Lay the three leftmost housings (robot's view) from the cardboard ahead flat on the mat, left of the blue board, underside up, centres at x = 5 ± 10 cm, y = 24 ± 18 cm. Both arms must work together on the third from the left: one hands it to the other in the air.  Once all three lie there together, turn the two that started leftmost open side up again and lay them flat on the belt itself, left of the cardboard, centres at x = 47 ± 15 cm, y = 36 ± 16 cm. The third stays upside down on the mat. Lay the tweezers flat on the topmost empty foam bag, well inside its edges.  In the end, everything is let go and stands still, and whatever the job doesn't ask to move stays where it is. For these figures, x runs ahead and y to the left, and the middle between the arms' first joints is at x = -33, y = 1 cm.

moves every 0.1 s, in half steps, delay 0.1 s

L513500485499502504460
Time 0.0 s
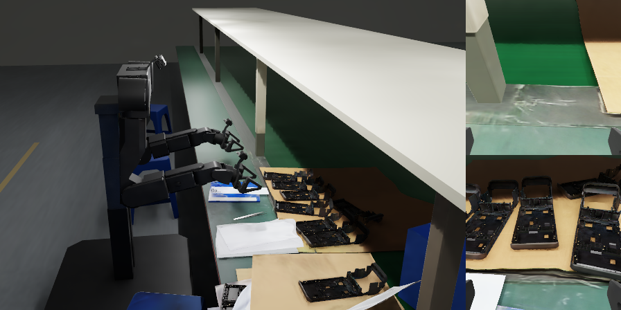C520 R523676658593533516516503401099e406676628 L508676770593534516517501401099e389676761

R499502494 L527504465498506511460
R499502496 L561498433500510516460
R501500496 L581504408497514523465
R501500496 L594504390496516526481
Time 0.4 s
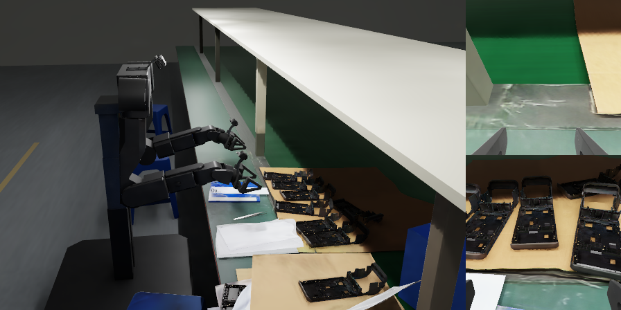C520 R523676658593533516516503401099e406676628 L514676764589544513513502401043e396676760

R501502496 L593506395498514527494
L591512393496516530500
L591514393496516530500e627466481
L591514395498516529500e626456488
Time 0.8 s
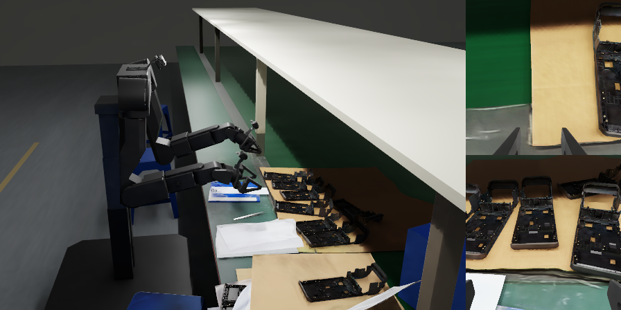C520 R523676658593533516516503401099e406676628 L534676742578562504504501400029e423672752

L589516396501518531500
L575530413498514525500
L562544428497510521500
L533554466499506515500e545470508
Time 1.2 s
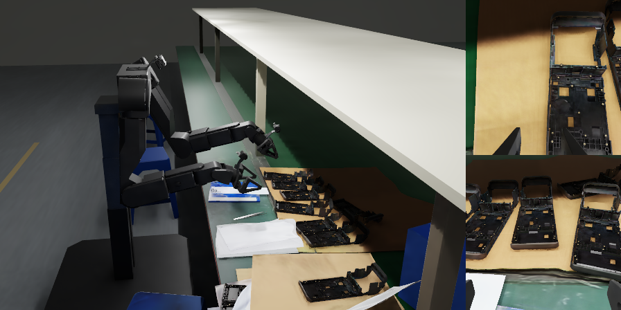C520 R523676658593533516516503401099e406676628 L549677728569573498496501400029e442665750

L513556485500504510500e523482521
L503534503505504505500
L501518506
hold
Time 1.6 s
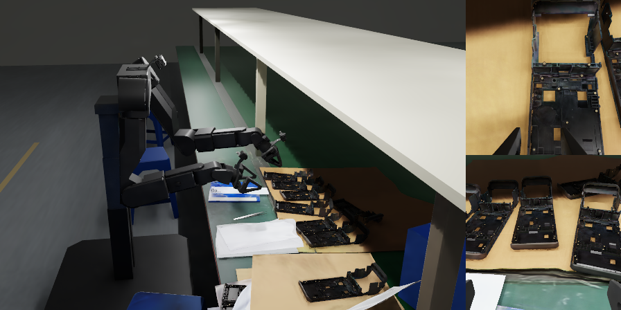C520 R523676658593533516516503401099e406676628 L551684725565576496493500400029e447661751

hold
hold
hold
hold
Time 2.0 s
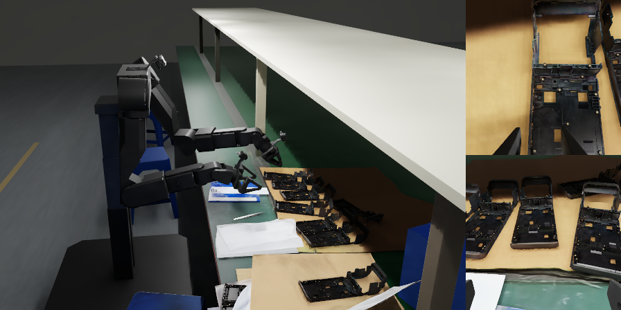C520 R523676658593533516516503401099e406676628 L552684725565576496493500400029e447661751

hold
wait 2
L505508503
L509518504
L516536507502502502500
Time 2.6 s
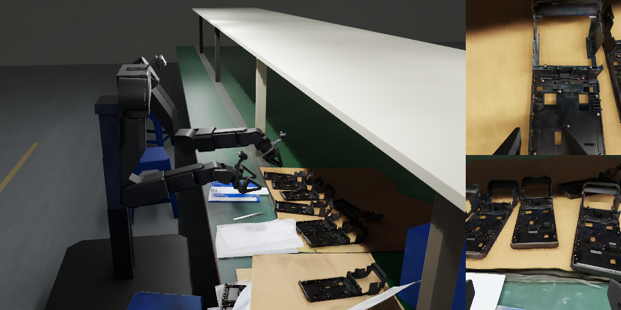C520 R523676658593533516516503401099e406676628 L553685725565576495493500400029e448661751

L521550510e523482519
L515554511501502506500e523480521
L509550514507504505500
L502538502
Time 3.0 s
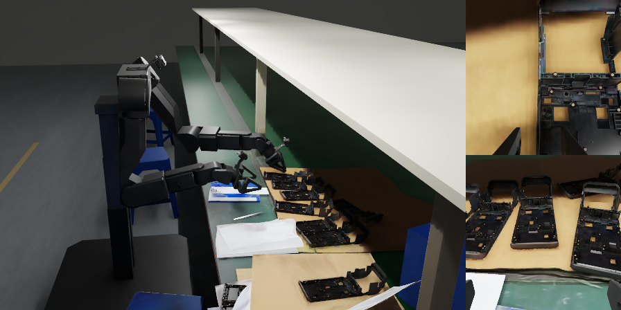C520 R523676658593533516516503401099e406676628 L557692727565576495492500400029e451658754

L497532495
L498520492
L494520491
R499496506504498501500 L492518492
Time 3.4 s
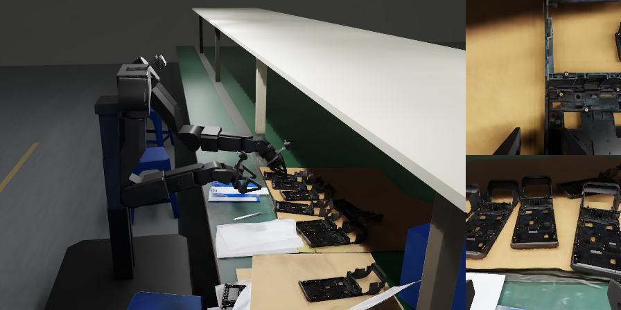C520 R523676658593533516516503401099e406676628 L558696728566575495492501400029e452657754

R499496513509498504500 L491516490e504496509
R502490526520496508500 L490516492499500504471e505494511
R504480536529494510500 L491516496505502503471
R511468547537492510500 L492514500503500503485
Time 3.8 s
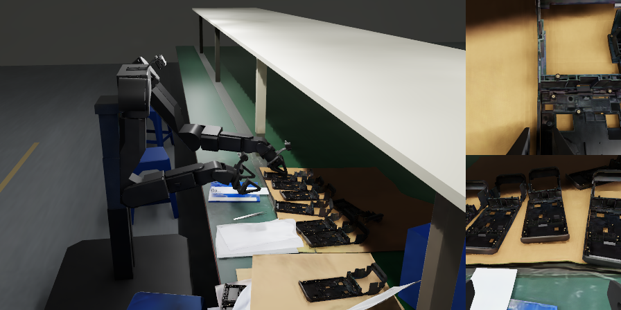C520 R523677663589538524518517403099e407677630 L558696726566575494491500400004e453656755

R512462551541492511500 L492514500
R511460549539492510500 L491502498
R510462551541492511500 L492490500
R509466549542492513500e528502522 L485464499494500501497
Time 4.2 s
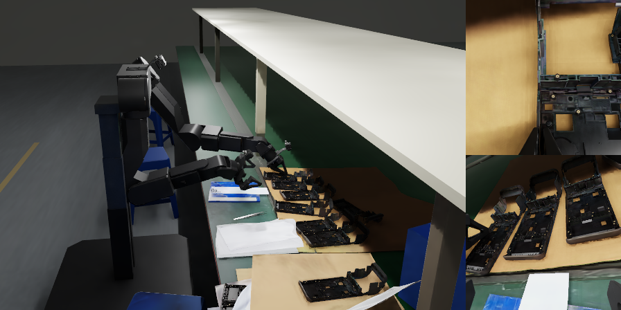C520 R523673673583538540522544413099e410677636 L558696726565576494492500400004e453656756

R510466551542494513500e529500518 L483442498487500497497e484508528
R508470554538490512500 L475432498467496489497e462522533
R506472560540488511500 L469424499452496486497
R507474560542490515500 L455432494438494490497
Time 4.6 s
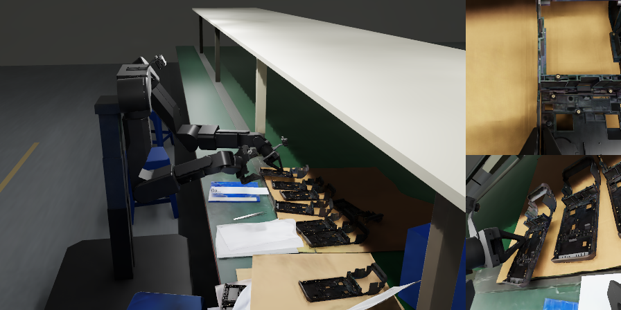C520 R524668683576532556521570432099e415678640 L552690726562577484494484401004e448659759

R510476553543492517500e527498519 L453438500434490490497
R511476549540492515500e528498508 L452436507434488488497
R506480552534488513500 L452436507434490488497
R506480554538490516500 L449436503434490488497
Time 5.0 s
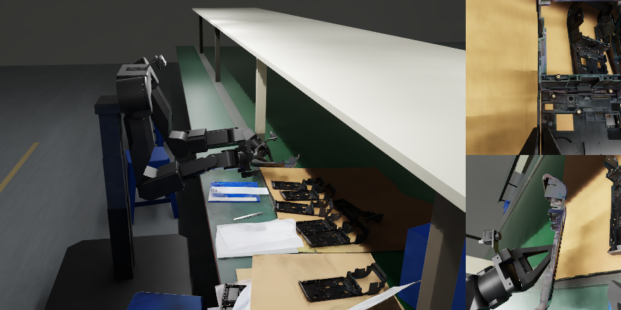C520 R525663694569521570515589458099e419677646 L541684726565561454499441419004e434668759

R507476560543490517500e523496521 L451436503434488490497
R509476555540490515500e527496508 L450436495432490491497e434526472
R507484550529488512500 L450436495432490489497e434522472
R509488549527492510500 L448444506439490491497
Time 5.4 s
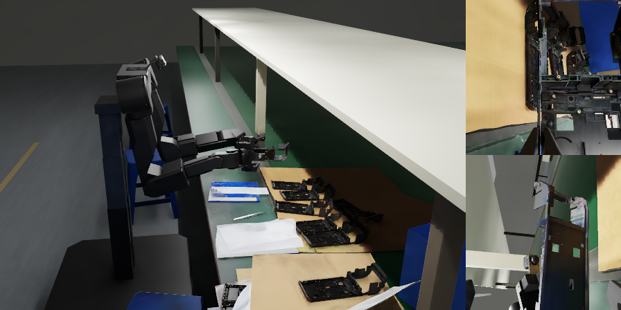C520 R525659705561507579506599487099e423677651 L530676725569532435501409458004e420674753

R511488555523494509500e525494511 L448446506437488494497
R512490551513498505500e531496491 L463450498453490492497
R508498543500496500500 L475458498468494493497e467506497
R506500527 L490462502482498492497e484502528
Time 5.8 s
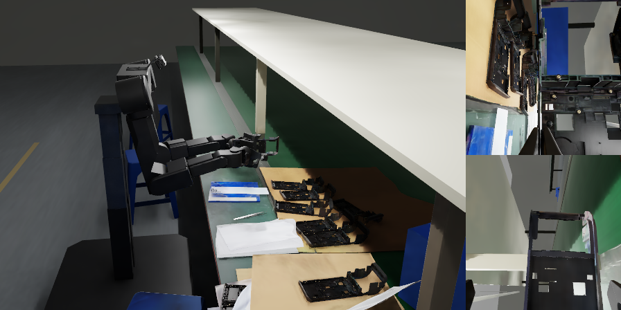C520 R527658715559500581500600500099e427676652 L521669726575501434502400501004e409677746

R507496521e524496478 L492480502503502495497
R504492516e523496474 L498478498
R499496506495494495500 L498476492501500494497e498500511
R505500495 L499476494501500494497e498500511
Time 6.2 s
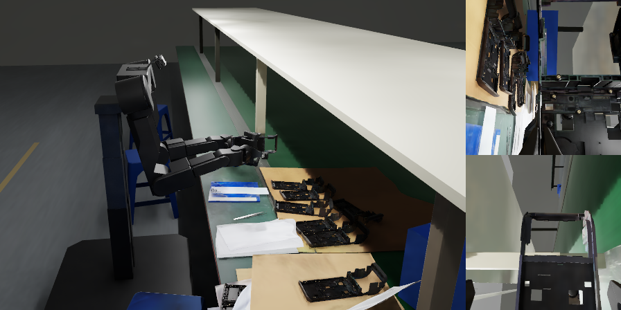C520 R527657719558499582500600502099e429676650 L521669727575502434502400500004e408677749

R503500497 L495478495501502494497
R503496497 L498480502
R503496497 L500490500
R503494497 L500494500
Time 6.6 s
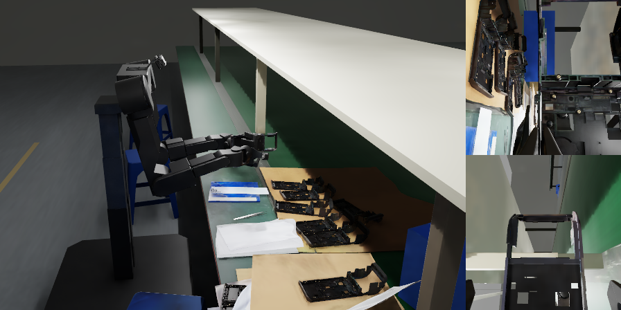C520 R527658718558499582500600501099e430676650 L521667727575500434500400499004e408677749

R502496498
hold
hold
hold
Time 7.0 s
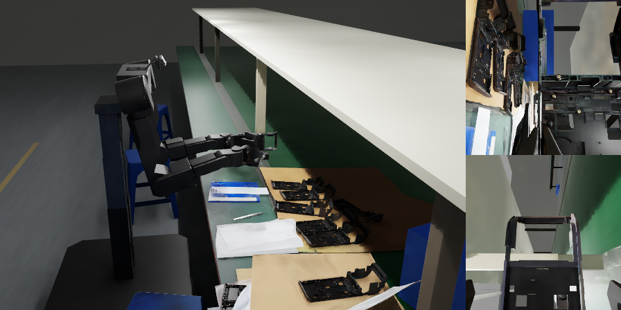C520 R528657718558499581500600501099e431675650 L520666727575500434499400499004e408677750

hold
R503500512
R506500525
R508500552
R507500574e539488510
R501500576504494501500e541488501
R496504556498490498500
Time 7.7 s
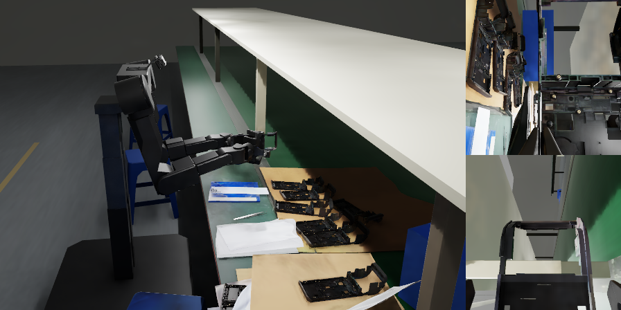C520 R529655729557497582502600502099e435674651 L520666727575500434499400499004e408677750

R504516516
R501512506
R499506504500500502460
R499502504500500500460
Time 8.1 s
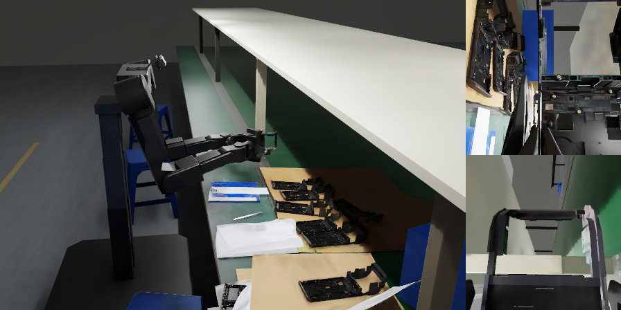C520 R530657730557498582501600501092e438673652 L520666727575500434499400499004e408677750

R499504504500500500460
R499502504500500500460
R499502504500500502460
R499502504500500502460
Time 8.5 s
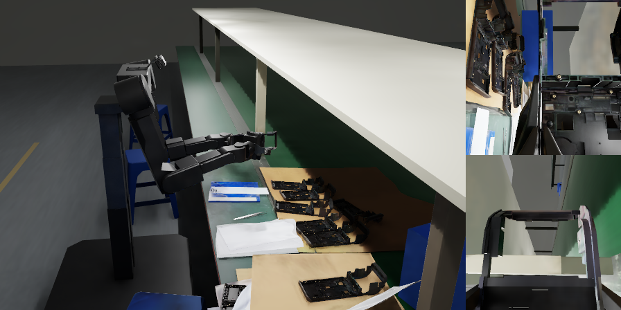C520 R530657730557498582501600501075e438673652 L520666727575500434499400499004e407677750

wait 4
R500500500 L493502514500500500514
R500498500 L486502530500500500511
R494502501489500496490e516496470 L472498564500500500508
R486506503479498490490e523494456 L461492591e463496562
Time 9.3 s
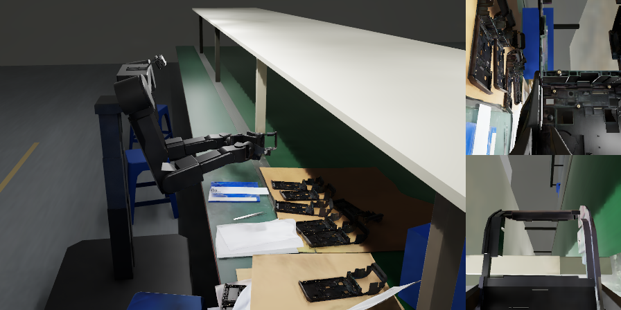C520 R530658731558500581500600500075e438673651 L518667729573500432499400500013e406677753

R468510505459490481490 L451482616e453494572
R462512503447492475490 L443476620
R450502514444488472490 L443464620
R448502516444486470490 L442462616
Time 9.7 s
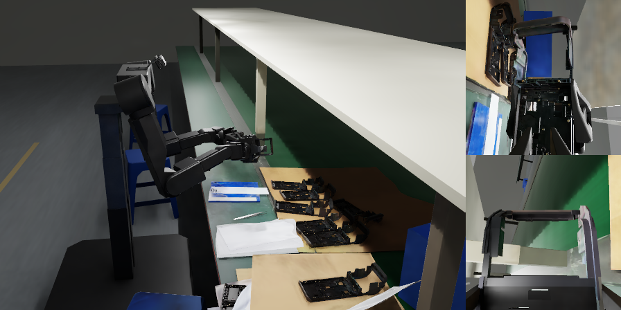C520 R524666732556522580510594467075e443671643 L508664749573500432500400501013e397675765

R450500515444486470490 L456472594
R450506514442486472490 L468480569
R446508516443486474490 L486486530
R447510518443486474490 L494492512
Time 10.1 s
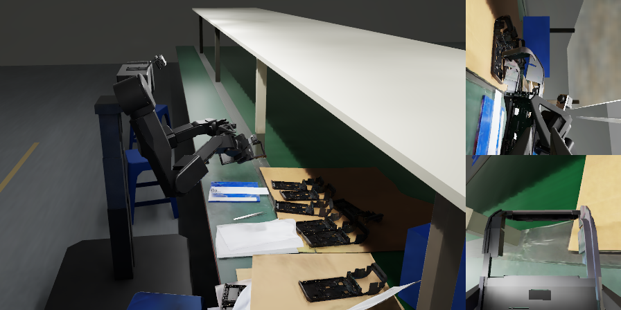C520 R516671733558546568528567431075e451667639 L500660765574500433500400499013e391673773

R445512521443484474490 L498496502
R447514518443484474490 L498496502
R451520517446486478490 L498496502
R455530517446488479490 L498494502
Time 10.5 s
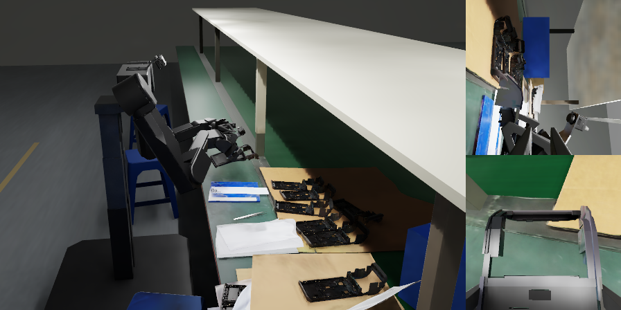C520 R506675735563561548542526413075e463661642 L500660766574500433500400499013e391673773

R468550513462492486490e514488536 L501496504
R477560517480492492490e483514524
R486570503492500500490
R489576496
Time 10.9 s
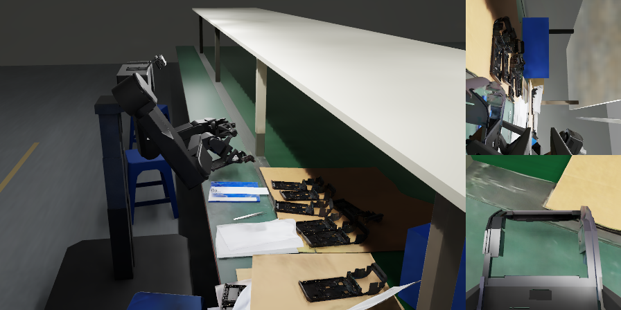C520 R503685737568563537548499412075e467658648 L500659766574500433499400499013e391673773

R489556498499502506490
R492536500
R495518503
R493514504
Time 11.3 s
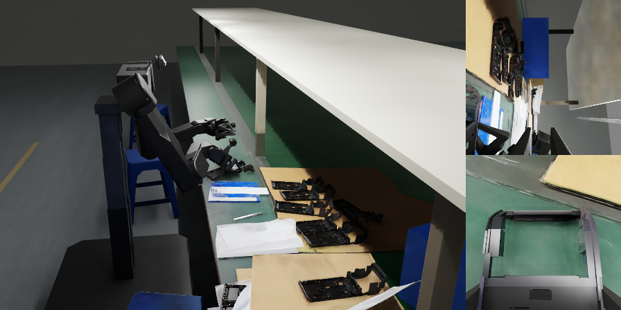C520 R502693736568564536548499412075e463660647 L500659766574500433499400499013e391673773

R492512502
R490512500
R490512500499500504521
R492512500499500504521
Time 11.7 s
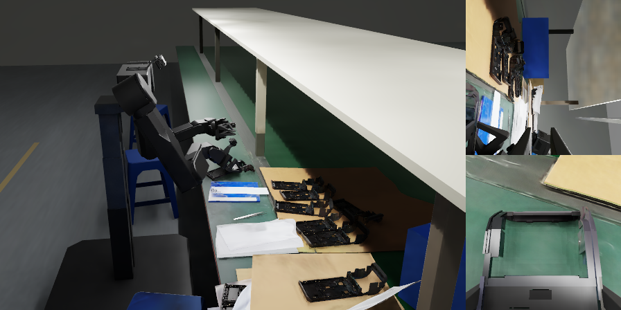C520 R502693736568563536548499412075e462661647 L500659766574500433499400499013e391673773

R492510502499500504519
R495500503
R499494504
R500494502
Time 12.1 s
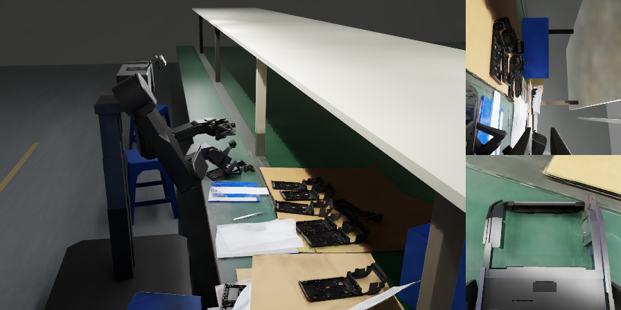C520 R501695736567565536548499412094e462661648 L500659766574500433499400499013e391673773

R500496502
R500480500
R498466498
R509438496503502497500
R524424488501504496500
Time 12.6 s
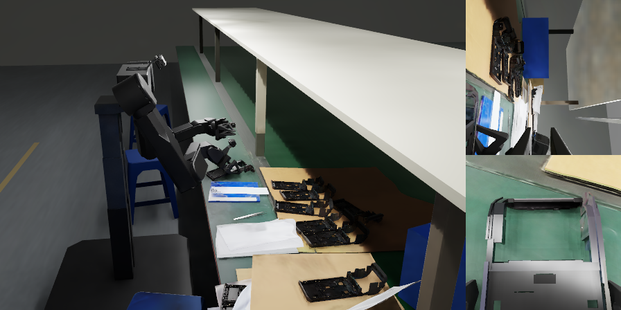C520 R500693736565568534546501411094e463661648 L500659766574500433499400499013e391673773

R566432466500512498460
R598458443498518500460
R626480416497528503460e530474462
R637488407493532506472e529472467
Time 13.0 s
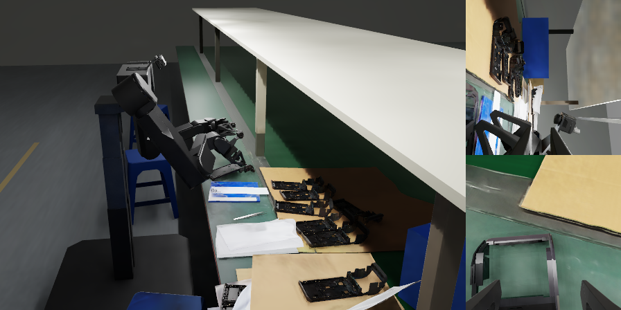C520 R511682730566569530538502408051e470655646 L500659766574500433499400499013e391673773

R635490408494534508488
R636484412493532506500
R637484409493532506500
R636486405491532506500
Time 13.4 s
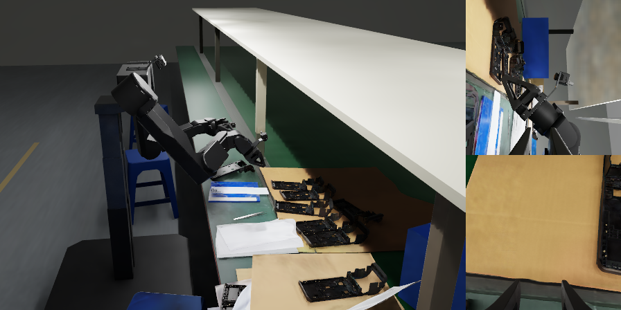C520 R535681716566574515519502402030e475649642 L500659766574500433499400499013e391673773

R621502417493528506500
R604516433493524504500
R562530459495516503500
R532530489497506503500
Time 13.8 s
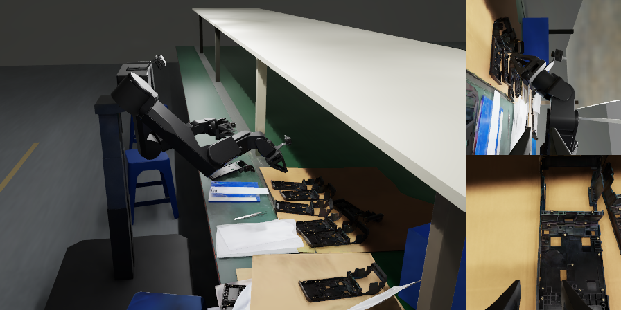C520 R556682702564577501502499400030e481643643 L500659766574500433499400499013e391673773

R511516502
R507504496e498504509
R507496496
R504498499
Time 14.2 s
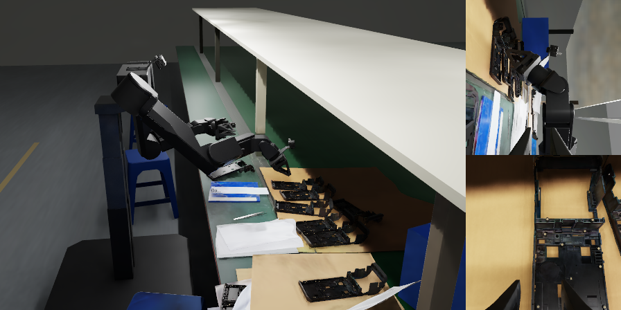C520 R559684701564577500502498400030e481643645 L500659766574500433499400499013e391673773

hold
hold
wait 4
R504506501
R507516503
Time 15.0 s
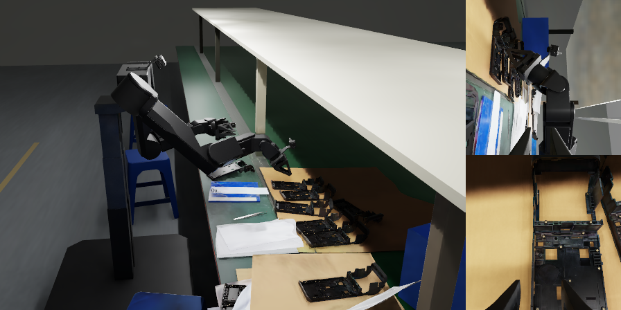C520 R559685701564577499501498400030e481643646 L500659766574500433499400499013e391673773

R511536504502502500500
R517548502
R510554498503502503500
R505552493
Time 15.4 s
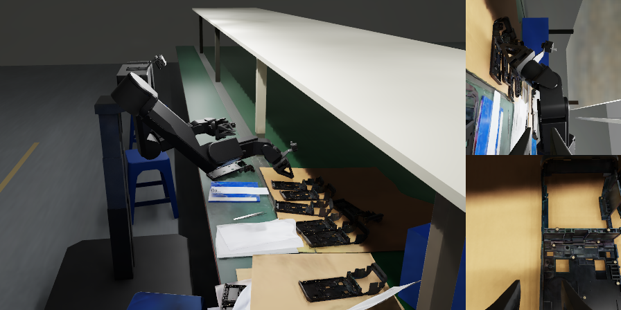C520 R563691704566575502503500400030e481643650 L500659766574500433499400499013e391673773

R501542487
R496536491
R493526497
R493522497
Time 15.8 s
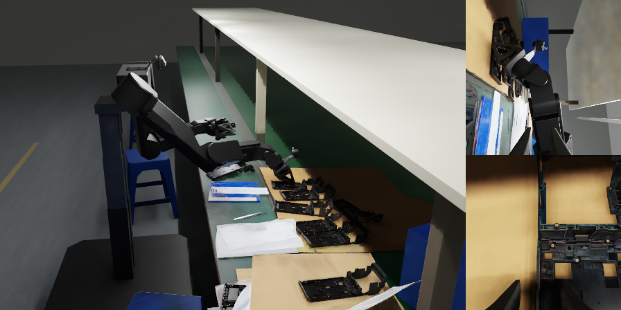C520 R564695703566575501502500400030e480644652 L500659766574500433499400499013e391673773

R491520496 L505500495500500500540
R490518494 L510500490500500500540
R490518494499502504470 L519500477500498500540
R490518494499502504470 L531500466500498500540
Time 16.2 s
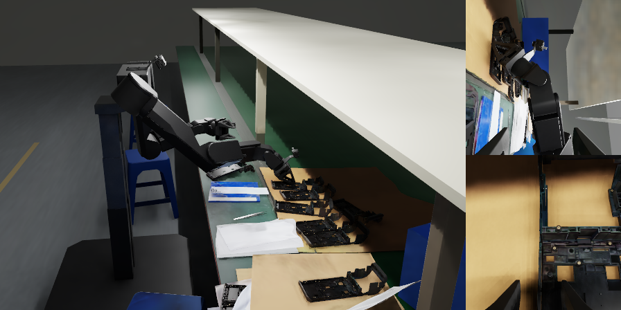C520 R564695703566575501501500400023e480644652 L500659766575500434499400500052e392673773

R490518500501500504485 L543502445500500500540
R489518498 L550502441500500500526
R487506499 L554502439500500502511
R487494499e505496487 L554504439500498502500
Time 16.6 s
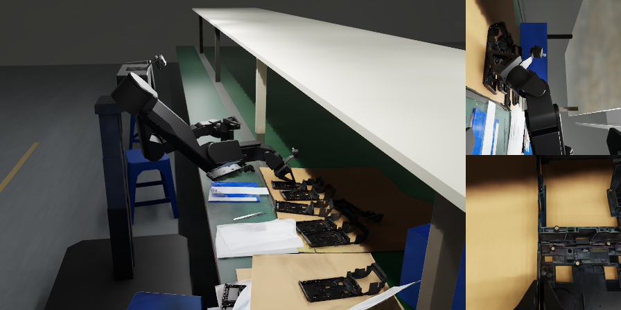C520 R564696703566575501501500400004e480644651 L509659757577500436500400500099e398675768

R484468500505498505497e504498470 L553502437
R484442502508496500497 L553504435500500500500
R479426507532498495497 L553504437
R467426516552496496497 L551502437500500500500
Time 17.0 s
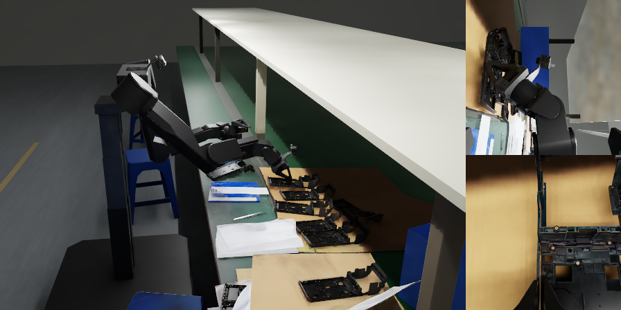C520 R559688705563578509502510401004e478646647 L519659746578499438499400500099e407675762

R454430515564496500497 L550504439
R454428513568496501497 L544504441500500502500
R456420514569498499497 L539504446
R458420512567500499497 L534502449
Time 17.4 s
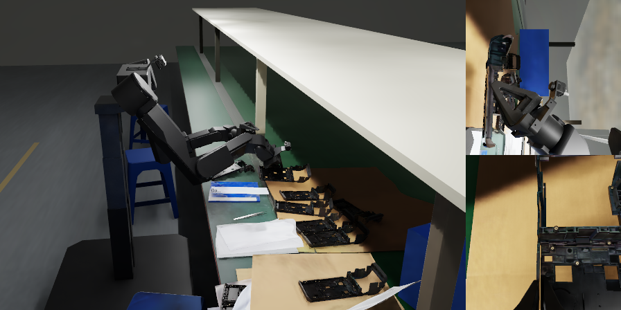C520 R550679710558570542503550413004e469655638 L527660738579500439500400501099e413675757

R453424509566500499497 L526502459e523494501
R453426509566500499497 L519502465e516494509
R450426515568498501497 L510502471
R451426519568498501497 L509502488
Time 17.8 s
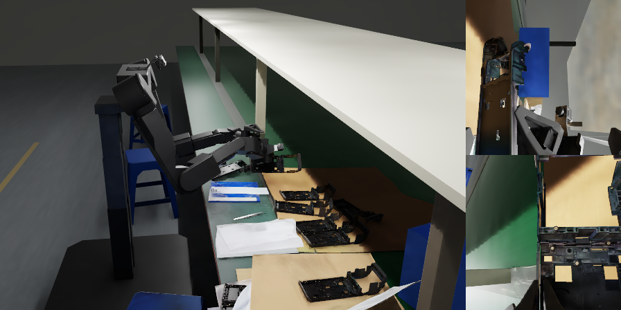C520 R540667714554544572503584446004e454665636 L531660731579500439501400501099e417675755

R454430515566500501497 L506498492
R455436510564502504497 L505498493
R466452506546502504497 L503498493e503496522
R476466501531502501497 L503498493e501496524
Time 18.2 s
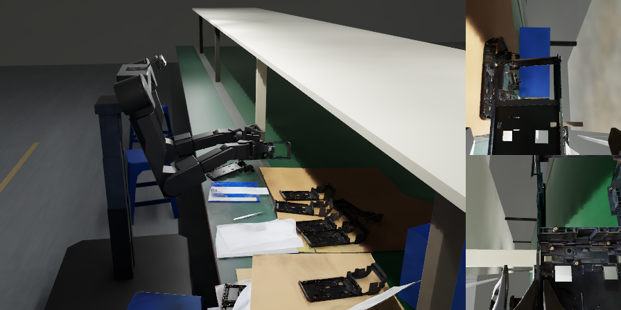C520 R530655719552509585500599490004e440673644 L532660730579500439501400501099e418674756

R491474496516502498497 L499502496
R499488494e500500490
R501490494e507498486 L503498497
R499492496
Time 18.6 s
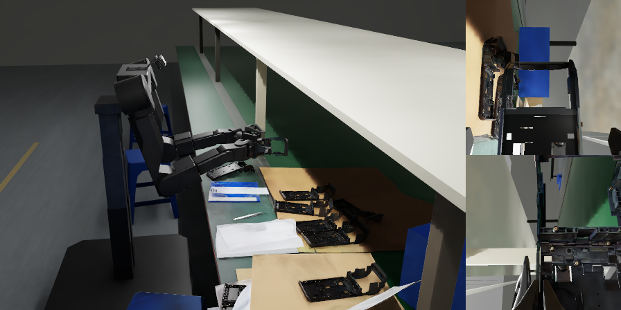C520 R528651719553499585498600502004e436674647 L532660730579500439500400501099e418674758

R503492493
R501492494
R501494494
R502496498
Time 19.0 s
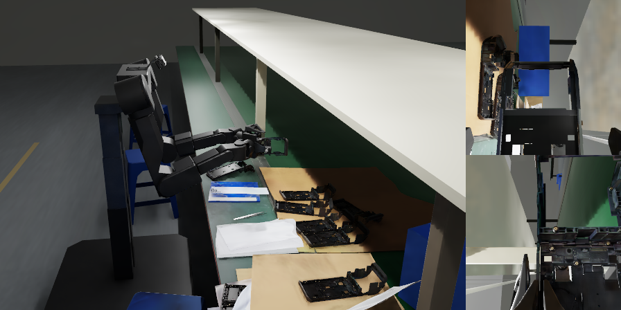C520 R528651719553499585499600501004e436674646 L533660729579500438500400500099e418674758

hold
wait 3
L504500491
L510500479
L520498454496500499500
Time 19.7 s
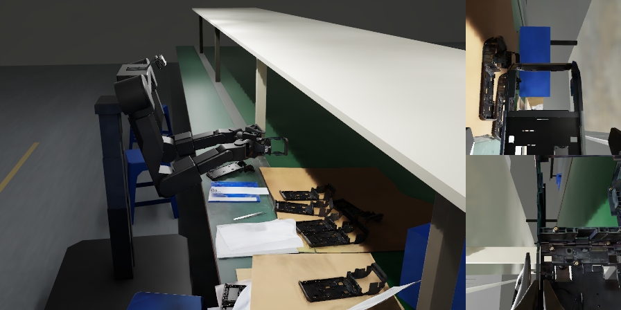C520 R528651719552500585499600501004e436674645 L533660729579501439501400500099e419674757

L527496437
L522496433494504501500e527494482
L516496451e520494498
L508500482
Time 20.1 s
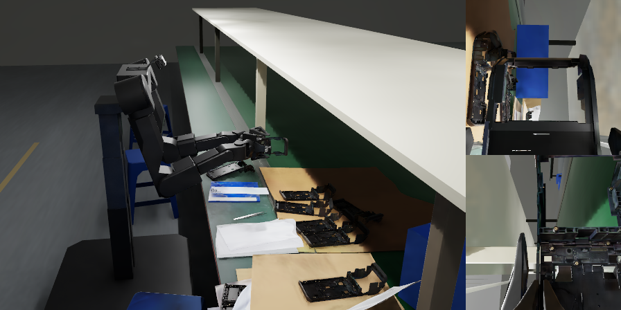C520 R528651719552500585499600501004e436674645 L537659717578499438500400502099e423673754

L504502499
L500502502500500500460
L500500502500500498460
L500500502500500500460
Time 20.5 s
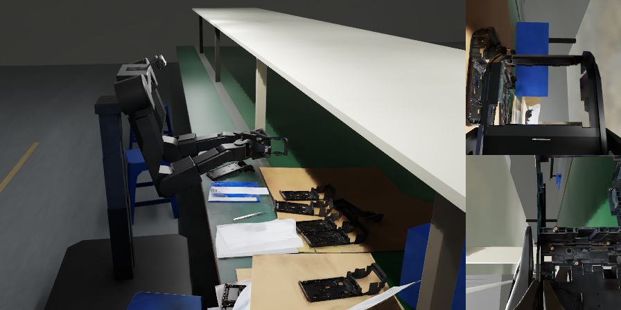C520 R528651719552500585500600501004e436674645 L538660717579499438500400502080e424673755

L500500500500500500460
L500498500500500500460
L500498502500500500460
hold
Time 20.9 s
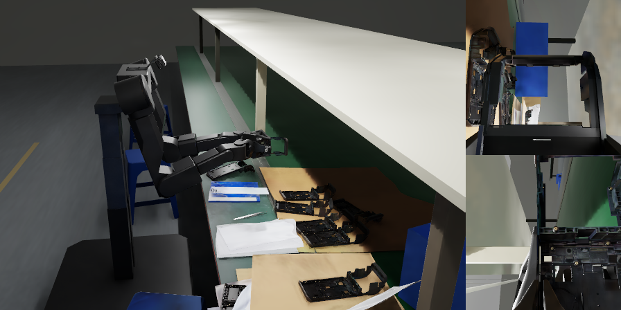C520 R528651719552500585500600501004e436674645 L538660717579499438500400502075e424673755

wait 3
R496500484500500500514 L500500500
R495500470500500500511 L498500500
R498500439495500497509 L488506511509496504490
R498504418491502498500e493498432 L480510521520492508490
R518520416472504496516e516486418 L456510541541488509490e466502557
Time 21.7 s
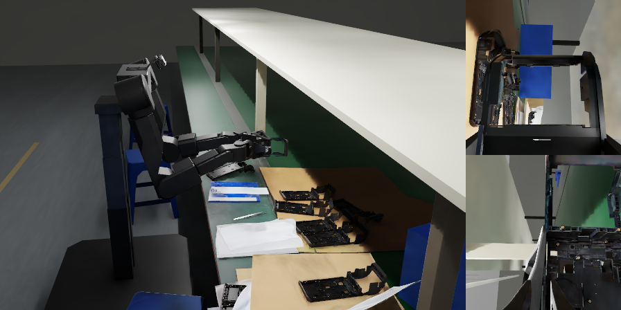C520 R527651711551502586500600498014e437673638 L538661720580506441504400496074e422672758

R533528429453502492516 L435516550553486515490e456500569
R548528448442498489509 L423514557561488515490
R561518460439496485500 L428504551558488513490
R562528459436498488500 L428500543558488513490
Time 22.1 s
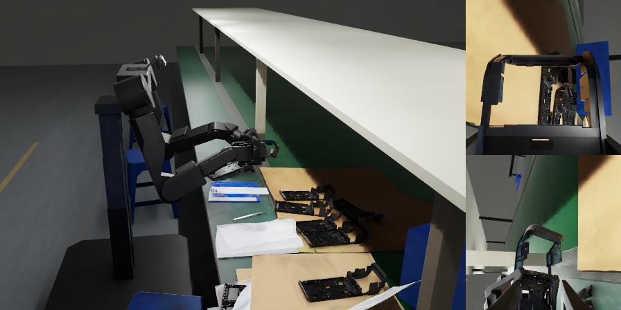C520 R534658698553528580506593464029e444668624 L527668733583537459521410461074e417671769

R560544456434498490500 L429506547559488515490
R556544458435496492500 L428510543559490517490
R560542456435498492500 L430512545559490517490
R562538455434498490500e568442491 L436508541559490515490e530462559
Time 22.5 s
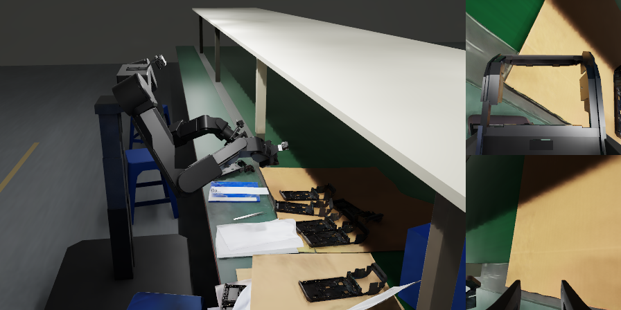C520 R547667688556560557514561422030e461655615 L511674749577564498543445428074e418665784

R561542453435500492500e562446502 L438506545559490515490e545454555
R558546456437500494500 L439520539556492520490
R559546454435500492500 L440524544558492520490
R553550463450502495500 L459538538547494516490
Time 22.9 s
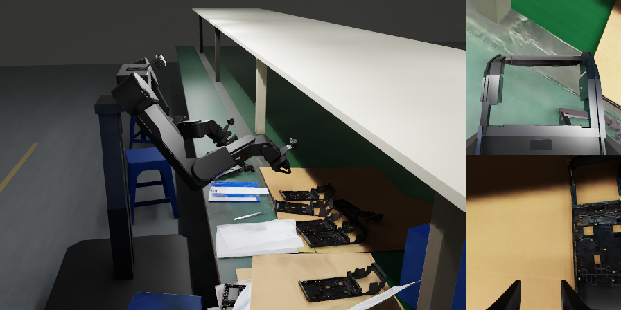C520 R557674681561574529518522404030e472646615 L500675759569565530555479419074e425657794

R546554475465502498500 L463586525527492520490
R528550489482502500500 L472592511518496514490e444548463
R515538513 L485582495504498507490e427560449
R507514515 L485570489493494506490
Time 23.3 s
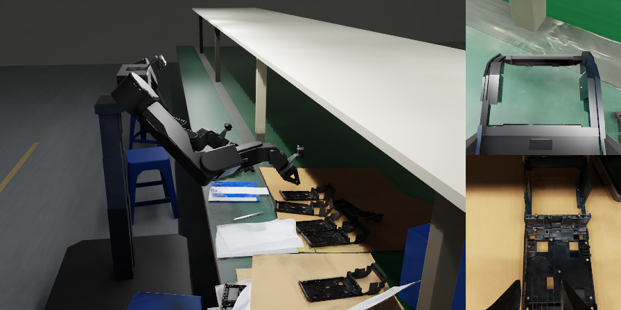C520 R564684674563577510516500401030e477641618 L496685765564562545557500418074e422658794

R504504509 L490550492495496505490
R502496510 L495530497e459530464
R502496510 L494520499e457528465
R503496512 L486524491497496503490
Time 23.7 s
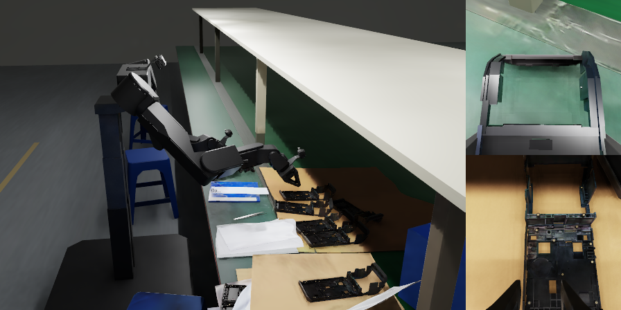C520 R565685674562577510516500401030e478641620 L496692765563563545558500419074e414665787

R503496512 L491516496
R502496510 L493510497
R501496506 L493510495
L493510495
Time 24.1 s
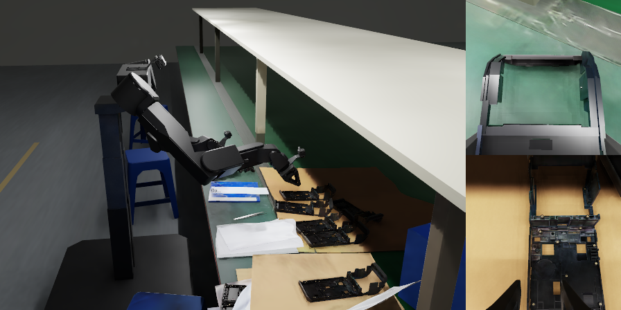C520 R565685675562577511516500401030e478641620 L496693765563563545559500419074e411667785

L493510495
L493510495
L495510495
L495508495
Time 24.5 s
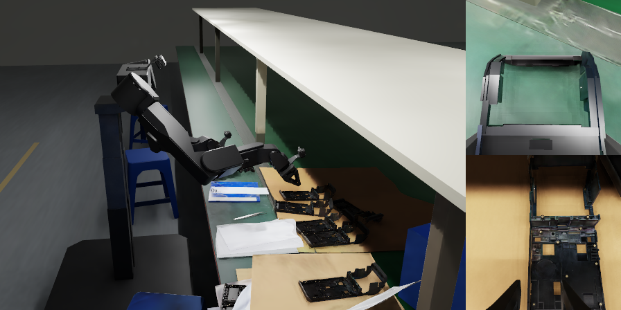C520 R565685676562577511516501401030e478641620 L495693765563563546559500419074e411667784

L497502497
L499504496
L499504496
hold
R505508503 L500502500500500500521
R508516508 L498500502500500498521
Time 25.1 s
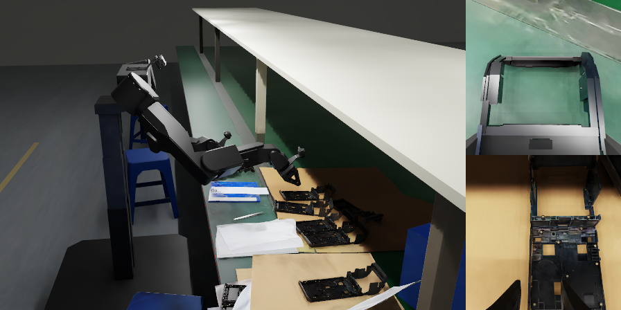C520 R565685676562577511517501401030e478641621 L495694765563563546559500419075e411667784

R515532513498500500500 L498492500500500498518
R520544514 L500482502e488506491
R516548507 L502458502e490504494
R508546500 L498446500
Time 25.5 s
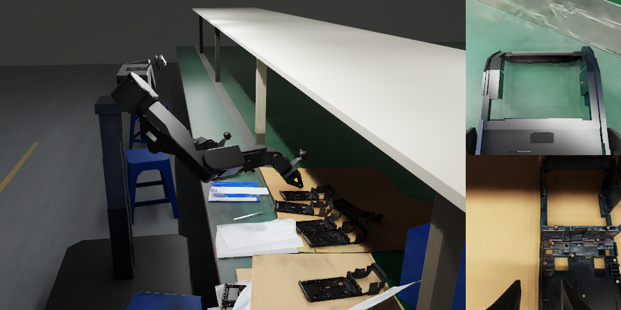C520 R569690680563576512518501402030e479641626 L494694764561565546559501419093e409668783

R503536493 L511430495491504490507
R500530492 L523428493484508485507e499498504
R499520496 L537430490473510480505e496500501
R497518497 L538440485460508478500
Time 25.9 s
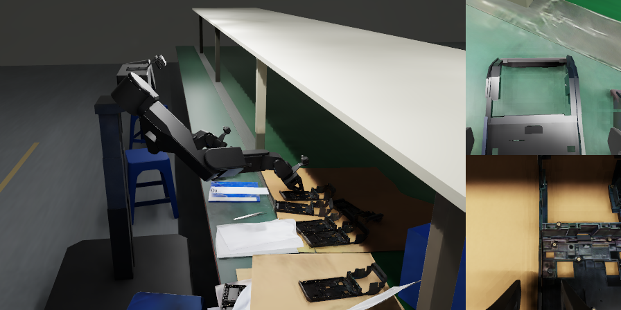C520 R570695680563577511517500401030e480642629 L495686762564567538556493417099e408668783

R495516497 L539444475458512477500
R493516495 L544444476455510475500
R493516495498500502471 L541448480456508477500
R493514495498500502471 L540450479454510478500
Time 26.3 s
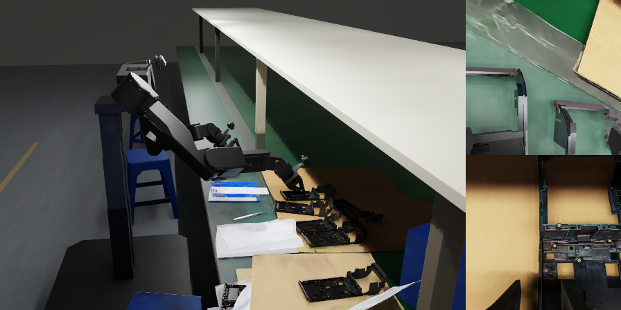C520 R571695680564576511517500401016e480642630 L504680754574567505544457421099e405670780

R491514496498500502485 L542452484456508477500
R491514496 L542454488456508479500
R493498495 L542458484457508481500
R493486495 L543466490459506483500
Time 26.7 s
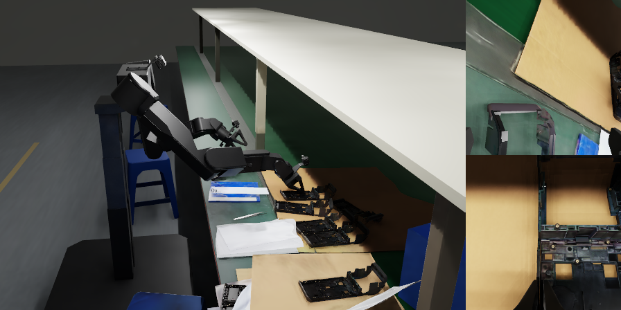C520 R571695680564576511517500401004e480642629 L510673748581555479531431435099e404672774

R486460503504498501497 L544468488457508481500
R483436508512498497497 L547468489457508483500
R470426523533500499497 L549466491457508483500
R454430541552500503497 L553464488457510481500
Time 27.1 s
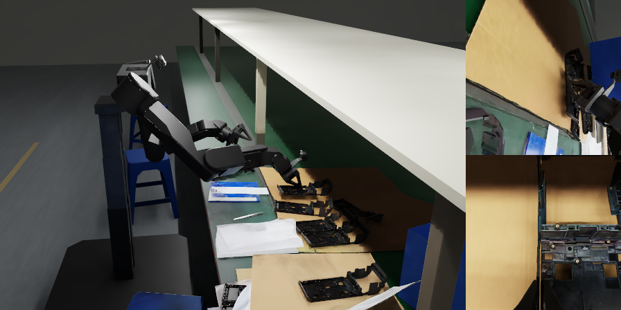C520 R567689682561578516517507402004e479642626 L517668742583535456517410460099e404675767

R442434552563500504497 L551468488458508485500
R438434553565500506497 L551472488458508487500
R440430551566502503497e429568504 L547472481464508486500
R439428555566504503497e425570521 L547480479473506490500
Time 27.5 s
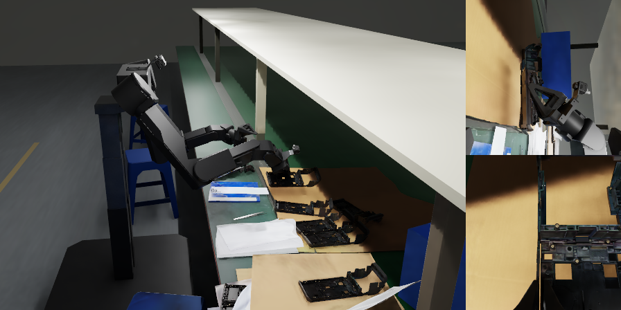C520 R556678692556568547514548414004e469651623 L525663736581510442504401488099e410675760

R433430567571502506497 L539486475482502494500
R433428567569500505497 L535484476491500496500
R440428553567504505497 L526482480
R439432549567504507497 L522482489e520494516
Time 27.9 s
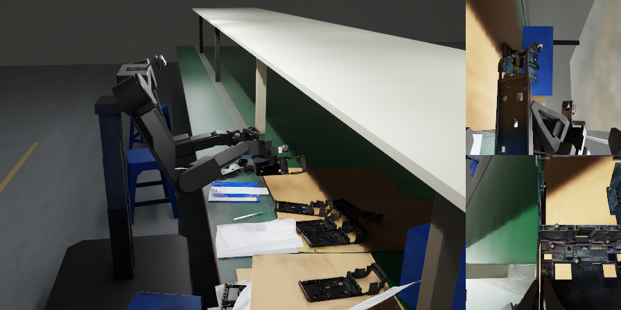C520 R542666706552542575508584447004e455664629 L530663730579501439502400500099e415675755

R438436553567504507497 L514482499e514494524
R440438551563504508497 L508484500505502497500
R454452533546504506497 L509484512
R471464517531504501497 L509482510
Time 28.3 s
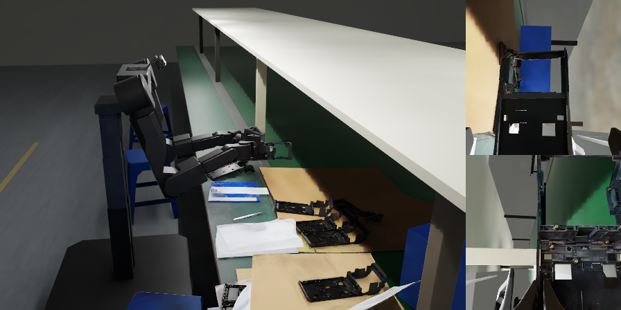C520 R529654719550506586501600493004e440672642 L531662728579500439502400501099e417674756

R490478500516504500497 L508480508
R498492492504504499497 L509480510e509494521
R500494490e498500490 L506484509e506496519
R500494490 L501490504
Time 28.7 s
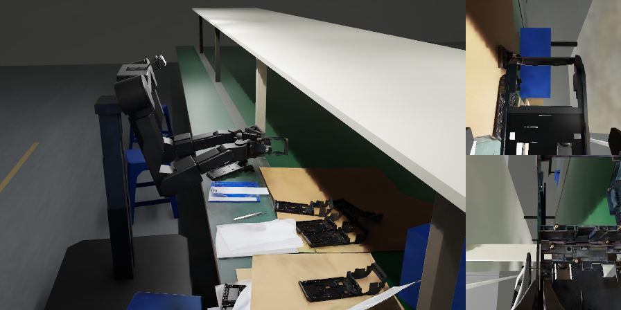C520 R528652720551500586500600500004e437674646 L532661729579500439500400500099e418674757

R498494492 L500494498
R500496492 L500494498
R500500492 L500494498
R501502494 L500494498
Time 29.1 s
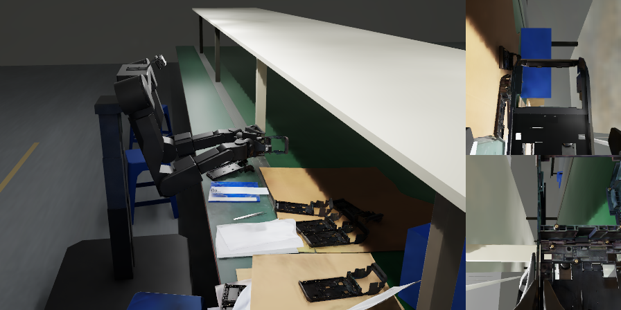C520 R528650719551499586501600500004e437674646 L533661730579501439500400499099e418674758

R499502496 L500496498
hold
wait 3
L506498490
L512496479
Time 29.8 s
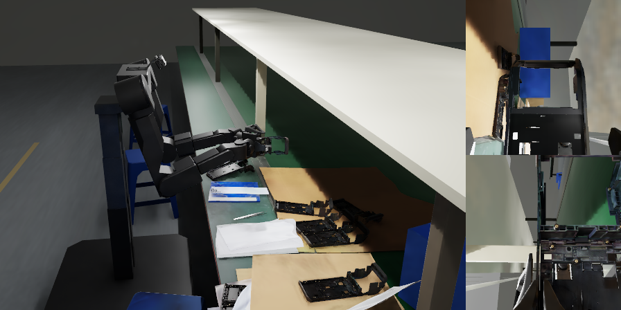C520 R528651719552500586501600500004e436674646 L533660729580500439500400500099e418674758

L523494458498500498500
L531496440
L527506440e529494485
L519514459e521494501
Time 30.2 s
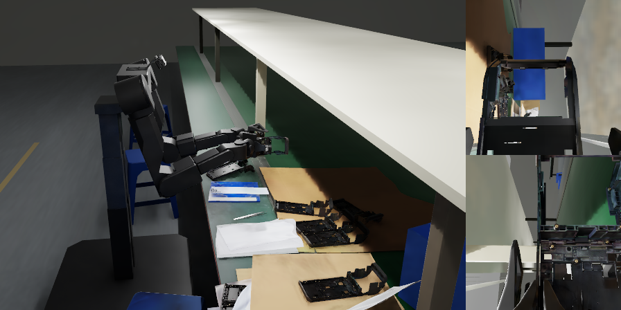C520 R528651719552500586501600500004e436674645 L537657722580497440498400502099e422673755

L509516486
L505518503
L504516507501498504460
L503516505501498504460
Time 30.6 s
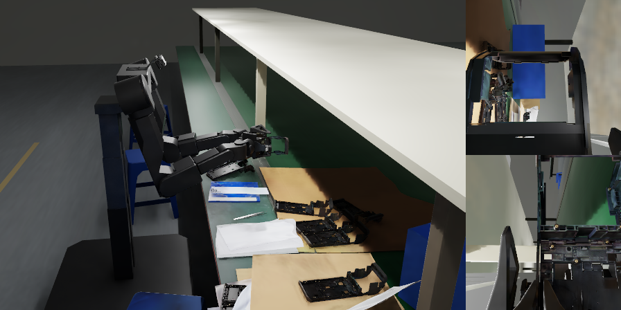C520 R528650719552499586501600500004e436674645 L538657717579498439498400502092e424673754

L501512504500498502460
R502506500 L501508504500498500460
R502506500 L501508504500498502460
R502506500 L501508504500500502460
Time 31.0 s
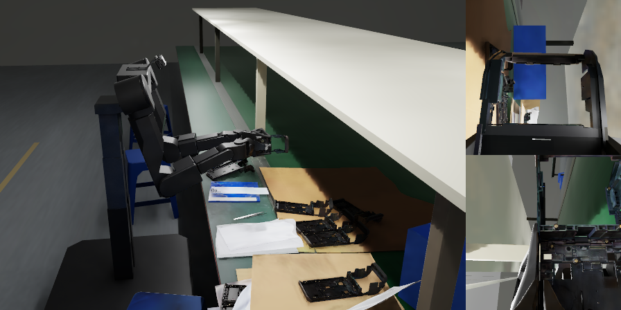C520 R528649719552499586502600500004e436674645 L538658717580498440498400502074e424673754

R502504500 L500504502
L500504502
hold
hold
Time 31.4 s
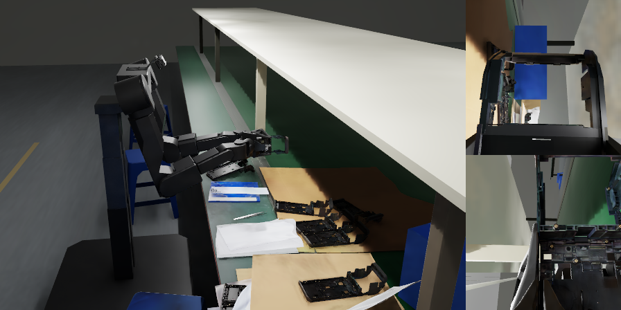C520 R528650719552499586502600500004e436674645 L539658717580498440499400502074e424673754

hold
R499500488500502500514
R496500474500502500511 L500498500498500498490
R491500451502500500509 L487502515509496504490
R491492432e483502444 L475508524519494510490e480500539
R496490437e488500449 L449500555542490513490e462500566
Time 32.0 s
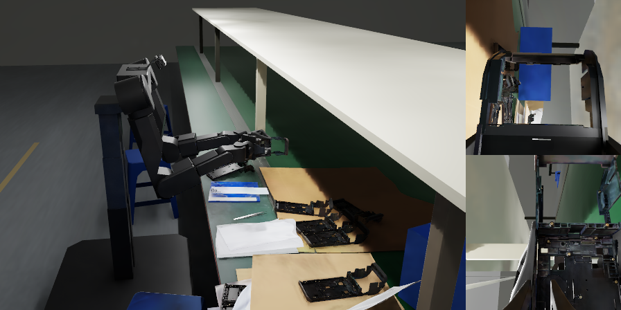C520 R527652714551500586499600500014e435674642 L538660720581504441503400498074e423672757

R496488454 L427502568555488518490
R494486481 L418488572559486515490
R493486497 L417486566561488517490
R496488501 L418484564559490517490
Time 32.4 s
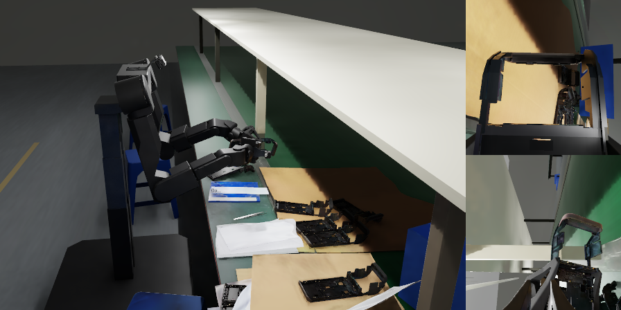C520 R526652706552501585500600499014e433674635 L526667737582541461526411461074e417671772

R496488501 L418490564559492517490
R496488501 L422494561560492519490
R498490500 L424496562560492519490
R487502507488500494540 L440494569555498514490
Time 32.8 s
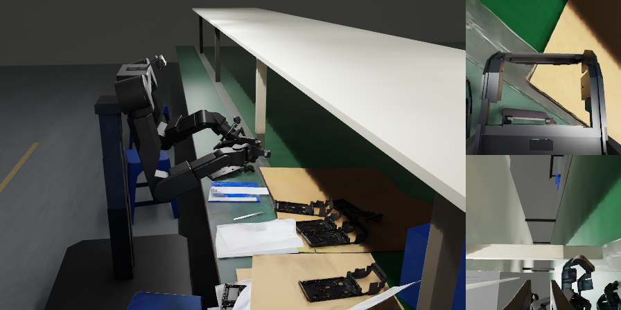C520 R526651706552500585501600500014e433674635 L508671755574568496548444433074e416662791

R474512512477498491540 L446504580550500513490
R446524531457492483540 L456516602547500508490e466454565
R430538536439490475540 L464518605542504505490e438468551
R416532544436486472540 L456540613537498510490
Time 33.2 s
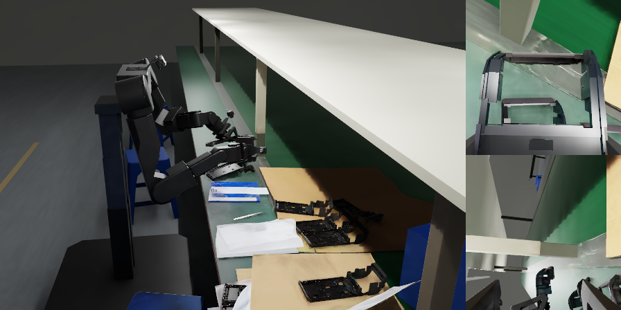C520 R521656708553516584509597476068e433674631 L499672774569569522551475418074e415649807

R414530546436486472523 L458544620541498509490
R413528549437484473508 L470552595530496505490
R413528551437484473500 L477566563518496506490
R417522552436482472500 L486576522505498505490
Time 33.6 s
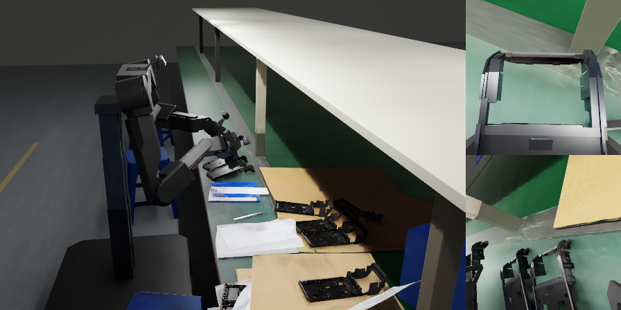C520 R505667714554546570526570434099e437671625 L493679795566564539552498415074e403645814

R422518553438482471500 L490580502e472542465
R422524553438482471500 L494564491495498505490e482540465
R420534553437482473500 L495550495497496503490
R440546553448484479500e541488573 L498526500
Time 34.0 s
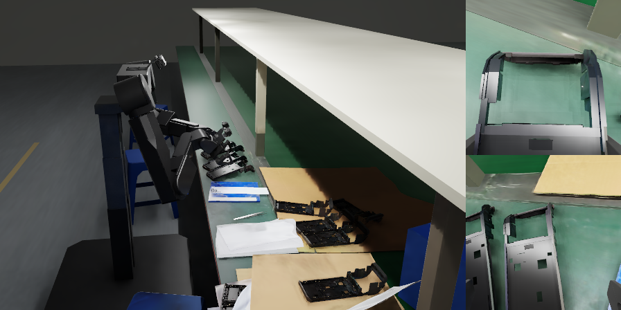C520 R490672720561564547541525412100e450667630 L492692796565565540552500415074e398650810

R462556550460488485500e512500563 L496520499
R492556520476498493500 L496514491
R501554514490498500500 L498510490
R507526505 L498508492498500500521
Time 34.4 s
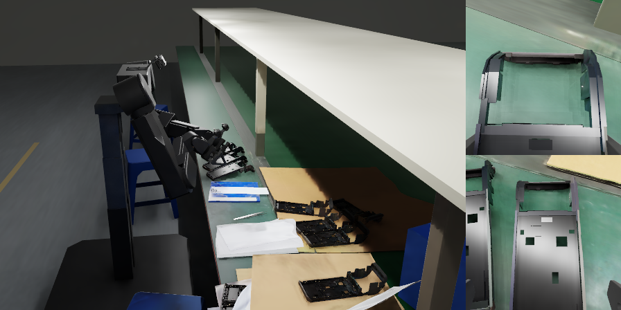C520 R484680727565567537548502412100e455666640 L492694797565564541553500415074e398651809

R502514502 L498508492498500500521
R503502503 L498508490496500501519
R503502503 L498508490
L497506495
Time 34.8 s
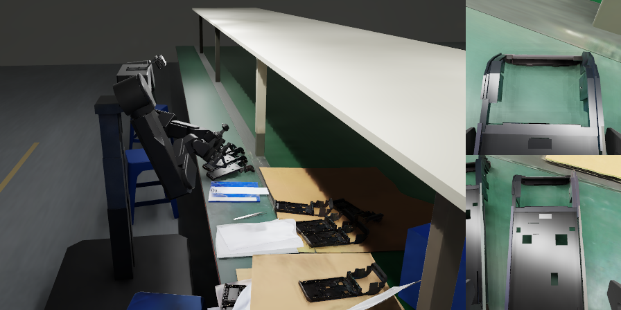C520 R484683727565568536547501412100e454666640 L492694797565564541553500415093e398651809

L498504498
hold
L500490498
L498480498
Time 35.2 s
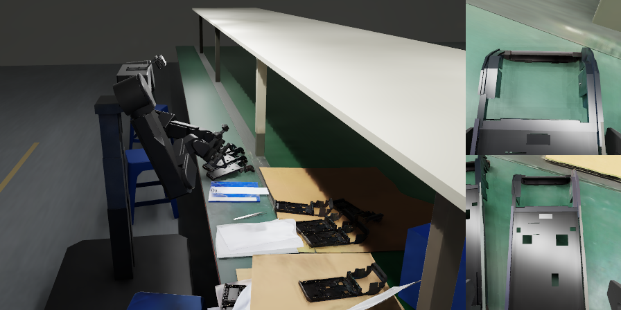C520 R484683727565568535547501412100e454666641 L491695796565565540553499415093e397651809

L497456497
L499432494
L503430497503504493500
L508440492503506493500
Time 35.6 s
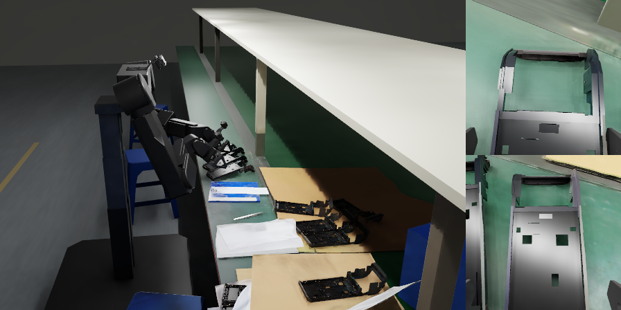C520 R485683727565568535547501412100e454666641 L489688797563566541555499417093e397649811

L508466490501506496500
L509476494503504495500
L505484497
L507484496
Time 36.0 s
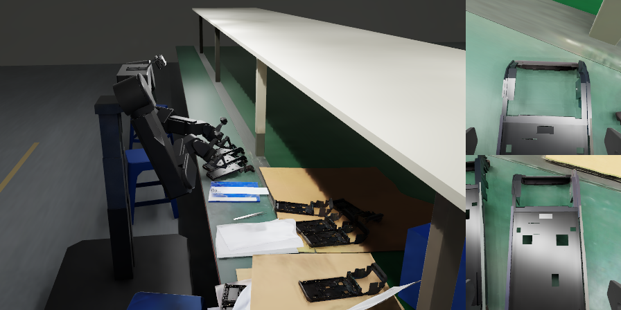C520 R485683727565568535547501412100e454666641 L489686796563566540554499416093e398647812

L507484496
L507486496
L505486497
L502492500
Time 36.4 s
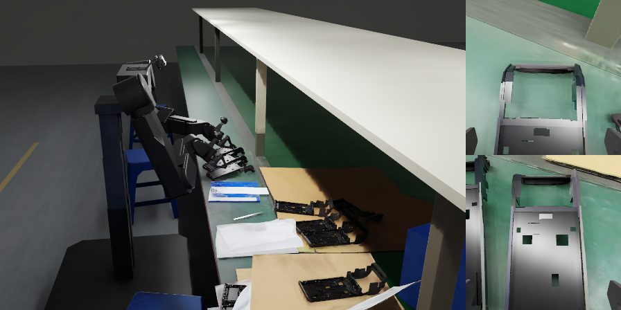C520 R485683727565568535547501412100e454666641 L490684796564565540554499416093e399647813

hold
hold
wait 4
R507506503
R513514503
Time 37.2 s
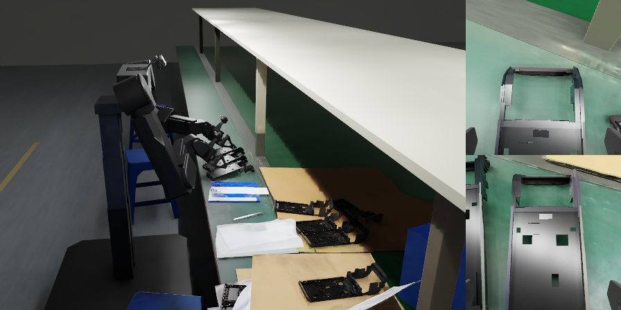C520 R485683728565567535547501412100e454666641 L490684796565565540553499415093e399647813

R521532503498498500500
R528544504
R522548497
R511548493
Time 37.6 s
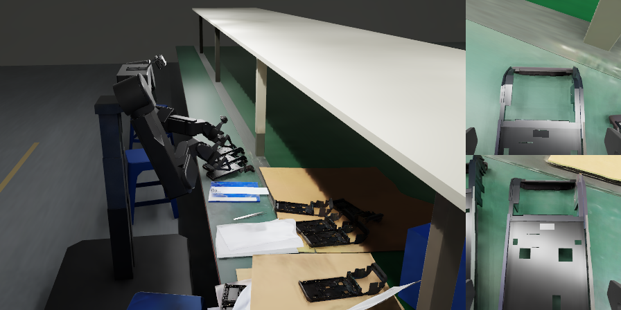C520 R490688729565566537549500413100e454666640 L490684796565565540553499415093e399647813

R497538497
R495528497
R496514499
R496508499
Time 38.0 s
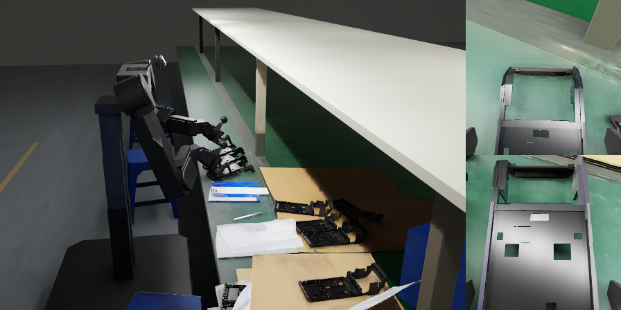C520 R491694729565567536548500412100e452667640 L490684796565565540553499415093e399647813

R496506499498500502460 L498496490491502498506
R496506499498500502460 L498492482485504495506
R496504501500500502460 L491488461470508493500
R496502501500500502460 L484488446457510491500
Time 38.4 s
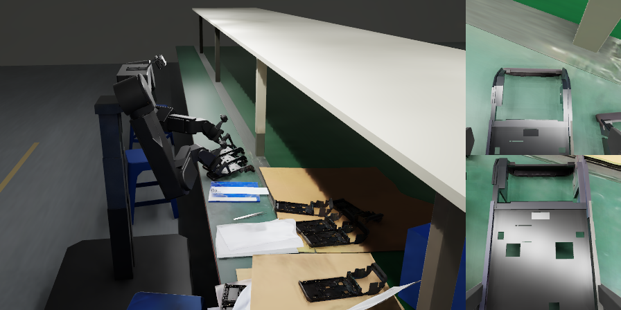C520 R491694729565567536548500412075e452667640 L491682793568566533550492414098e397647812

R496492499498500502460 L482478438452510486500
R496478501498500502460 L486474431447510483500
R502452502506498501490 L484474430445510484500
R505434503512498499490 L483476436447510485500
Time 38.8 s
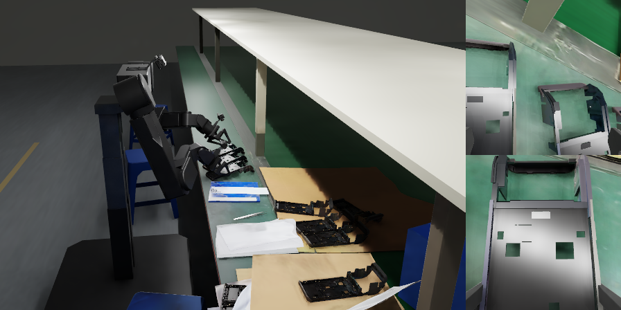C520 R489693729563569534547500412075e451667640 L489677780576565503539459418099e386651808

R516424500534502505490e491502477 L484474438447510485500
R526430496550506511490e465514465 L484476440447508485500e445538439
R528444477558514520490 L484478438445508486500e450540432
R517458476561512523490 L483480436444510488500
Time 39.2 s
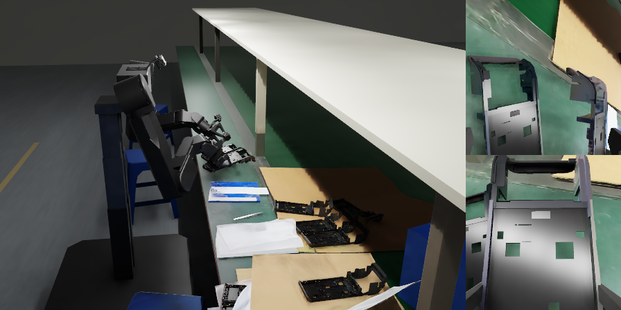C520 R491681731556562555544534417075e446669637 L487669763582548469522423440099e375657798

R525452474560514521490 L483484444448510489500
R529450475560514521490 L486488448448508489500
R531452474560514519490 L486496448447508492500
R529456475560516521490 L486498446445510494500
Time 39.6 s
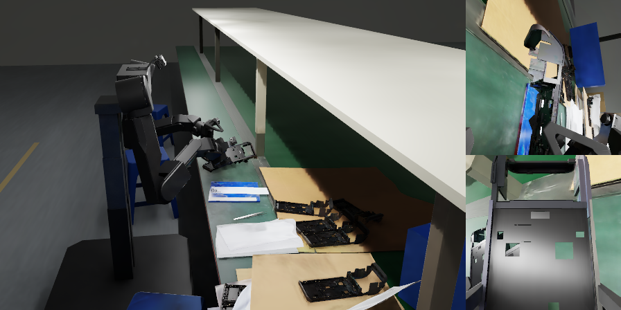C520 R495673728551542575529574439075e432674633 L484661748581521446505405470099e370663787

R525454484563514523490e425518523 L492502448452508497500
R526456486560514521490 L497504449460504497500e494530428
R527468484557514524490 L505508450471502500500e502526438
R525474482555512524490 L512512454480500502500
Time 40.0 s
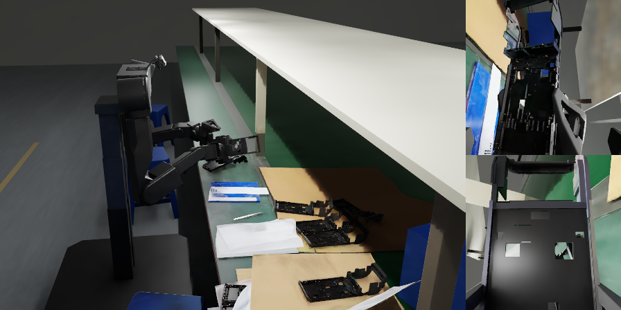C520 R498663727551517584513595473075e420677636 L483658739579503438498400493099e369668777

R522482487541510517490 L510514465490502502500
R516490490527508512490 L512512479
R509496496513504505490e502500498 L508510490
R505500497e508500490 L505512495
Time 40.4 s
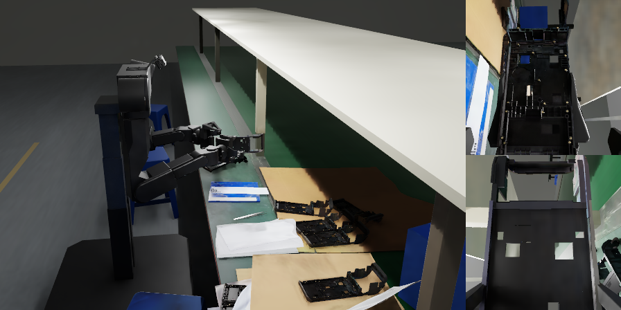C520 R501659725555499583501600500075e413678641 L484658733577499437498400499099e371670772

L504512499
L504512499
L504512499
L504512499
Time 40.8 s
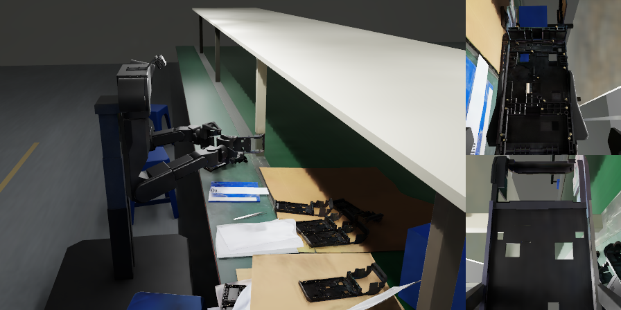C520 R501659725557499582500600502075e413678641 L484658733577499437498400499099e371670772

L502510500
L500506500
hold
hold
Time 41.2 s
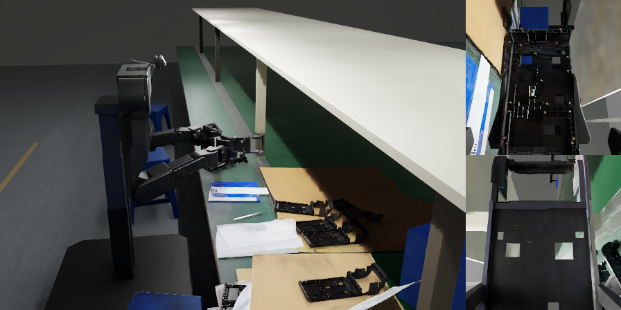C520 R501660725556499583500600501075e413678640 L485660733578500437499400500099e371671771

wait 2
L506502488
L509502477
L518500455500502500500
L526500443502502500500
L521496448502504498500
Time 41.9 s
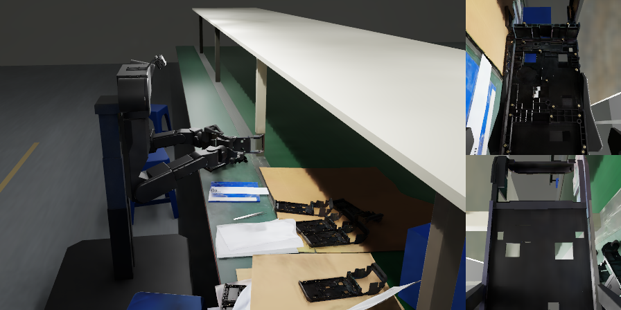C520 R501660725556499583501600501075e413678640 L487661727578501438500400498099e373672768

L514498462
L507502486
L505500495
L502498500500500500460
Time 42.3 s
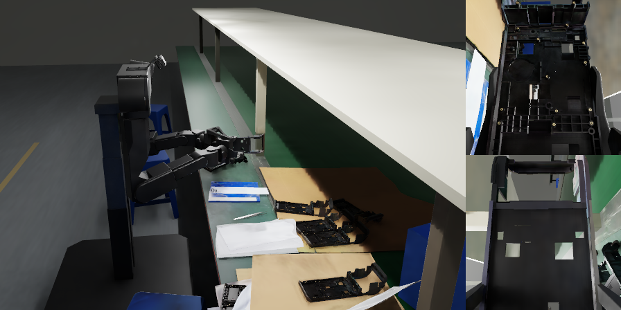C520 R501660725556499583501600501075e414678640 L490661721577501436499400498099e377674765

L502496502500500500460
L502496500500500500460
L500498500500500500460
L500498500500500500460
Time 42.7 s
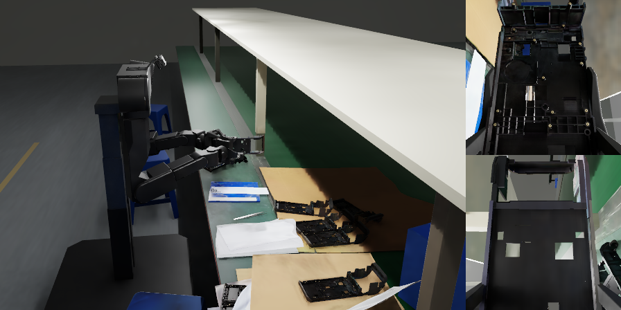C520 R501660725556500583500600500075e414678640 L490661721577501437499400498075e378674765

L500498500500500500460
hold
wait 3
R497498488500500500527 L500500500
R495498477500500500527 L500502500
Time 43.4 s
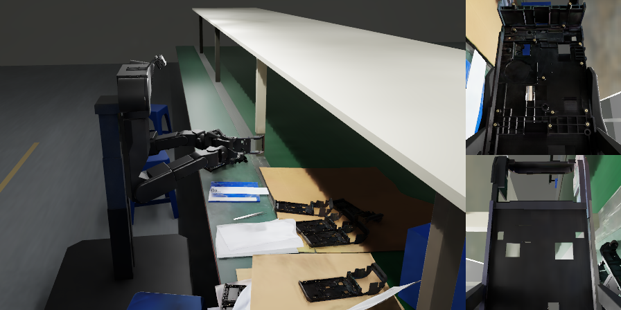C520 R501660725556500583500600500075e413678639 L490661721577501437499400498075e378674765

R493498450500500500524 L495504515511500502490
R492506430498502502505e478494441 L491504531523498503490
R494510430e475494446 L480506566548496503490
R494506446 L471504591564498504490
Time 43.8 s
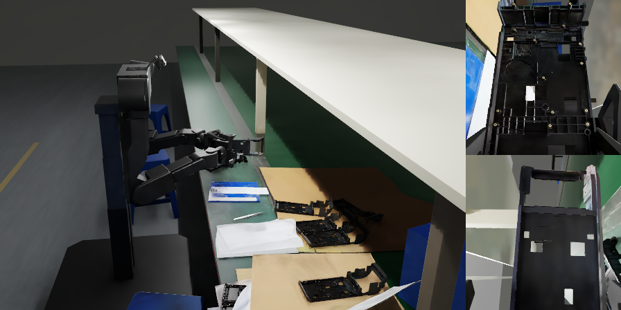C520 R500658715555499584502600500100e412677633 L489665725578516439505402481075e377671772

R494510475 L467492598570498502490
R495512489 L466488596570498500490
R496514493 L467486588568502501490
R498514492 L464492586571502504490
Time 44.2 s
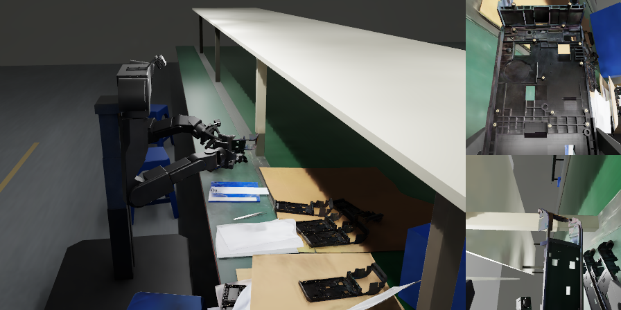C520 R500658713555498583502600501100e411677630 L484667745579544457511421440075e376663790

R498514492 L465496582569502505490e499434584
R498514492 L467494579564504504490e498434574
R491516504487498499500 L468502592555504506490
R486518520475496491500 L466510604549504507490
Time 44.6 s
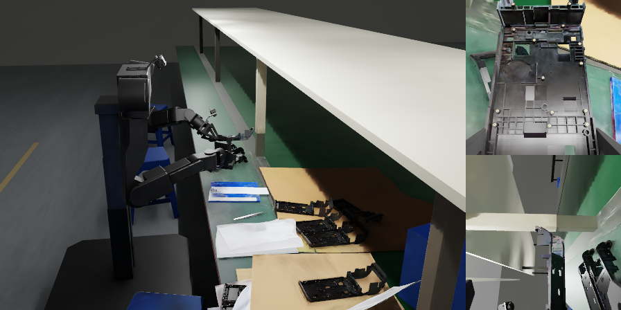C520 R500659713556500583502600499100e411677630 L479667765577561484515458410075e376650807

R472516547456488479500 L467520624543500509490
R460516569445484474500 L471524636537498508490
R461502579441480468500 L478530647535496510490e457416538
R461500579441478466500 L481532644531498511490e468426530
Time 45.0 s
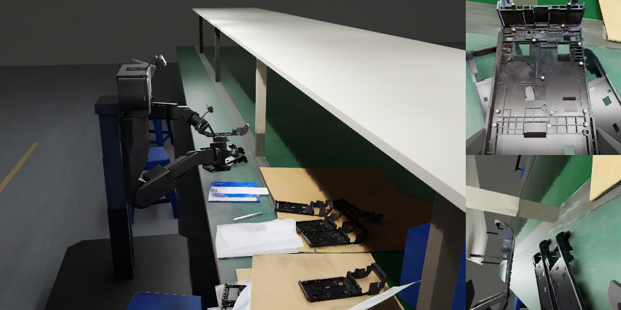C520 R494667720553524582515592464100e418676628 L473669787575566501513486402075e370633819

R457504582440478469500 L513530639522496505490
R457510580440480469500e599484555 L536534631514494507490
R454508586441476468500e599478574 L575528614509494504490
R453512591440478473500 L597526593505496503490
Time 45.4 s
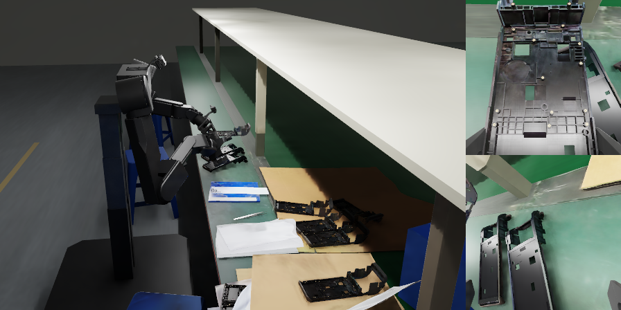C520 R487671732553549570538559429100e437672634 L478674810573567510514500401075e371625823

R457520590436480472500 L613532562
R459522589436478470500 L617536547499494504490
R470536577447482475500 L626538529
R488548562460486478500 L626538529
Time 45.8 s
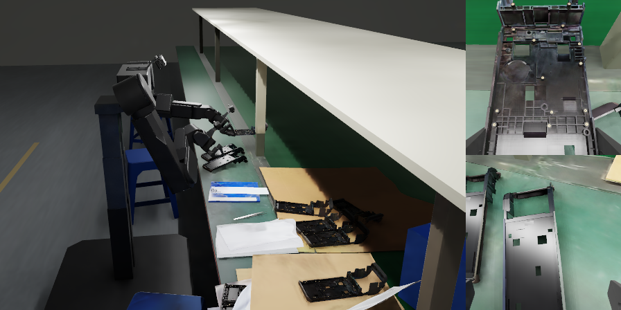C520 R479674747556565551556516419100e455665653 L502677820574567511514501401075e391632823

R505550532476496487500 L623536536e621538464
R510546516488498494500 L623538536498494502490e626526461
R510522508 L616544531497494503490
R507506505 L606550533499496506490
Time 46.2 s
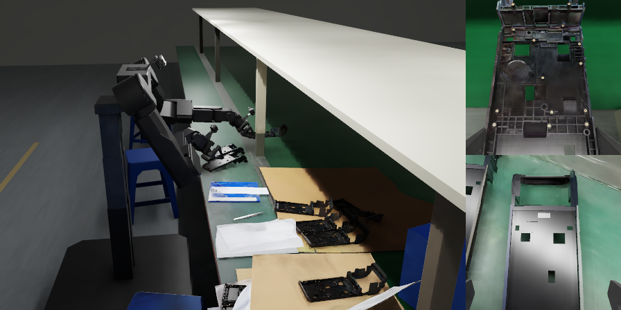C520 R479683752558568544560500420100e458662661 L532682823575566510513501401075e418638815

R505498505 L575560534499494506490
R503496505 L550572530497492507490
R501496506 L523580521498496509490
R501496504 L510582518498496511490
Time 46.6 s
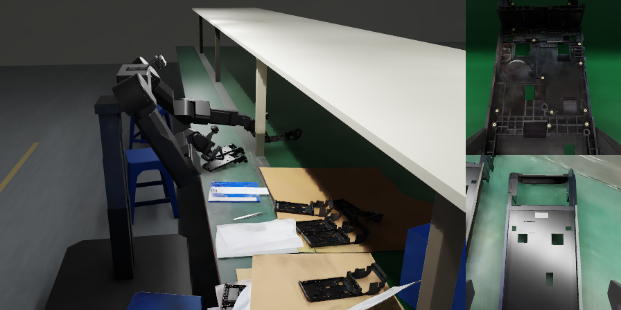C520 R479683753559568544560500420100e458662661 L546692826575566511514500401075e436636809

L501556514499496506490
L494542512499496506490
L489532507
L493522506
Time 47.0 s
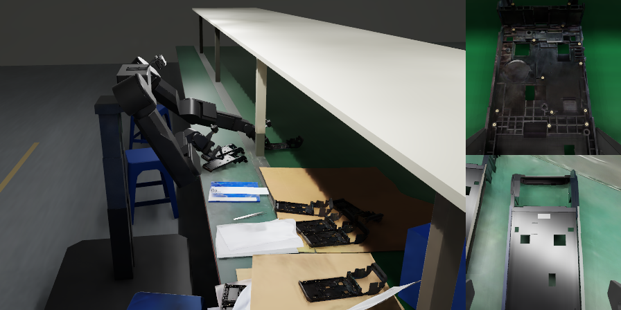C520 R479683753559568544560501420100e458662662 L547699828573567512516501401075e443635805

L498510500
L498506500
L498504498
L498504498
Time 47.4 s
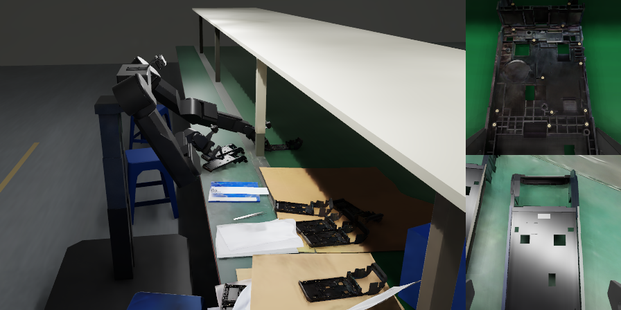C520 R479683753559568544560500420100e458662662 L547701828573568512516501401075e444634804

L498504498
L498504500
hold
hold
hold
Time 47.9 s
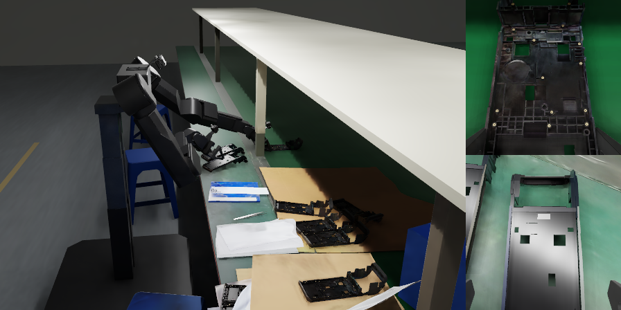C520 R479683753559568544560500420100e458662662 L547701828572568512516501401075e444634804

hold
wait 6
R507508505 L500502500500500500526
R512516508 L500502500500498500526
R517536511 L498490498498498500524
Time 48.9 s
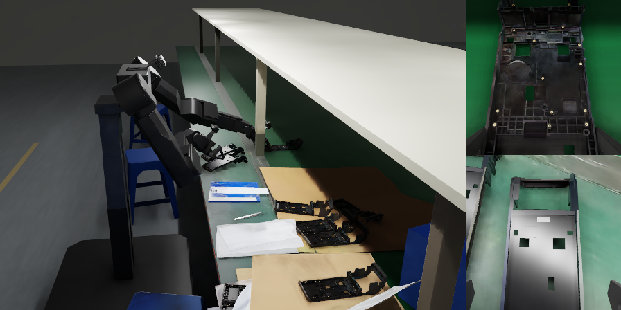C520 R480683753559567544560500420100e458662662 L547701829573568512516501401084e444634804

R520544516498502502500 L496478493498502498506
R511548512 L486452491
R500548508 L475430498
R495538503 L455410502500502490500
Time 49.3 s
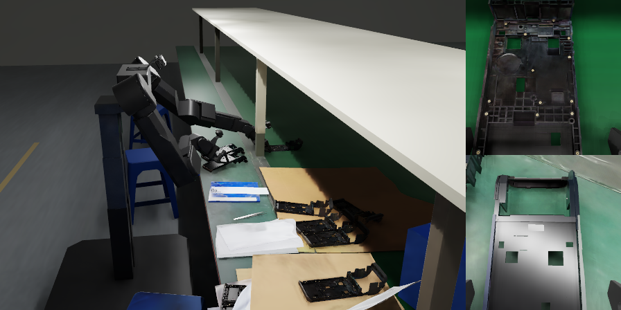C520 R485690756560567544559499419100e457663662 L544699827569571512516501401099e439636806

R492528502 L442404491500502490500
R491514504 L420412475500506490500
R491506504 L407416468500506490500
R489502505500500502460 L397416470502506489500
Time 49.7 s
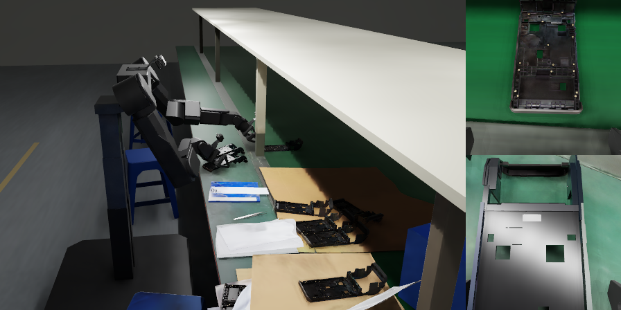C520 R485694755560567543558499419100e455664662 L526687826569571514518501402099e416638816

R489502505500500502460 L398414468500508490500
R489502507500498502460 L399416463496508493500e385478526
R489502507500498502460 L403416461494506491500e389474519
R491490504500500502460 L415428435475506489500
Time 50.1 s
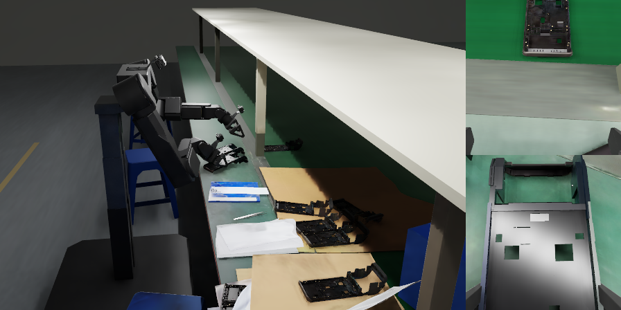C520 R485694756560567543559499419075e455664663 L504676822571570511518497402099e394636821

R493478504500500502460 L425438413463508490500
R500454500507500503490e523486495 L440446399450506487500
R505432497513500503490e530484487 L445452385440508487500
R517424484532502507490 L447460383436506488500
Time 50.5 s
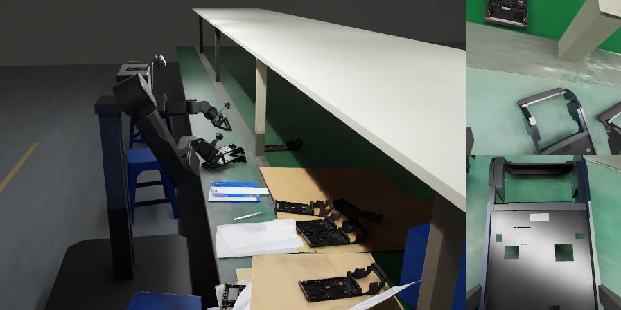C520 R483691756558570543557503418075e455664662 L492670808573567489516467407099e379636819

R531434464549508516490 L443460384436504490500
R537454438557516524490 L445460385438504490500
R528462436560516527490 L451458384438504488500e444562416
R528456436562516529490 L469466382440504487500e465572408
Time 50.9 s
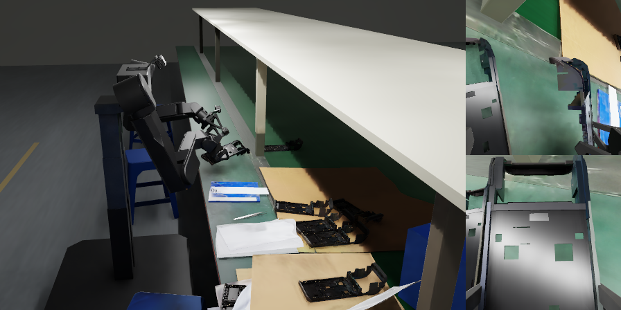C520 R487679750550557565548544424075e448668650 L480665782575549456512424436099e367648805

R537448436561518525490 L487470378442500487500
R542452433559520525490 L502476374444502488500
R536456434559518525490 L509478367444504488500
R538458434557518526490 L513480368446502488500
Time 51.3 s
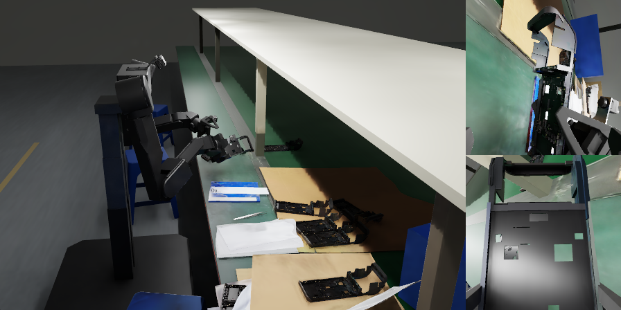C520 R492671742547537580530579446075e434674640 L479663762578526443508406467099e365660789

R538462432557518526490 L519476375448502487500
R539462436557520524490 L522478397463502490500
R535466439555518524490 L524488417476500493500
R526472459541512519490 L519490448489502496500
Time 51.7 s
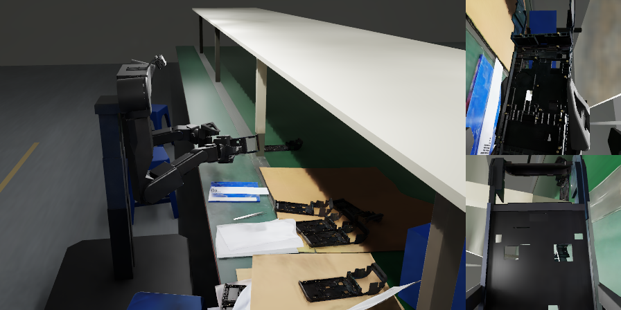C520 R499661729552506585506599489075e420677637 L483661736578501438501400500099e368670769

R522484470525510513490 L516494470
R509492486514504507490 L510490491e511506487
R503498495e501500494 L504490499e504504489
Re506498490 L503492503
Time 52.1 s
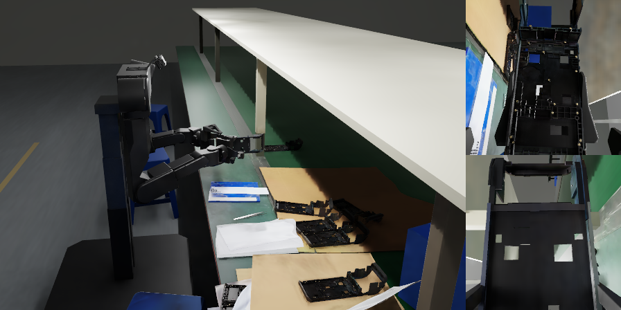C520 R501659725555500583499600501075e415678639 L485661731577500437501400501099e371672765

L501494506
L502492508
L502494508
L501492506
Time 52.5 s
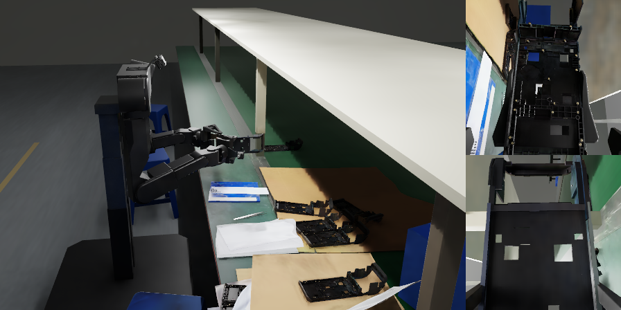C520 R501660725555500583499600501075e415678639 L485661731577500437501400501099e371672764

L501494506
L501494504
L500496502
L500496500
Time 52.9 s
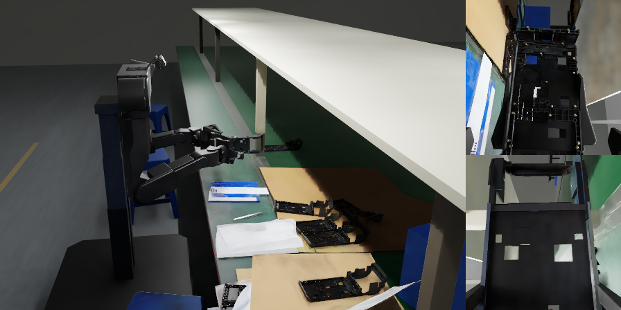C520 R501660725555500584499600501075e415677639 L485661732578500437501400501099e371672764

hold
L504496489502498498500
L508496480503498497500
L513496456505500497500
L518492434505500495500
L514488437501502494500
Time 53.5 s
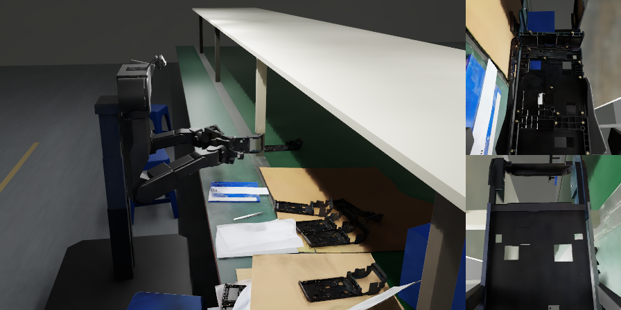C520 R501660725555500584499600501075e415677638 L487662729580503440500400496099e372673763

L508490453501502496500
L503498477
L498498484
L500498490500502500460
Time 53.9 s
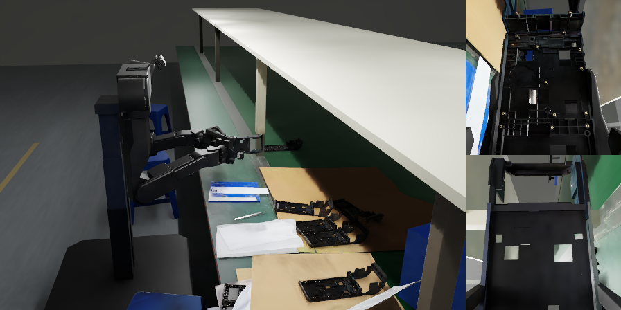C520 R501660725555500584499600501075e415677638 L489661723580502440498400494099e375674759

L500498490500502500460
L498496490500502498460
L498498490498502500460
L498502492498502500460
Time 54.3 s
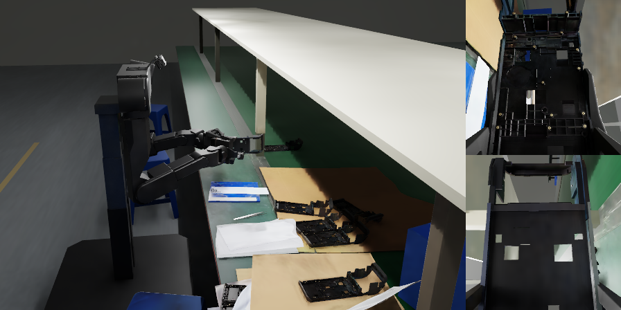C520 R501660725555500584499600501075e415677638 L489660722580502439498400494074e375675759

L498498492500502500460
L499500494
L499498494
L499498494
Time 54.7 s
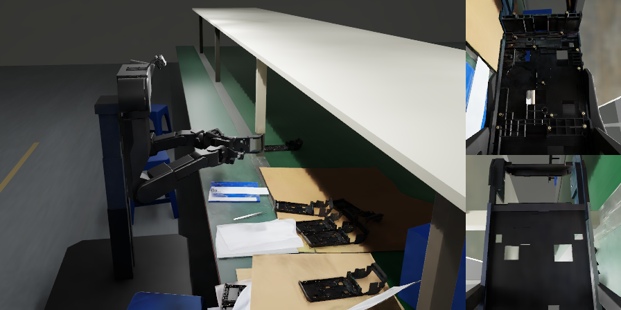C520 R501660725555500583499600501075e415677638 L489660722580502440498400494074e375675759

L499498494
L499498496
L497498497
L497500497
L499498496
R498498484500500500527 L498498498
R495498468500500500527 L498498500500500498490
R493502432493500497523 L507500511512498499490
R493504399489502496505 L515506531525494502490
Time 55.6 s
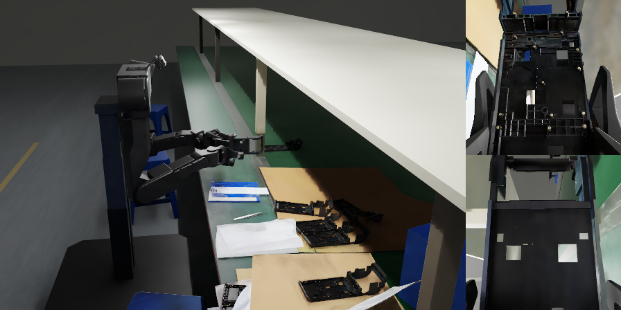C520 R500659721553499585501600500099e415676632 L489661721579504439499400492074e377674761

R493516372468500493500 L528502551544496502490
R496518366450498489500 L538506569563496504490
R503508360443496482500 L544502574568496503490
R505504359438494481500 L542496568568498501490
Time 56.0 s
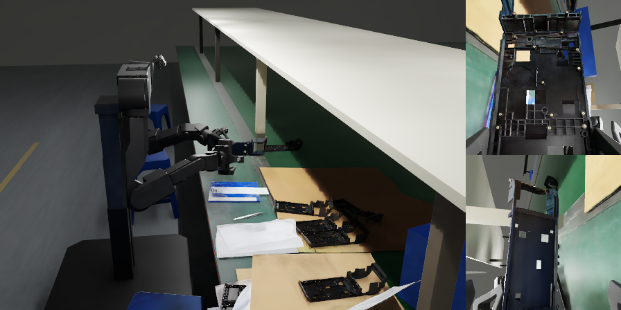C520 R500664696551523583507595470099e416669610 L496665731580531448505411454074e387672773

R503506362436492482500 L540500567568500503490
R506502363438492481500 L542502568569498505490
R510504364438492481500e509414393 L542504568567498505490e584456573
R508506365436492482500e501410405 L543508564567500507490
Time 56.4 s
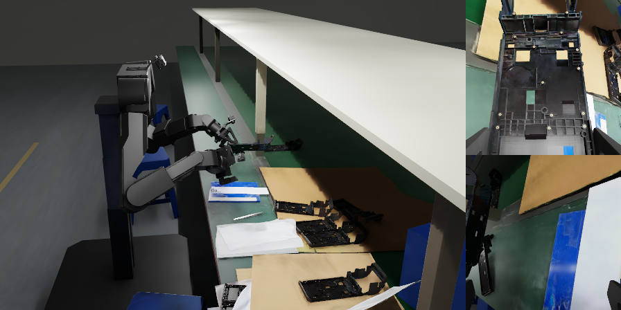C520 R500668672550550571518574435099e419656588 L502666741578553468509439421074e402667787

R504510366437494484500 L545520572568496509490
R498516365437492486500 L546524578570496511490
R494522366438492490500 L557530577559494509490
R497524363436494490500 L568534573549494507490
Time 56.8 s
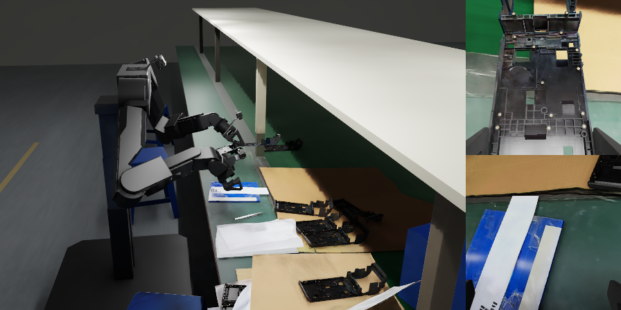C520 R503669642556571543532530410099e420635569 L512669752575566499511486401074e420657797

R501534389447496492460 L589546574530492505490
R503548413460498497460 L605554573513494505490
R498556457480498502460 L612564577506490507490
R497552478493500506471 L619558573501490504490e556494467
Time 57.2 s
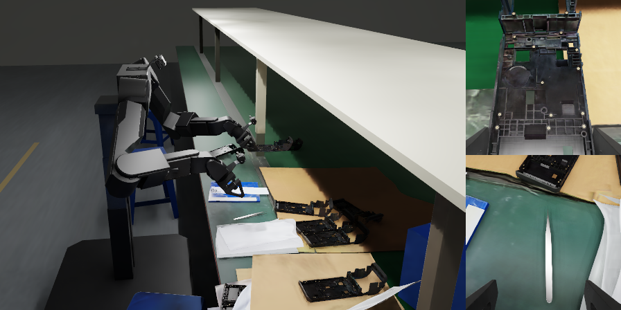C520 R505674626560576524536502407057e420623563 L527676760574567508509502400074e430652797

R499530488497502503487e494518508 L611558571499488504490e558492464
R500516492e491514506 L598564572497486505490
R496508501 L573570561499490506490
R497506497 L552574556499488506490
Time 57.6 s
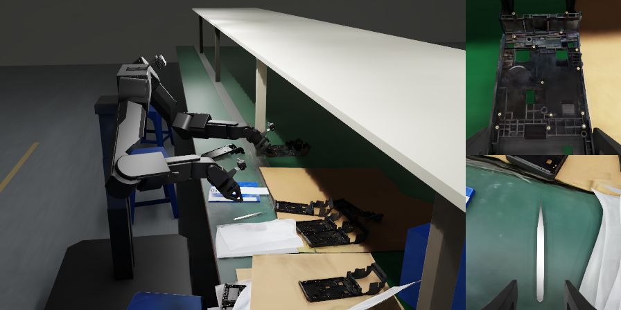C520 R505678624559577522536499407034e420624563 L549685766575566509509502400074e441650791

R497506495 L532570542497490505490
R497506495 L520564532497492507490
R497506497 L511546530499492504490
R498504498 L504532528498492502490
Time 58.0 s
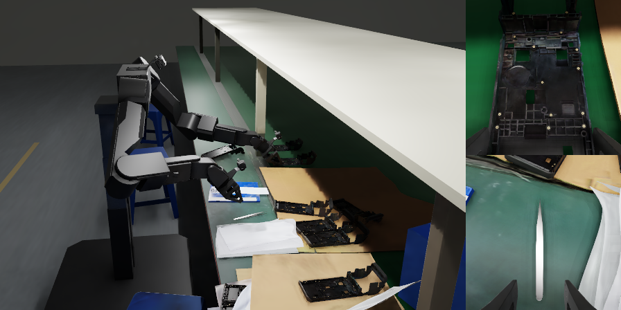C520 R505678624559577522536499407034e420625563 L555697769573567510511503401074e447649786

L501522522496494501490
L501516520496494501490
L498512519497494503490
L496512519497494503490
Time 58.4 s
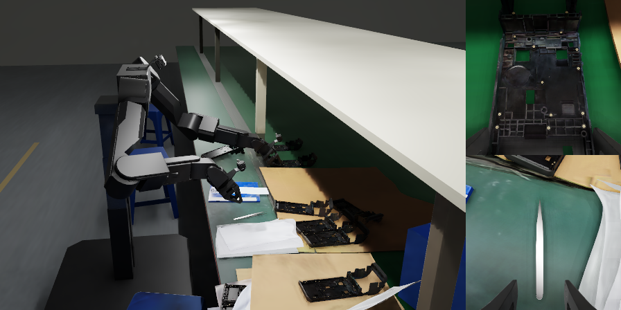C520 R504679624559578522535500406034e419625563 L556700770574567511512503401074e449649784

L496510519496494501490
L496510519497494503490
L496512519497494503490
L498510519496494501490
L496510519
L493510516
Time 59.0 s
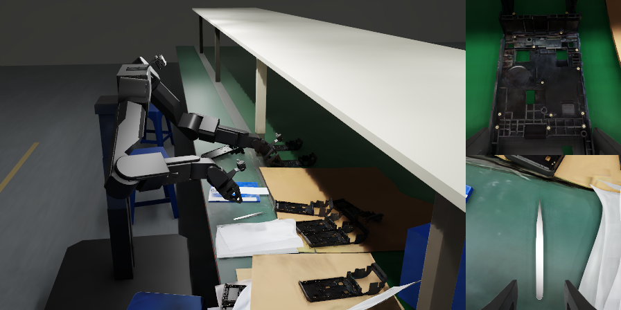C520 R504679624559578522535500406034e419625563 L557699770574566511512502401074e449649784

L495508513
L496506509
L496506509
R510514506 L498502502500500500527
R519528510 L500498498500502500527
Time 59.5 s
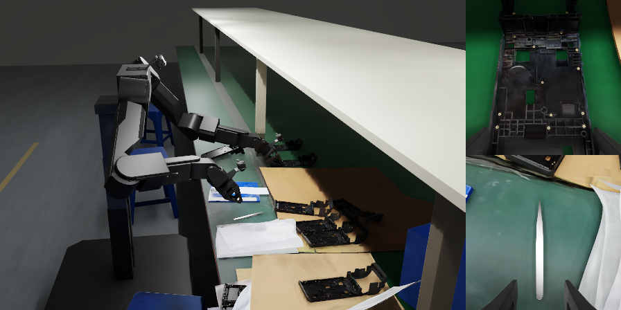C520 R505679623559578522535499406034e420627564 L557700771574567510513501401075e449649784

R533552519502500502500 L496488499500502500524
R550562523 L497472495502502498506
R547562516502500500500 L490452492
R535556510 L485434487501504494500
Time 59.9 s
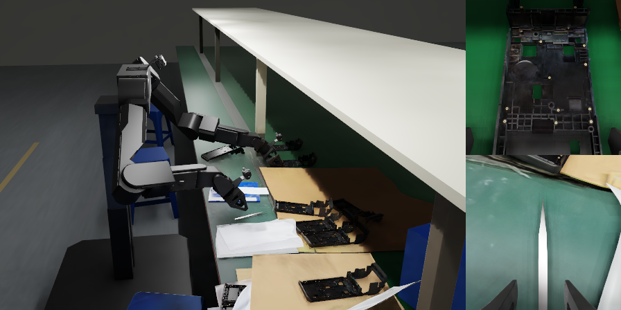C520 R510689627559578523536501407034e423634569 L555699772572569511514502401099e448649785

R520542499 L467424481500506492500
R515526503 L453420476502506491500
R509516502 L431424467502506489500
R507512503 L417424459500508490500
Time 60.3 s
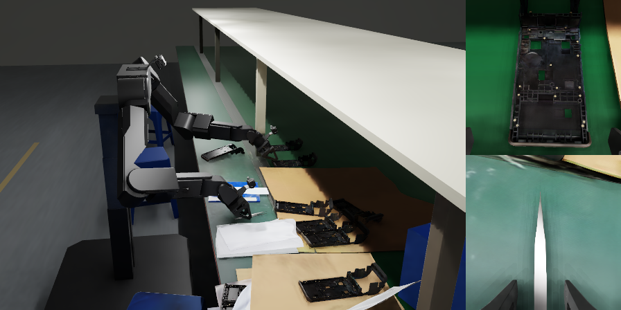C520 R514697628559578523536501407034e425639572 L545688771571570512516502401099e439651792

R505516503 L405424454500510492500
R500518502 L404420458502508489500
R498516502 L410420457501508487500e437516521
R497516503 L409428453500508490500e442516513
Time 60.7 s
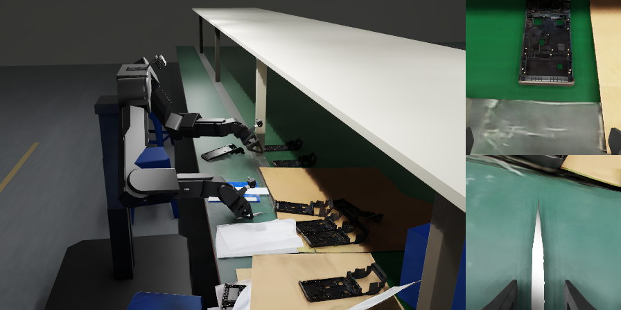C520 R515697628560576524536501407034e426639572 L528679767571569513515502401099e429653797

R497516503498500502466 L429446461496506493500
R497516503498500502466 L455448475500506490500
R495514505501500504481 L479464490502504491500
R495506505500498502494 L489480488501504494500
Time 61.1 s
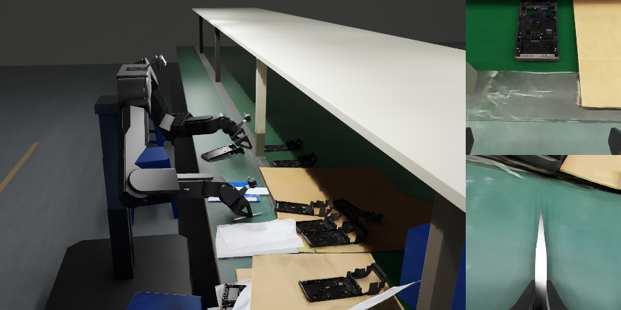C520 R515697628561576523535500407008e426639573 L517672762572568511514501401099e422655799

R497490503498500502494 L492486494
R496474501498500502494 L494486493
R499442494 L494486493
R504412483502500498494 L494486493
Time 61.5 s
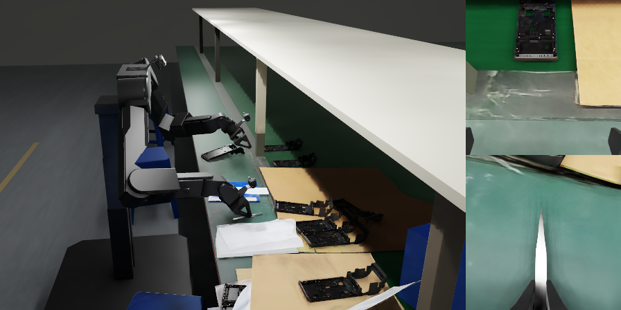C520 R514696628558578523535502406008e426638572 L516672762573568510514501401099e421655799

R518402436498508492494 L495490497
R524412406498512492494 L498494498
R518440381497514497494 L498496500
R522452370495516497494e472438465
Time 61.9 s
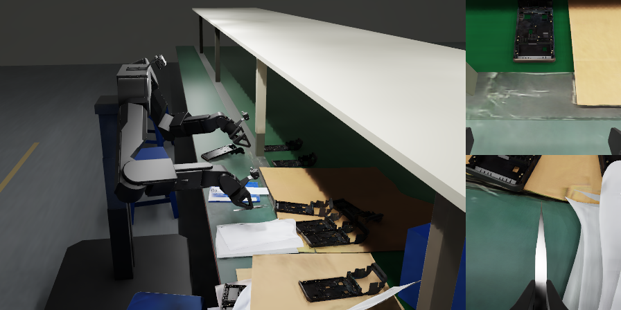C520 R516682616559578521529504404008e423629566 L516670761574567510513501401099e421655799

R524480355493518497494e476452475
R525498357497516497494
R518520371494514501494
R517528385494514501494
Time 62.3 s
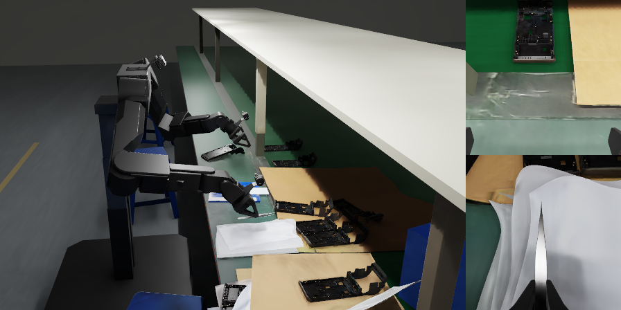C520 R519681593562577516521503402008e420620561 L516670761574567510513501401099e421655799

R512532436498508498494
R509536467498506498494
R509522496
R508512506
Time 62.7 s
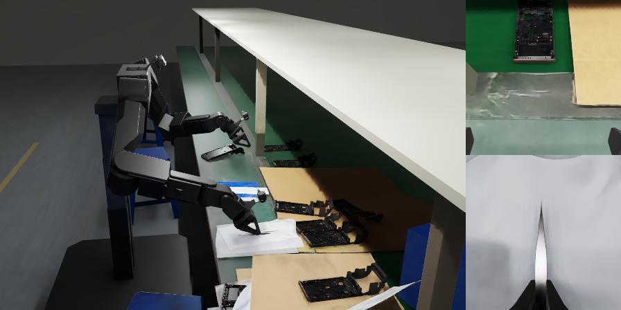C520 R521689580562578510515501401008e420620561 L516670761574567510513501401099e421655799

R505502505
R505500503
R505500505
R503500505
R503500505
R503498505
R503500505
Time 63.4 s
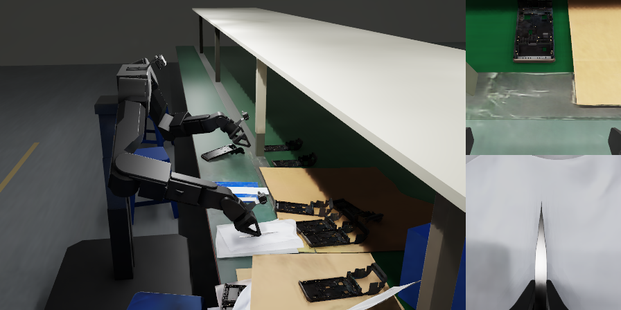C520 R521689580563577510516501401008e420622562 L516670761574567510513501401099e421655799

R501500504
hold
hold
R498496502500500500514
R498492500502500500510
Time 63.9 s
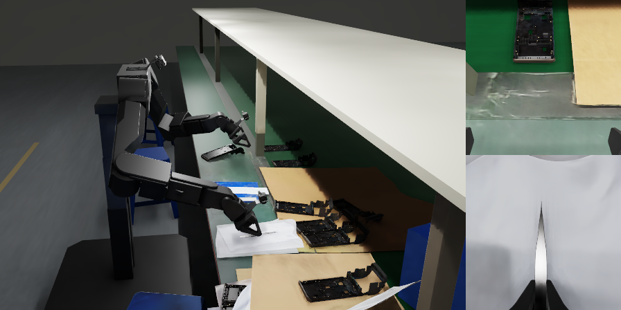C520 R521689580563577510516500401008e420622562 L516670761574567510513501401099e421655799

R498478500502500500507
R501462496
R488422494500498498540
R481382490497498497540
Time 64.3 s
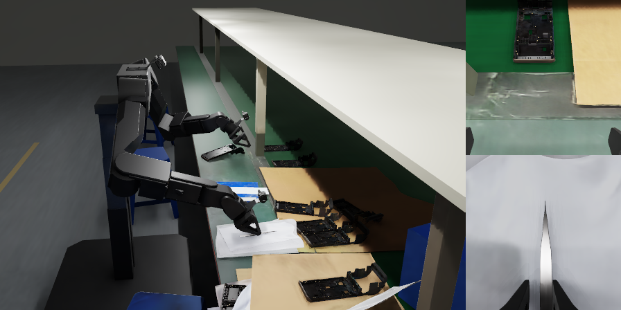C520 R520687582562578512515504401023e420620561 L516670761574567510513501401099e421655799

R483378489493496495540
R490398502495494495520
R491446506497496497508
R497476505e491492498
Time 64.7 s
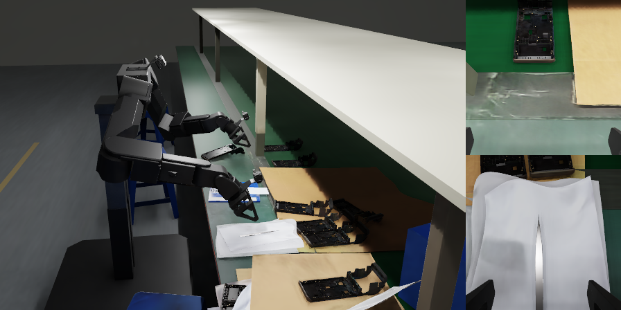C520 R516670579562577511514502401069e415606557 L516670761574567510513501401099e421655799

R503486503e496502501
R507484503
R505486503
R505486503
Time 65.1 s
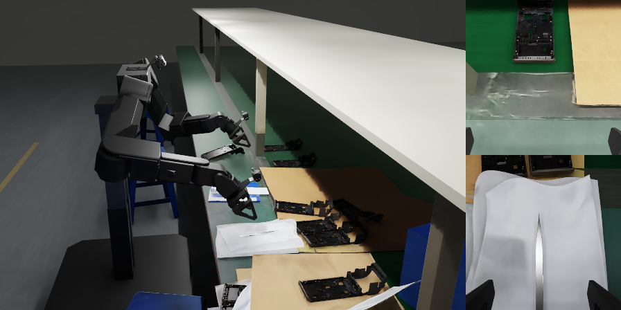C520 R516669579562578510515501401069e414606556 L516670761574567510513501401099e421655799

R505488503
R502494502
R500496500
hold
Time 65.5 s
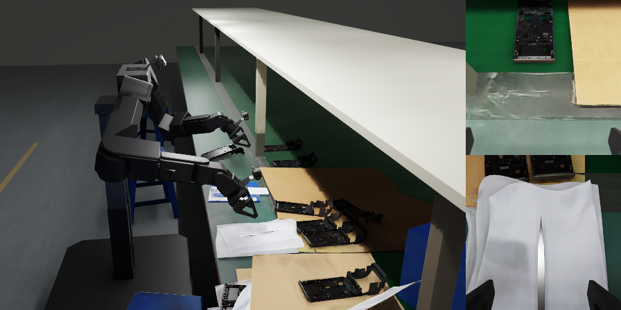C520 R516668579563577510515501401069e414606556 L516670761574567510513501401099e421655799

hold
hold
hold
hold
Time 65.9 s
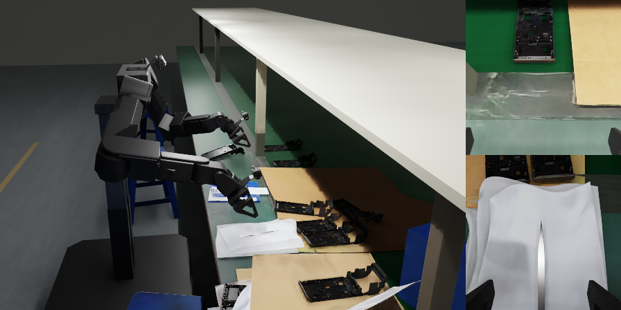C520 R516667580563577511515501401069e414606556 L516670761574567510513501401099e421655799

hold
hold
hold
hold
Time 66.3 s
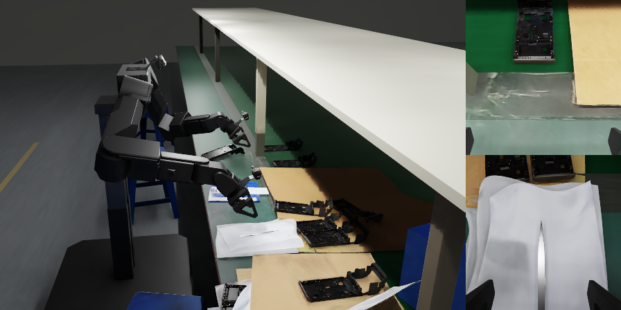C520 R516668580563577511515501401069e414606556 L516670761574567510513501401099e421655799

hold
hold
hold
hold
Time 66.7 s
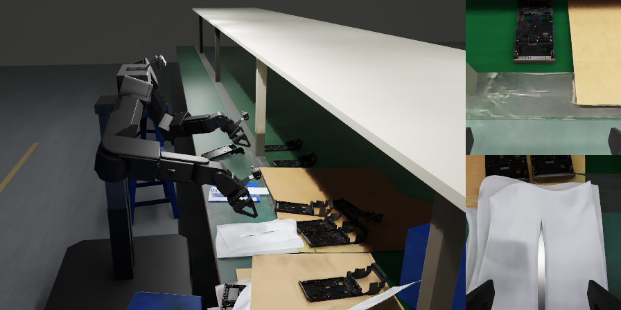C520 R516668580563577511515501401069e414606556 L516670761574567510513501401099e421655799

hold
hold
hold
hold
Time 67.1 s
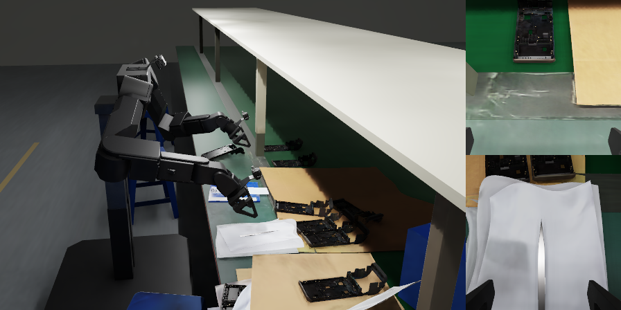C520 R516668580563577511515501401069e414606556 L516670761574567510513501401099e421655799

done
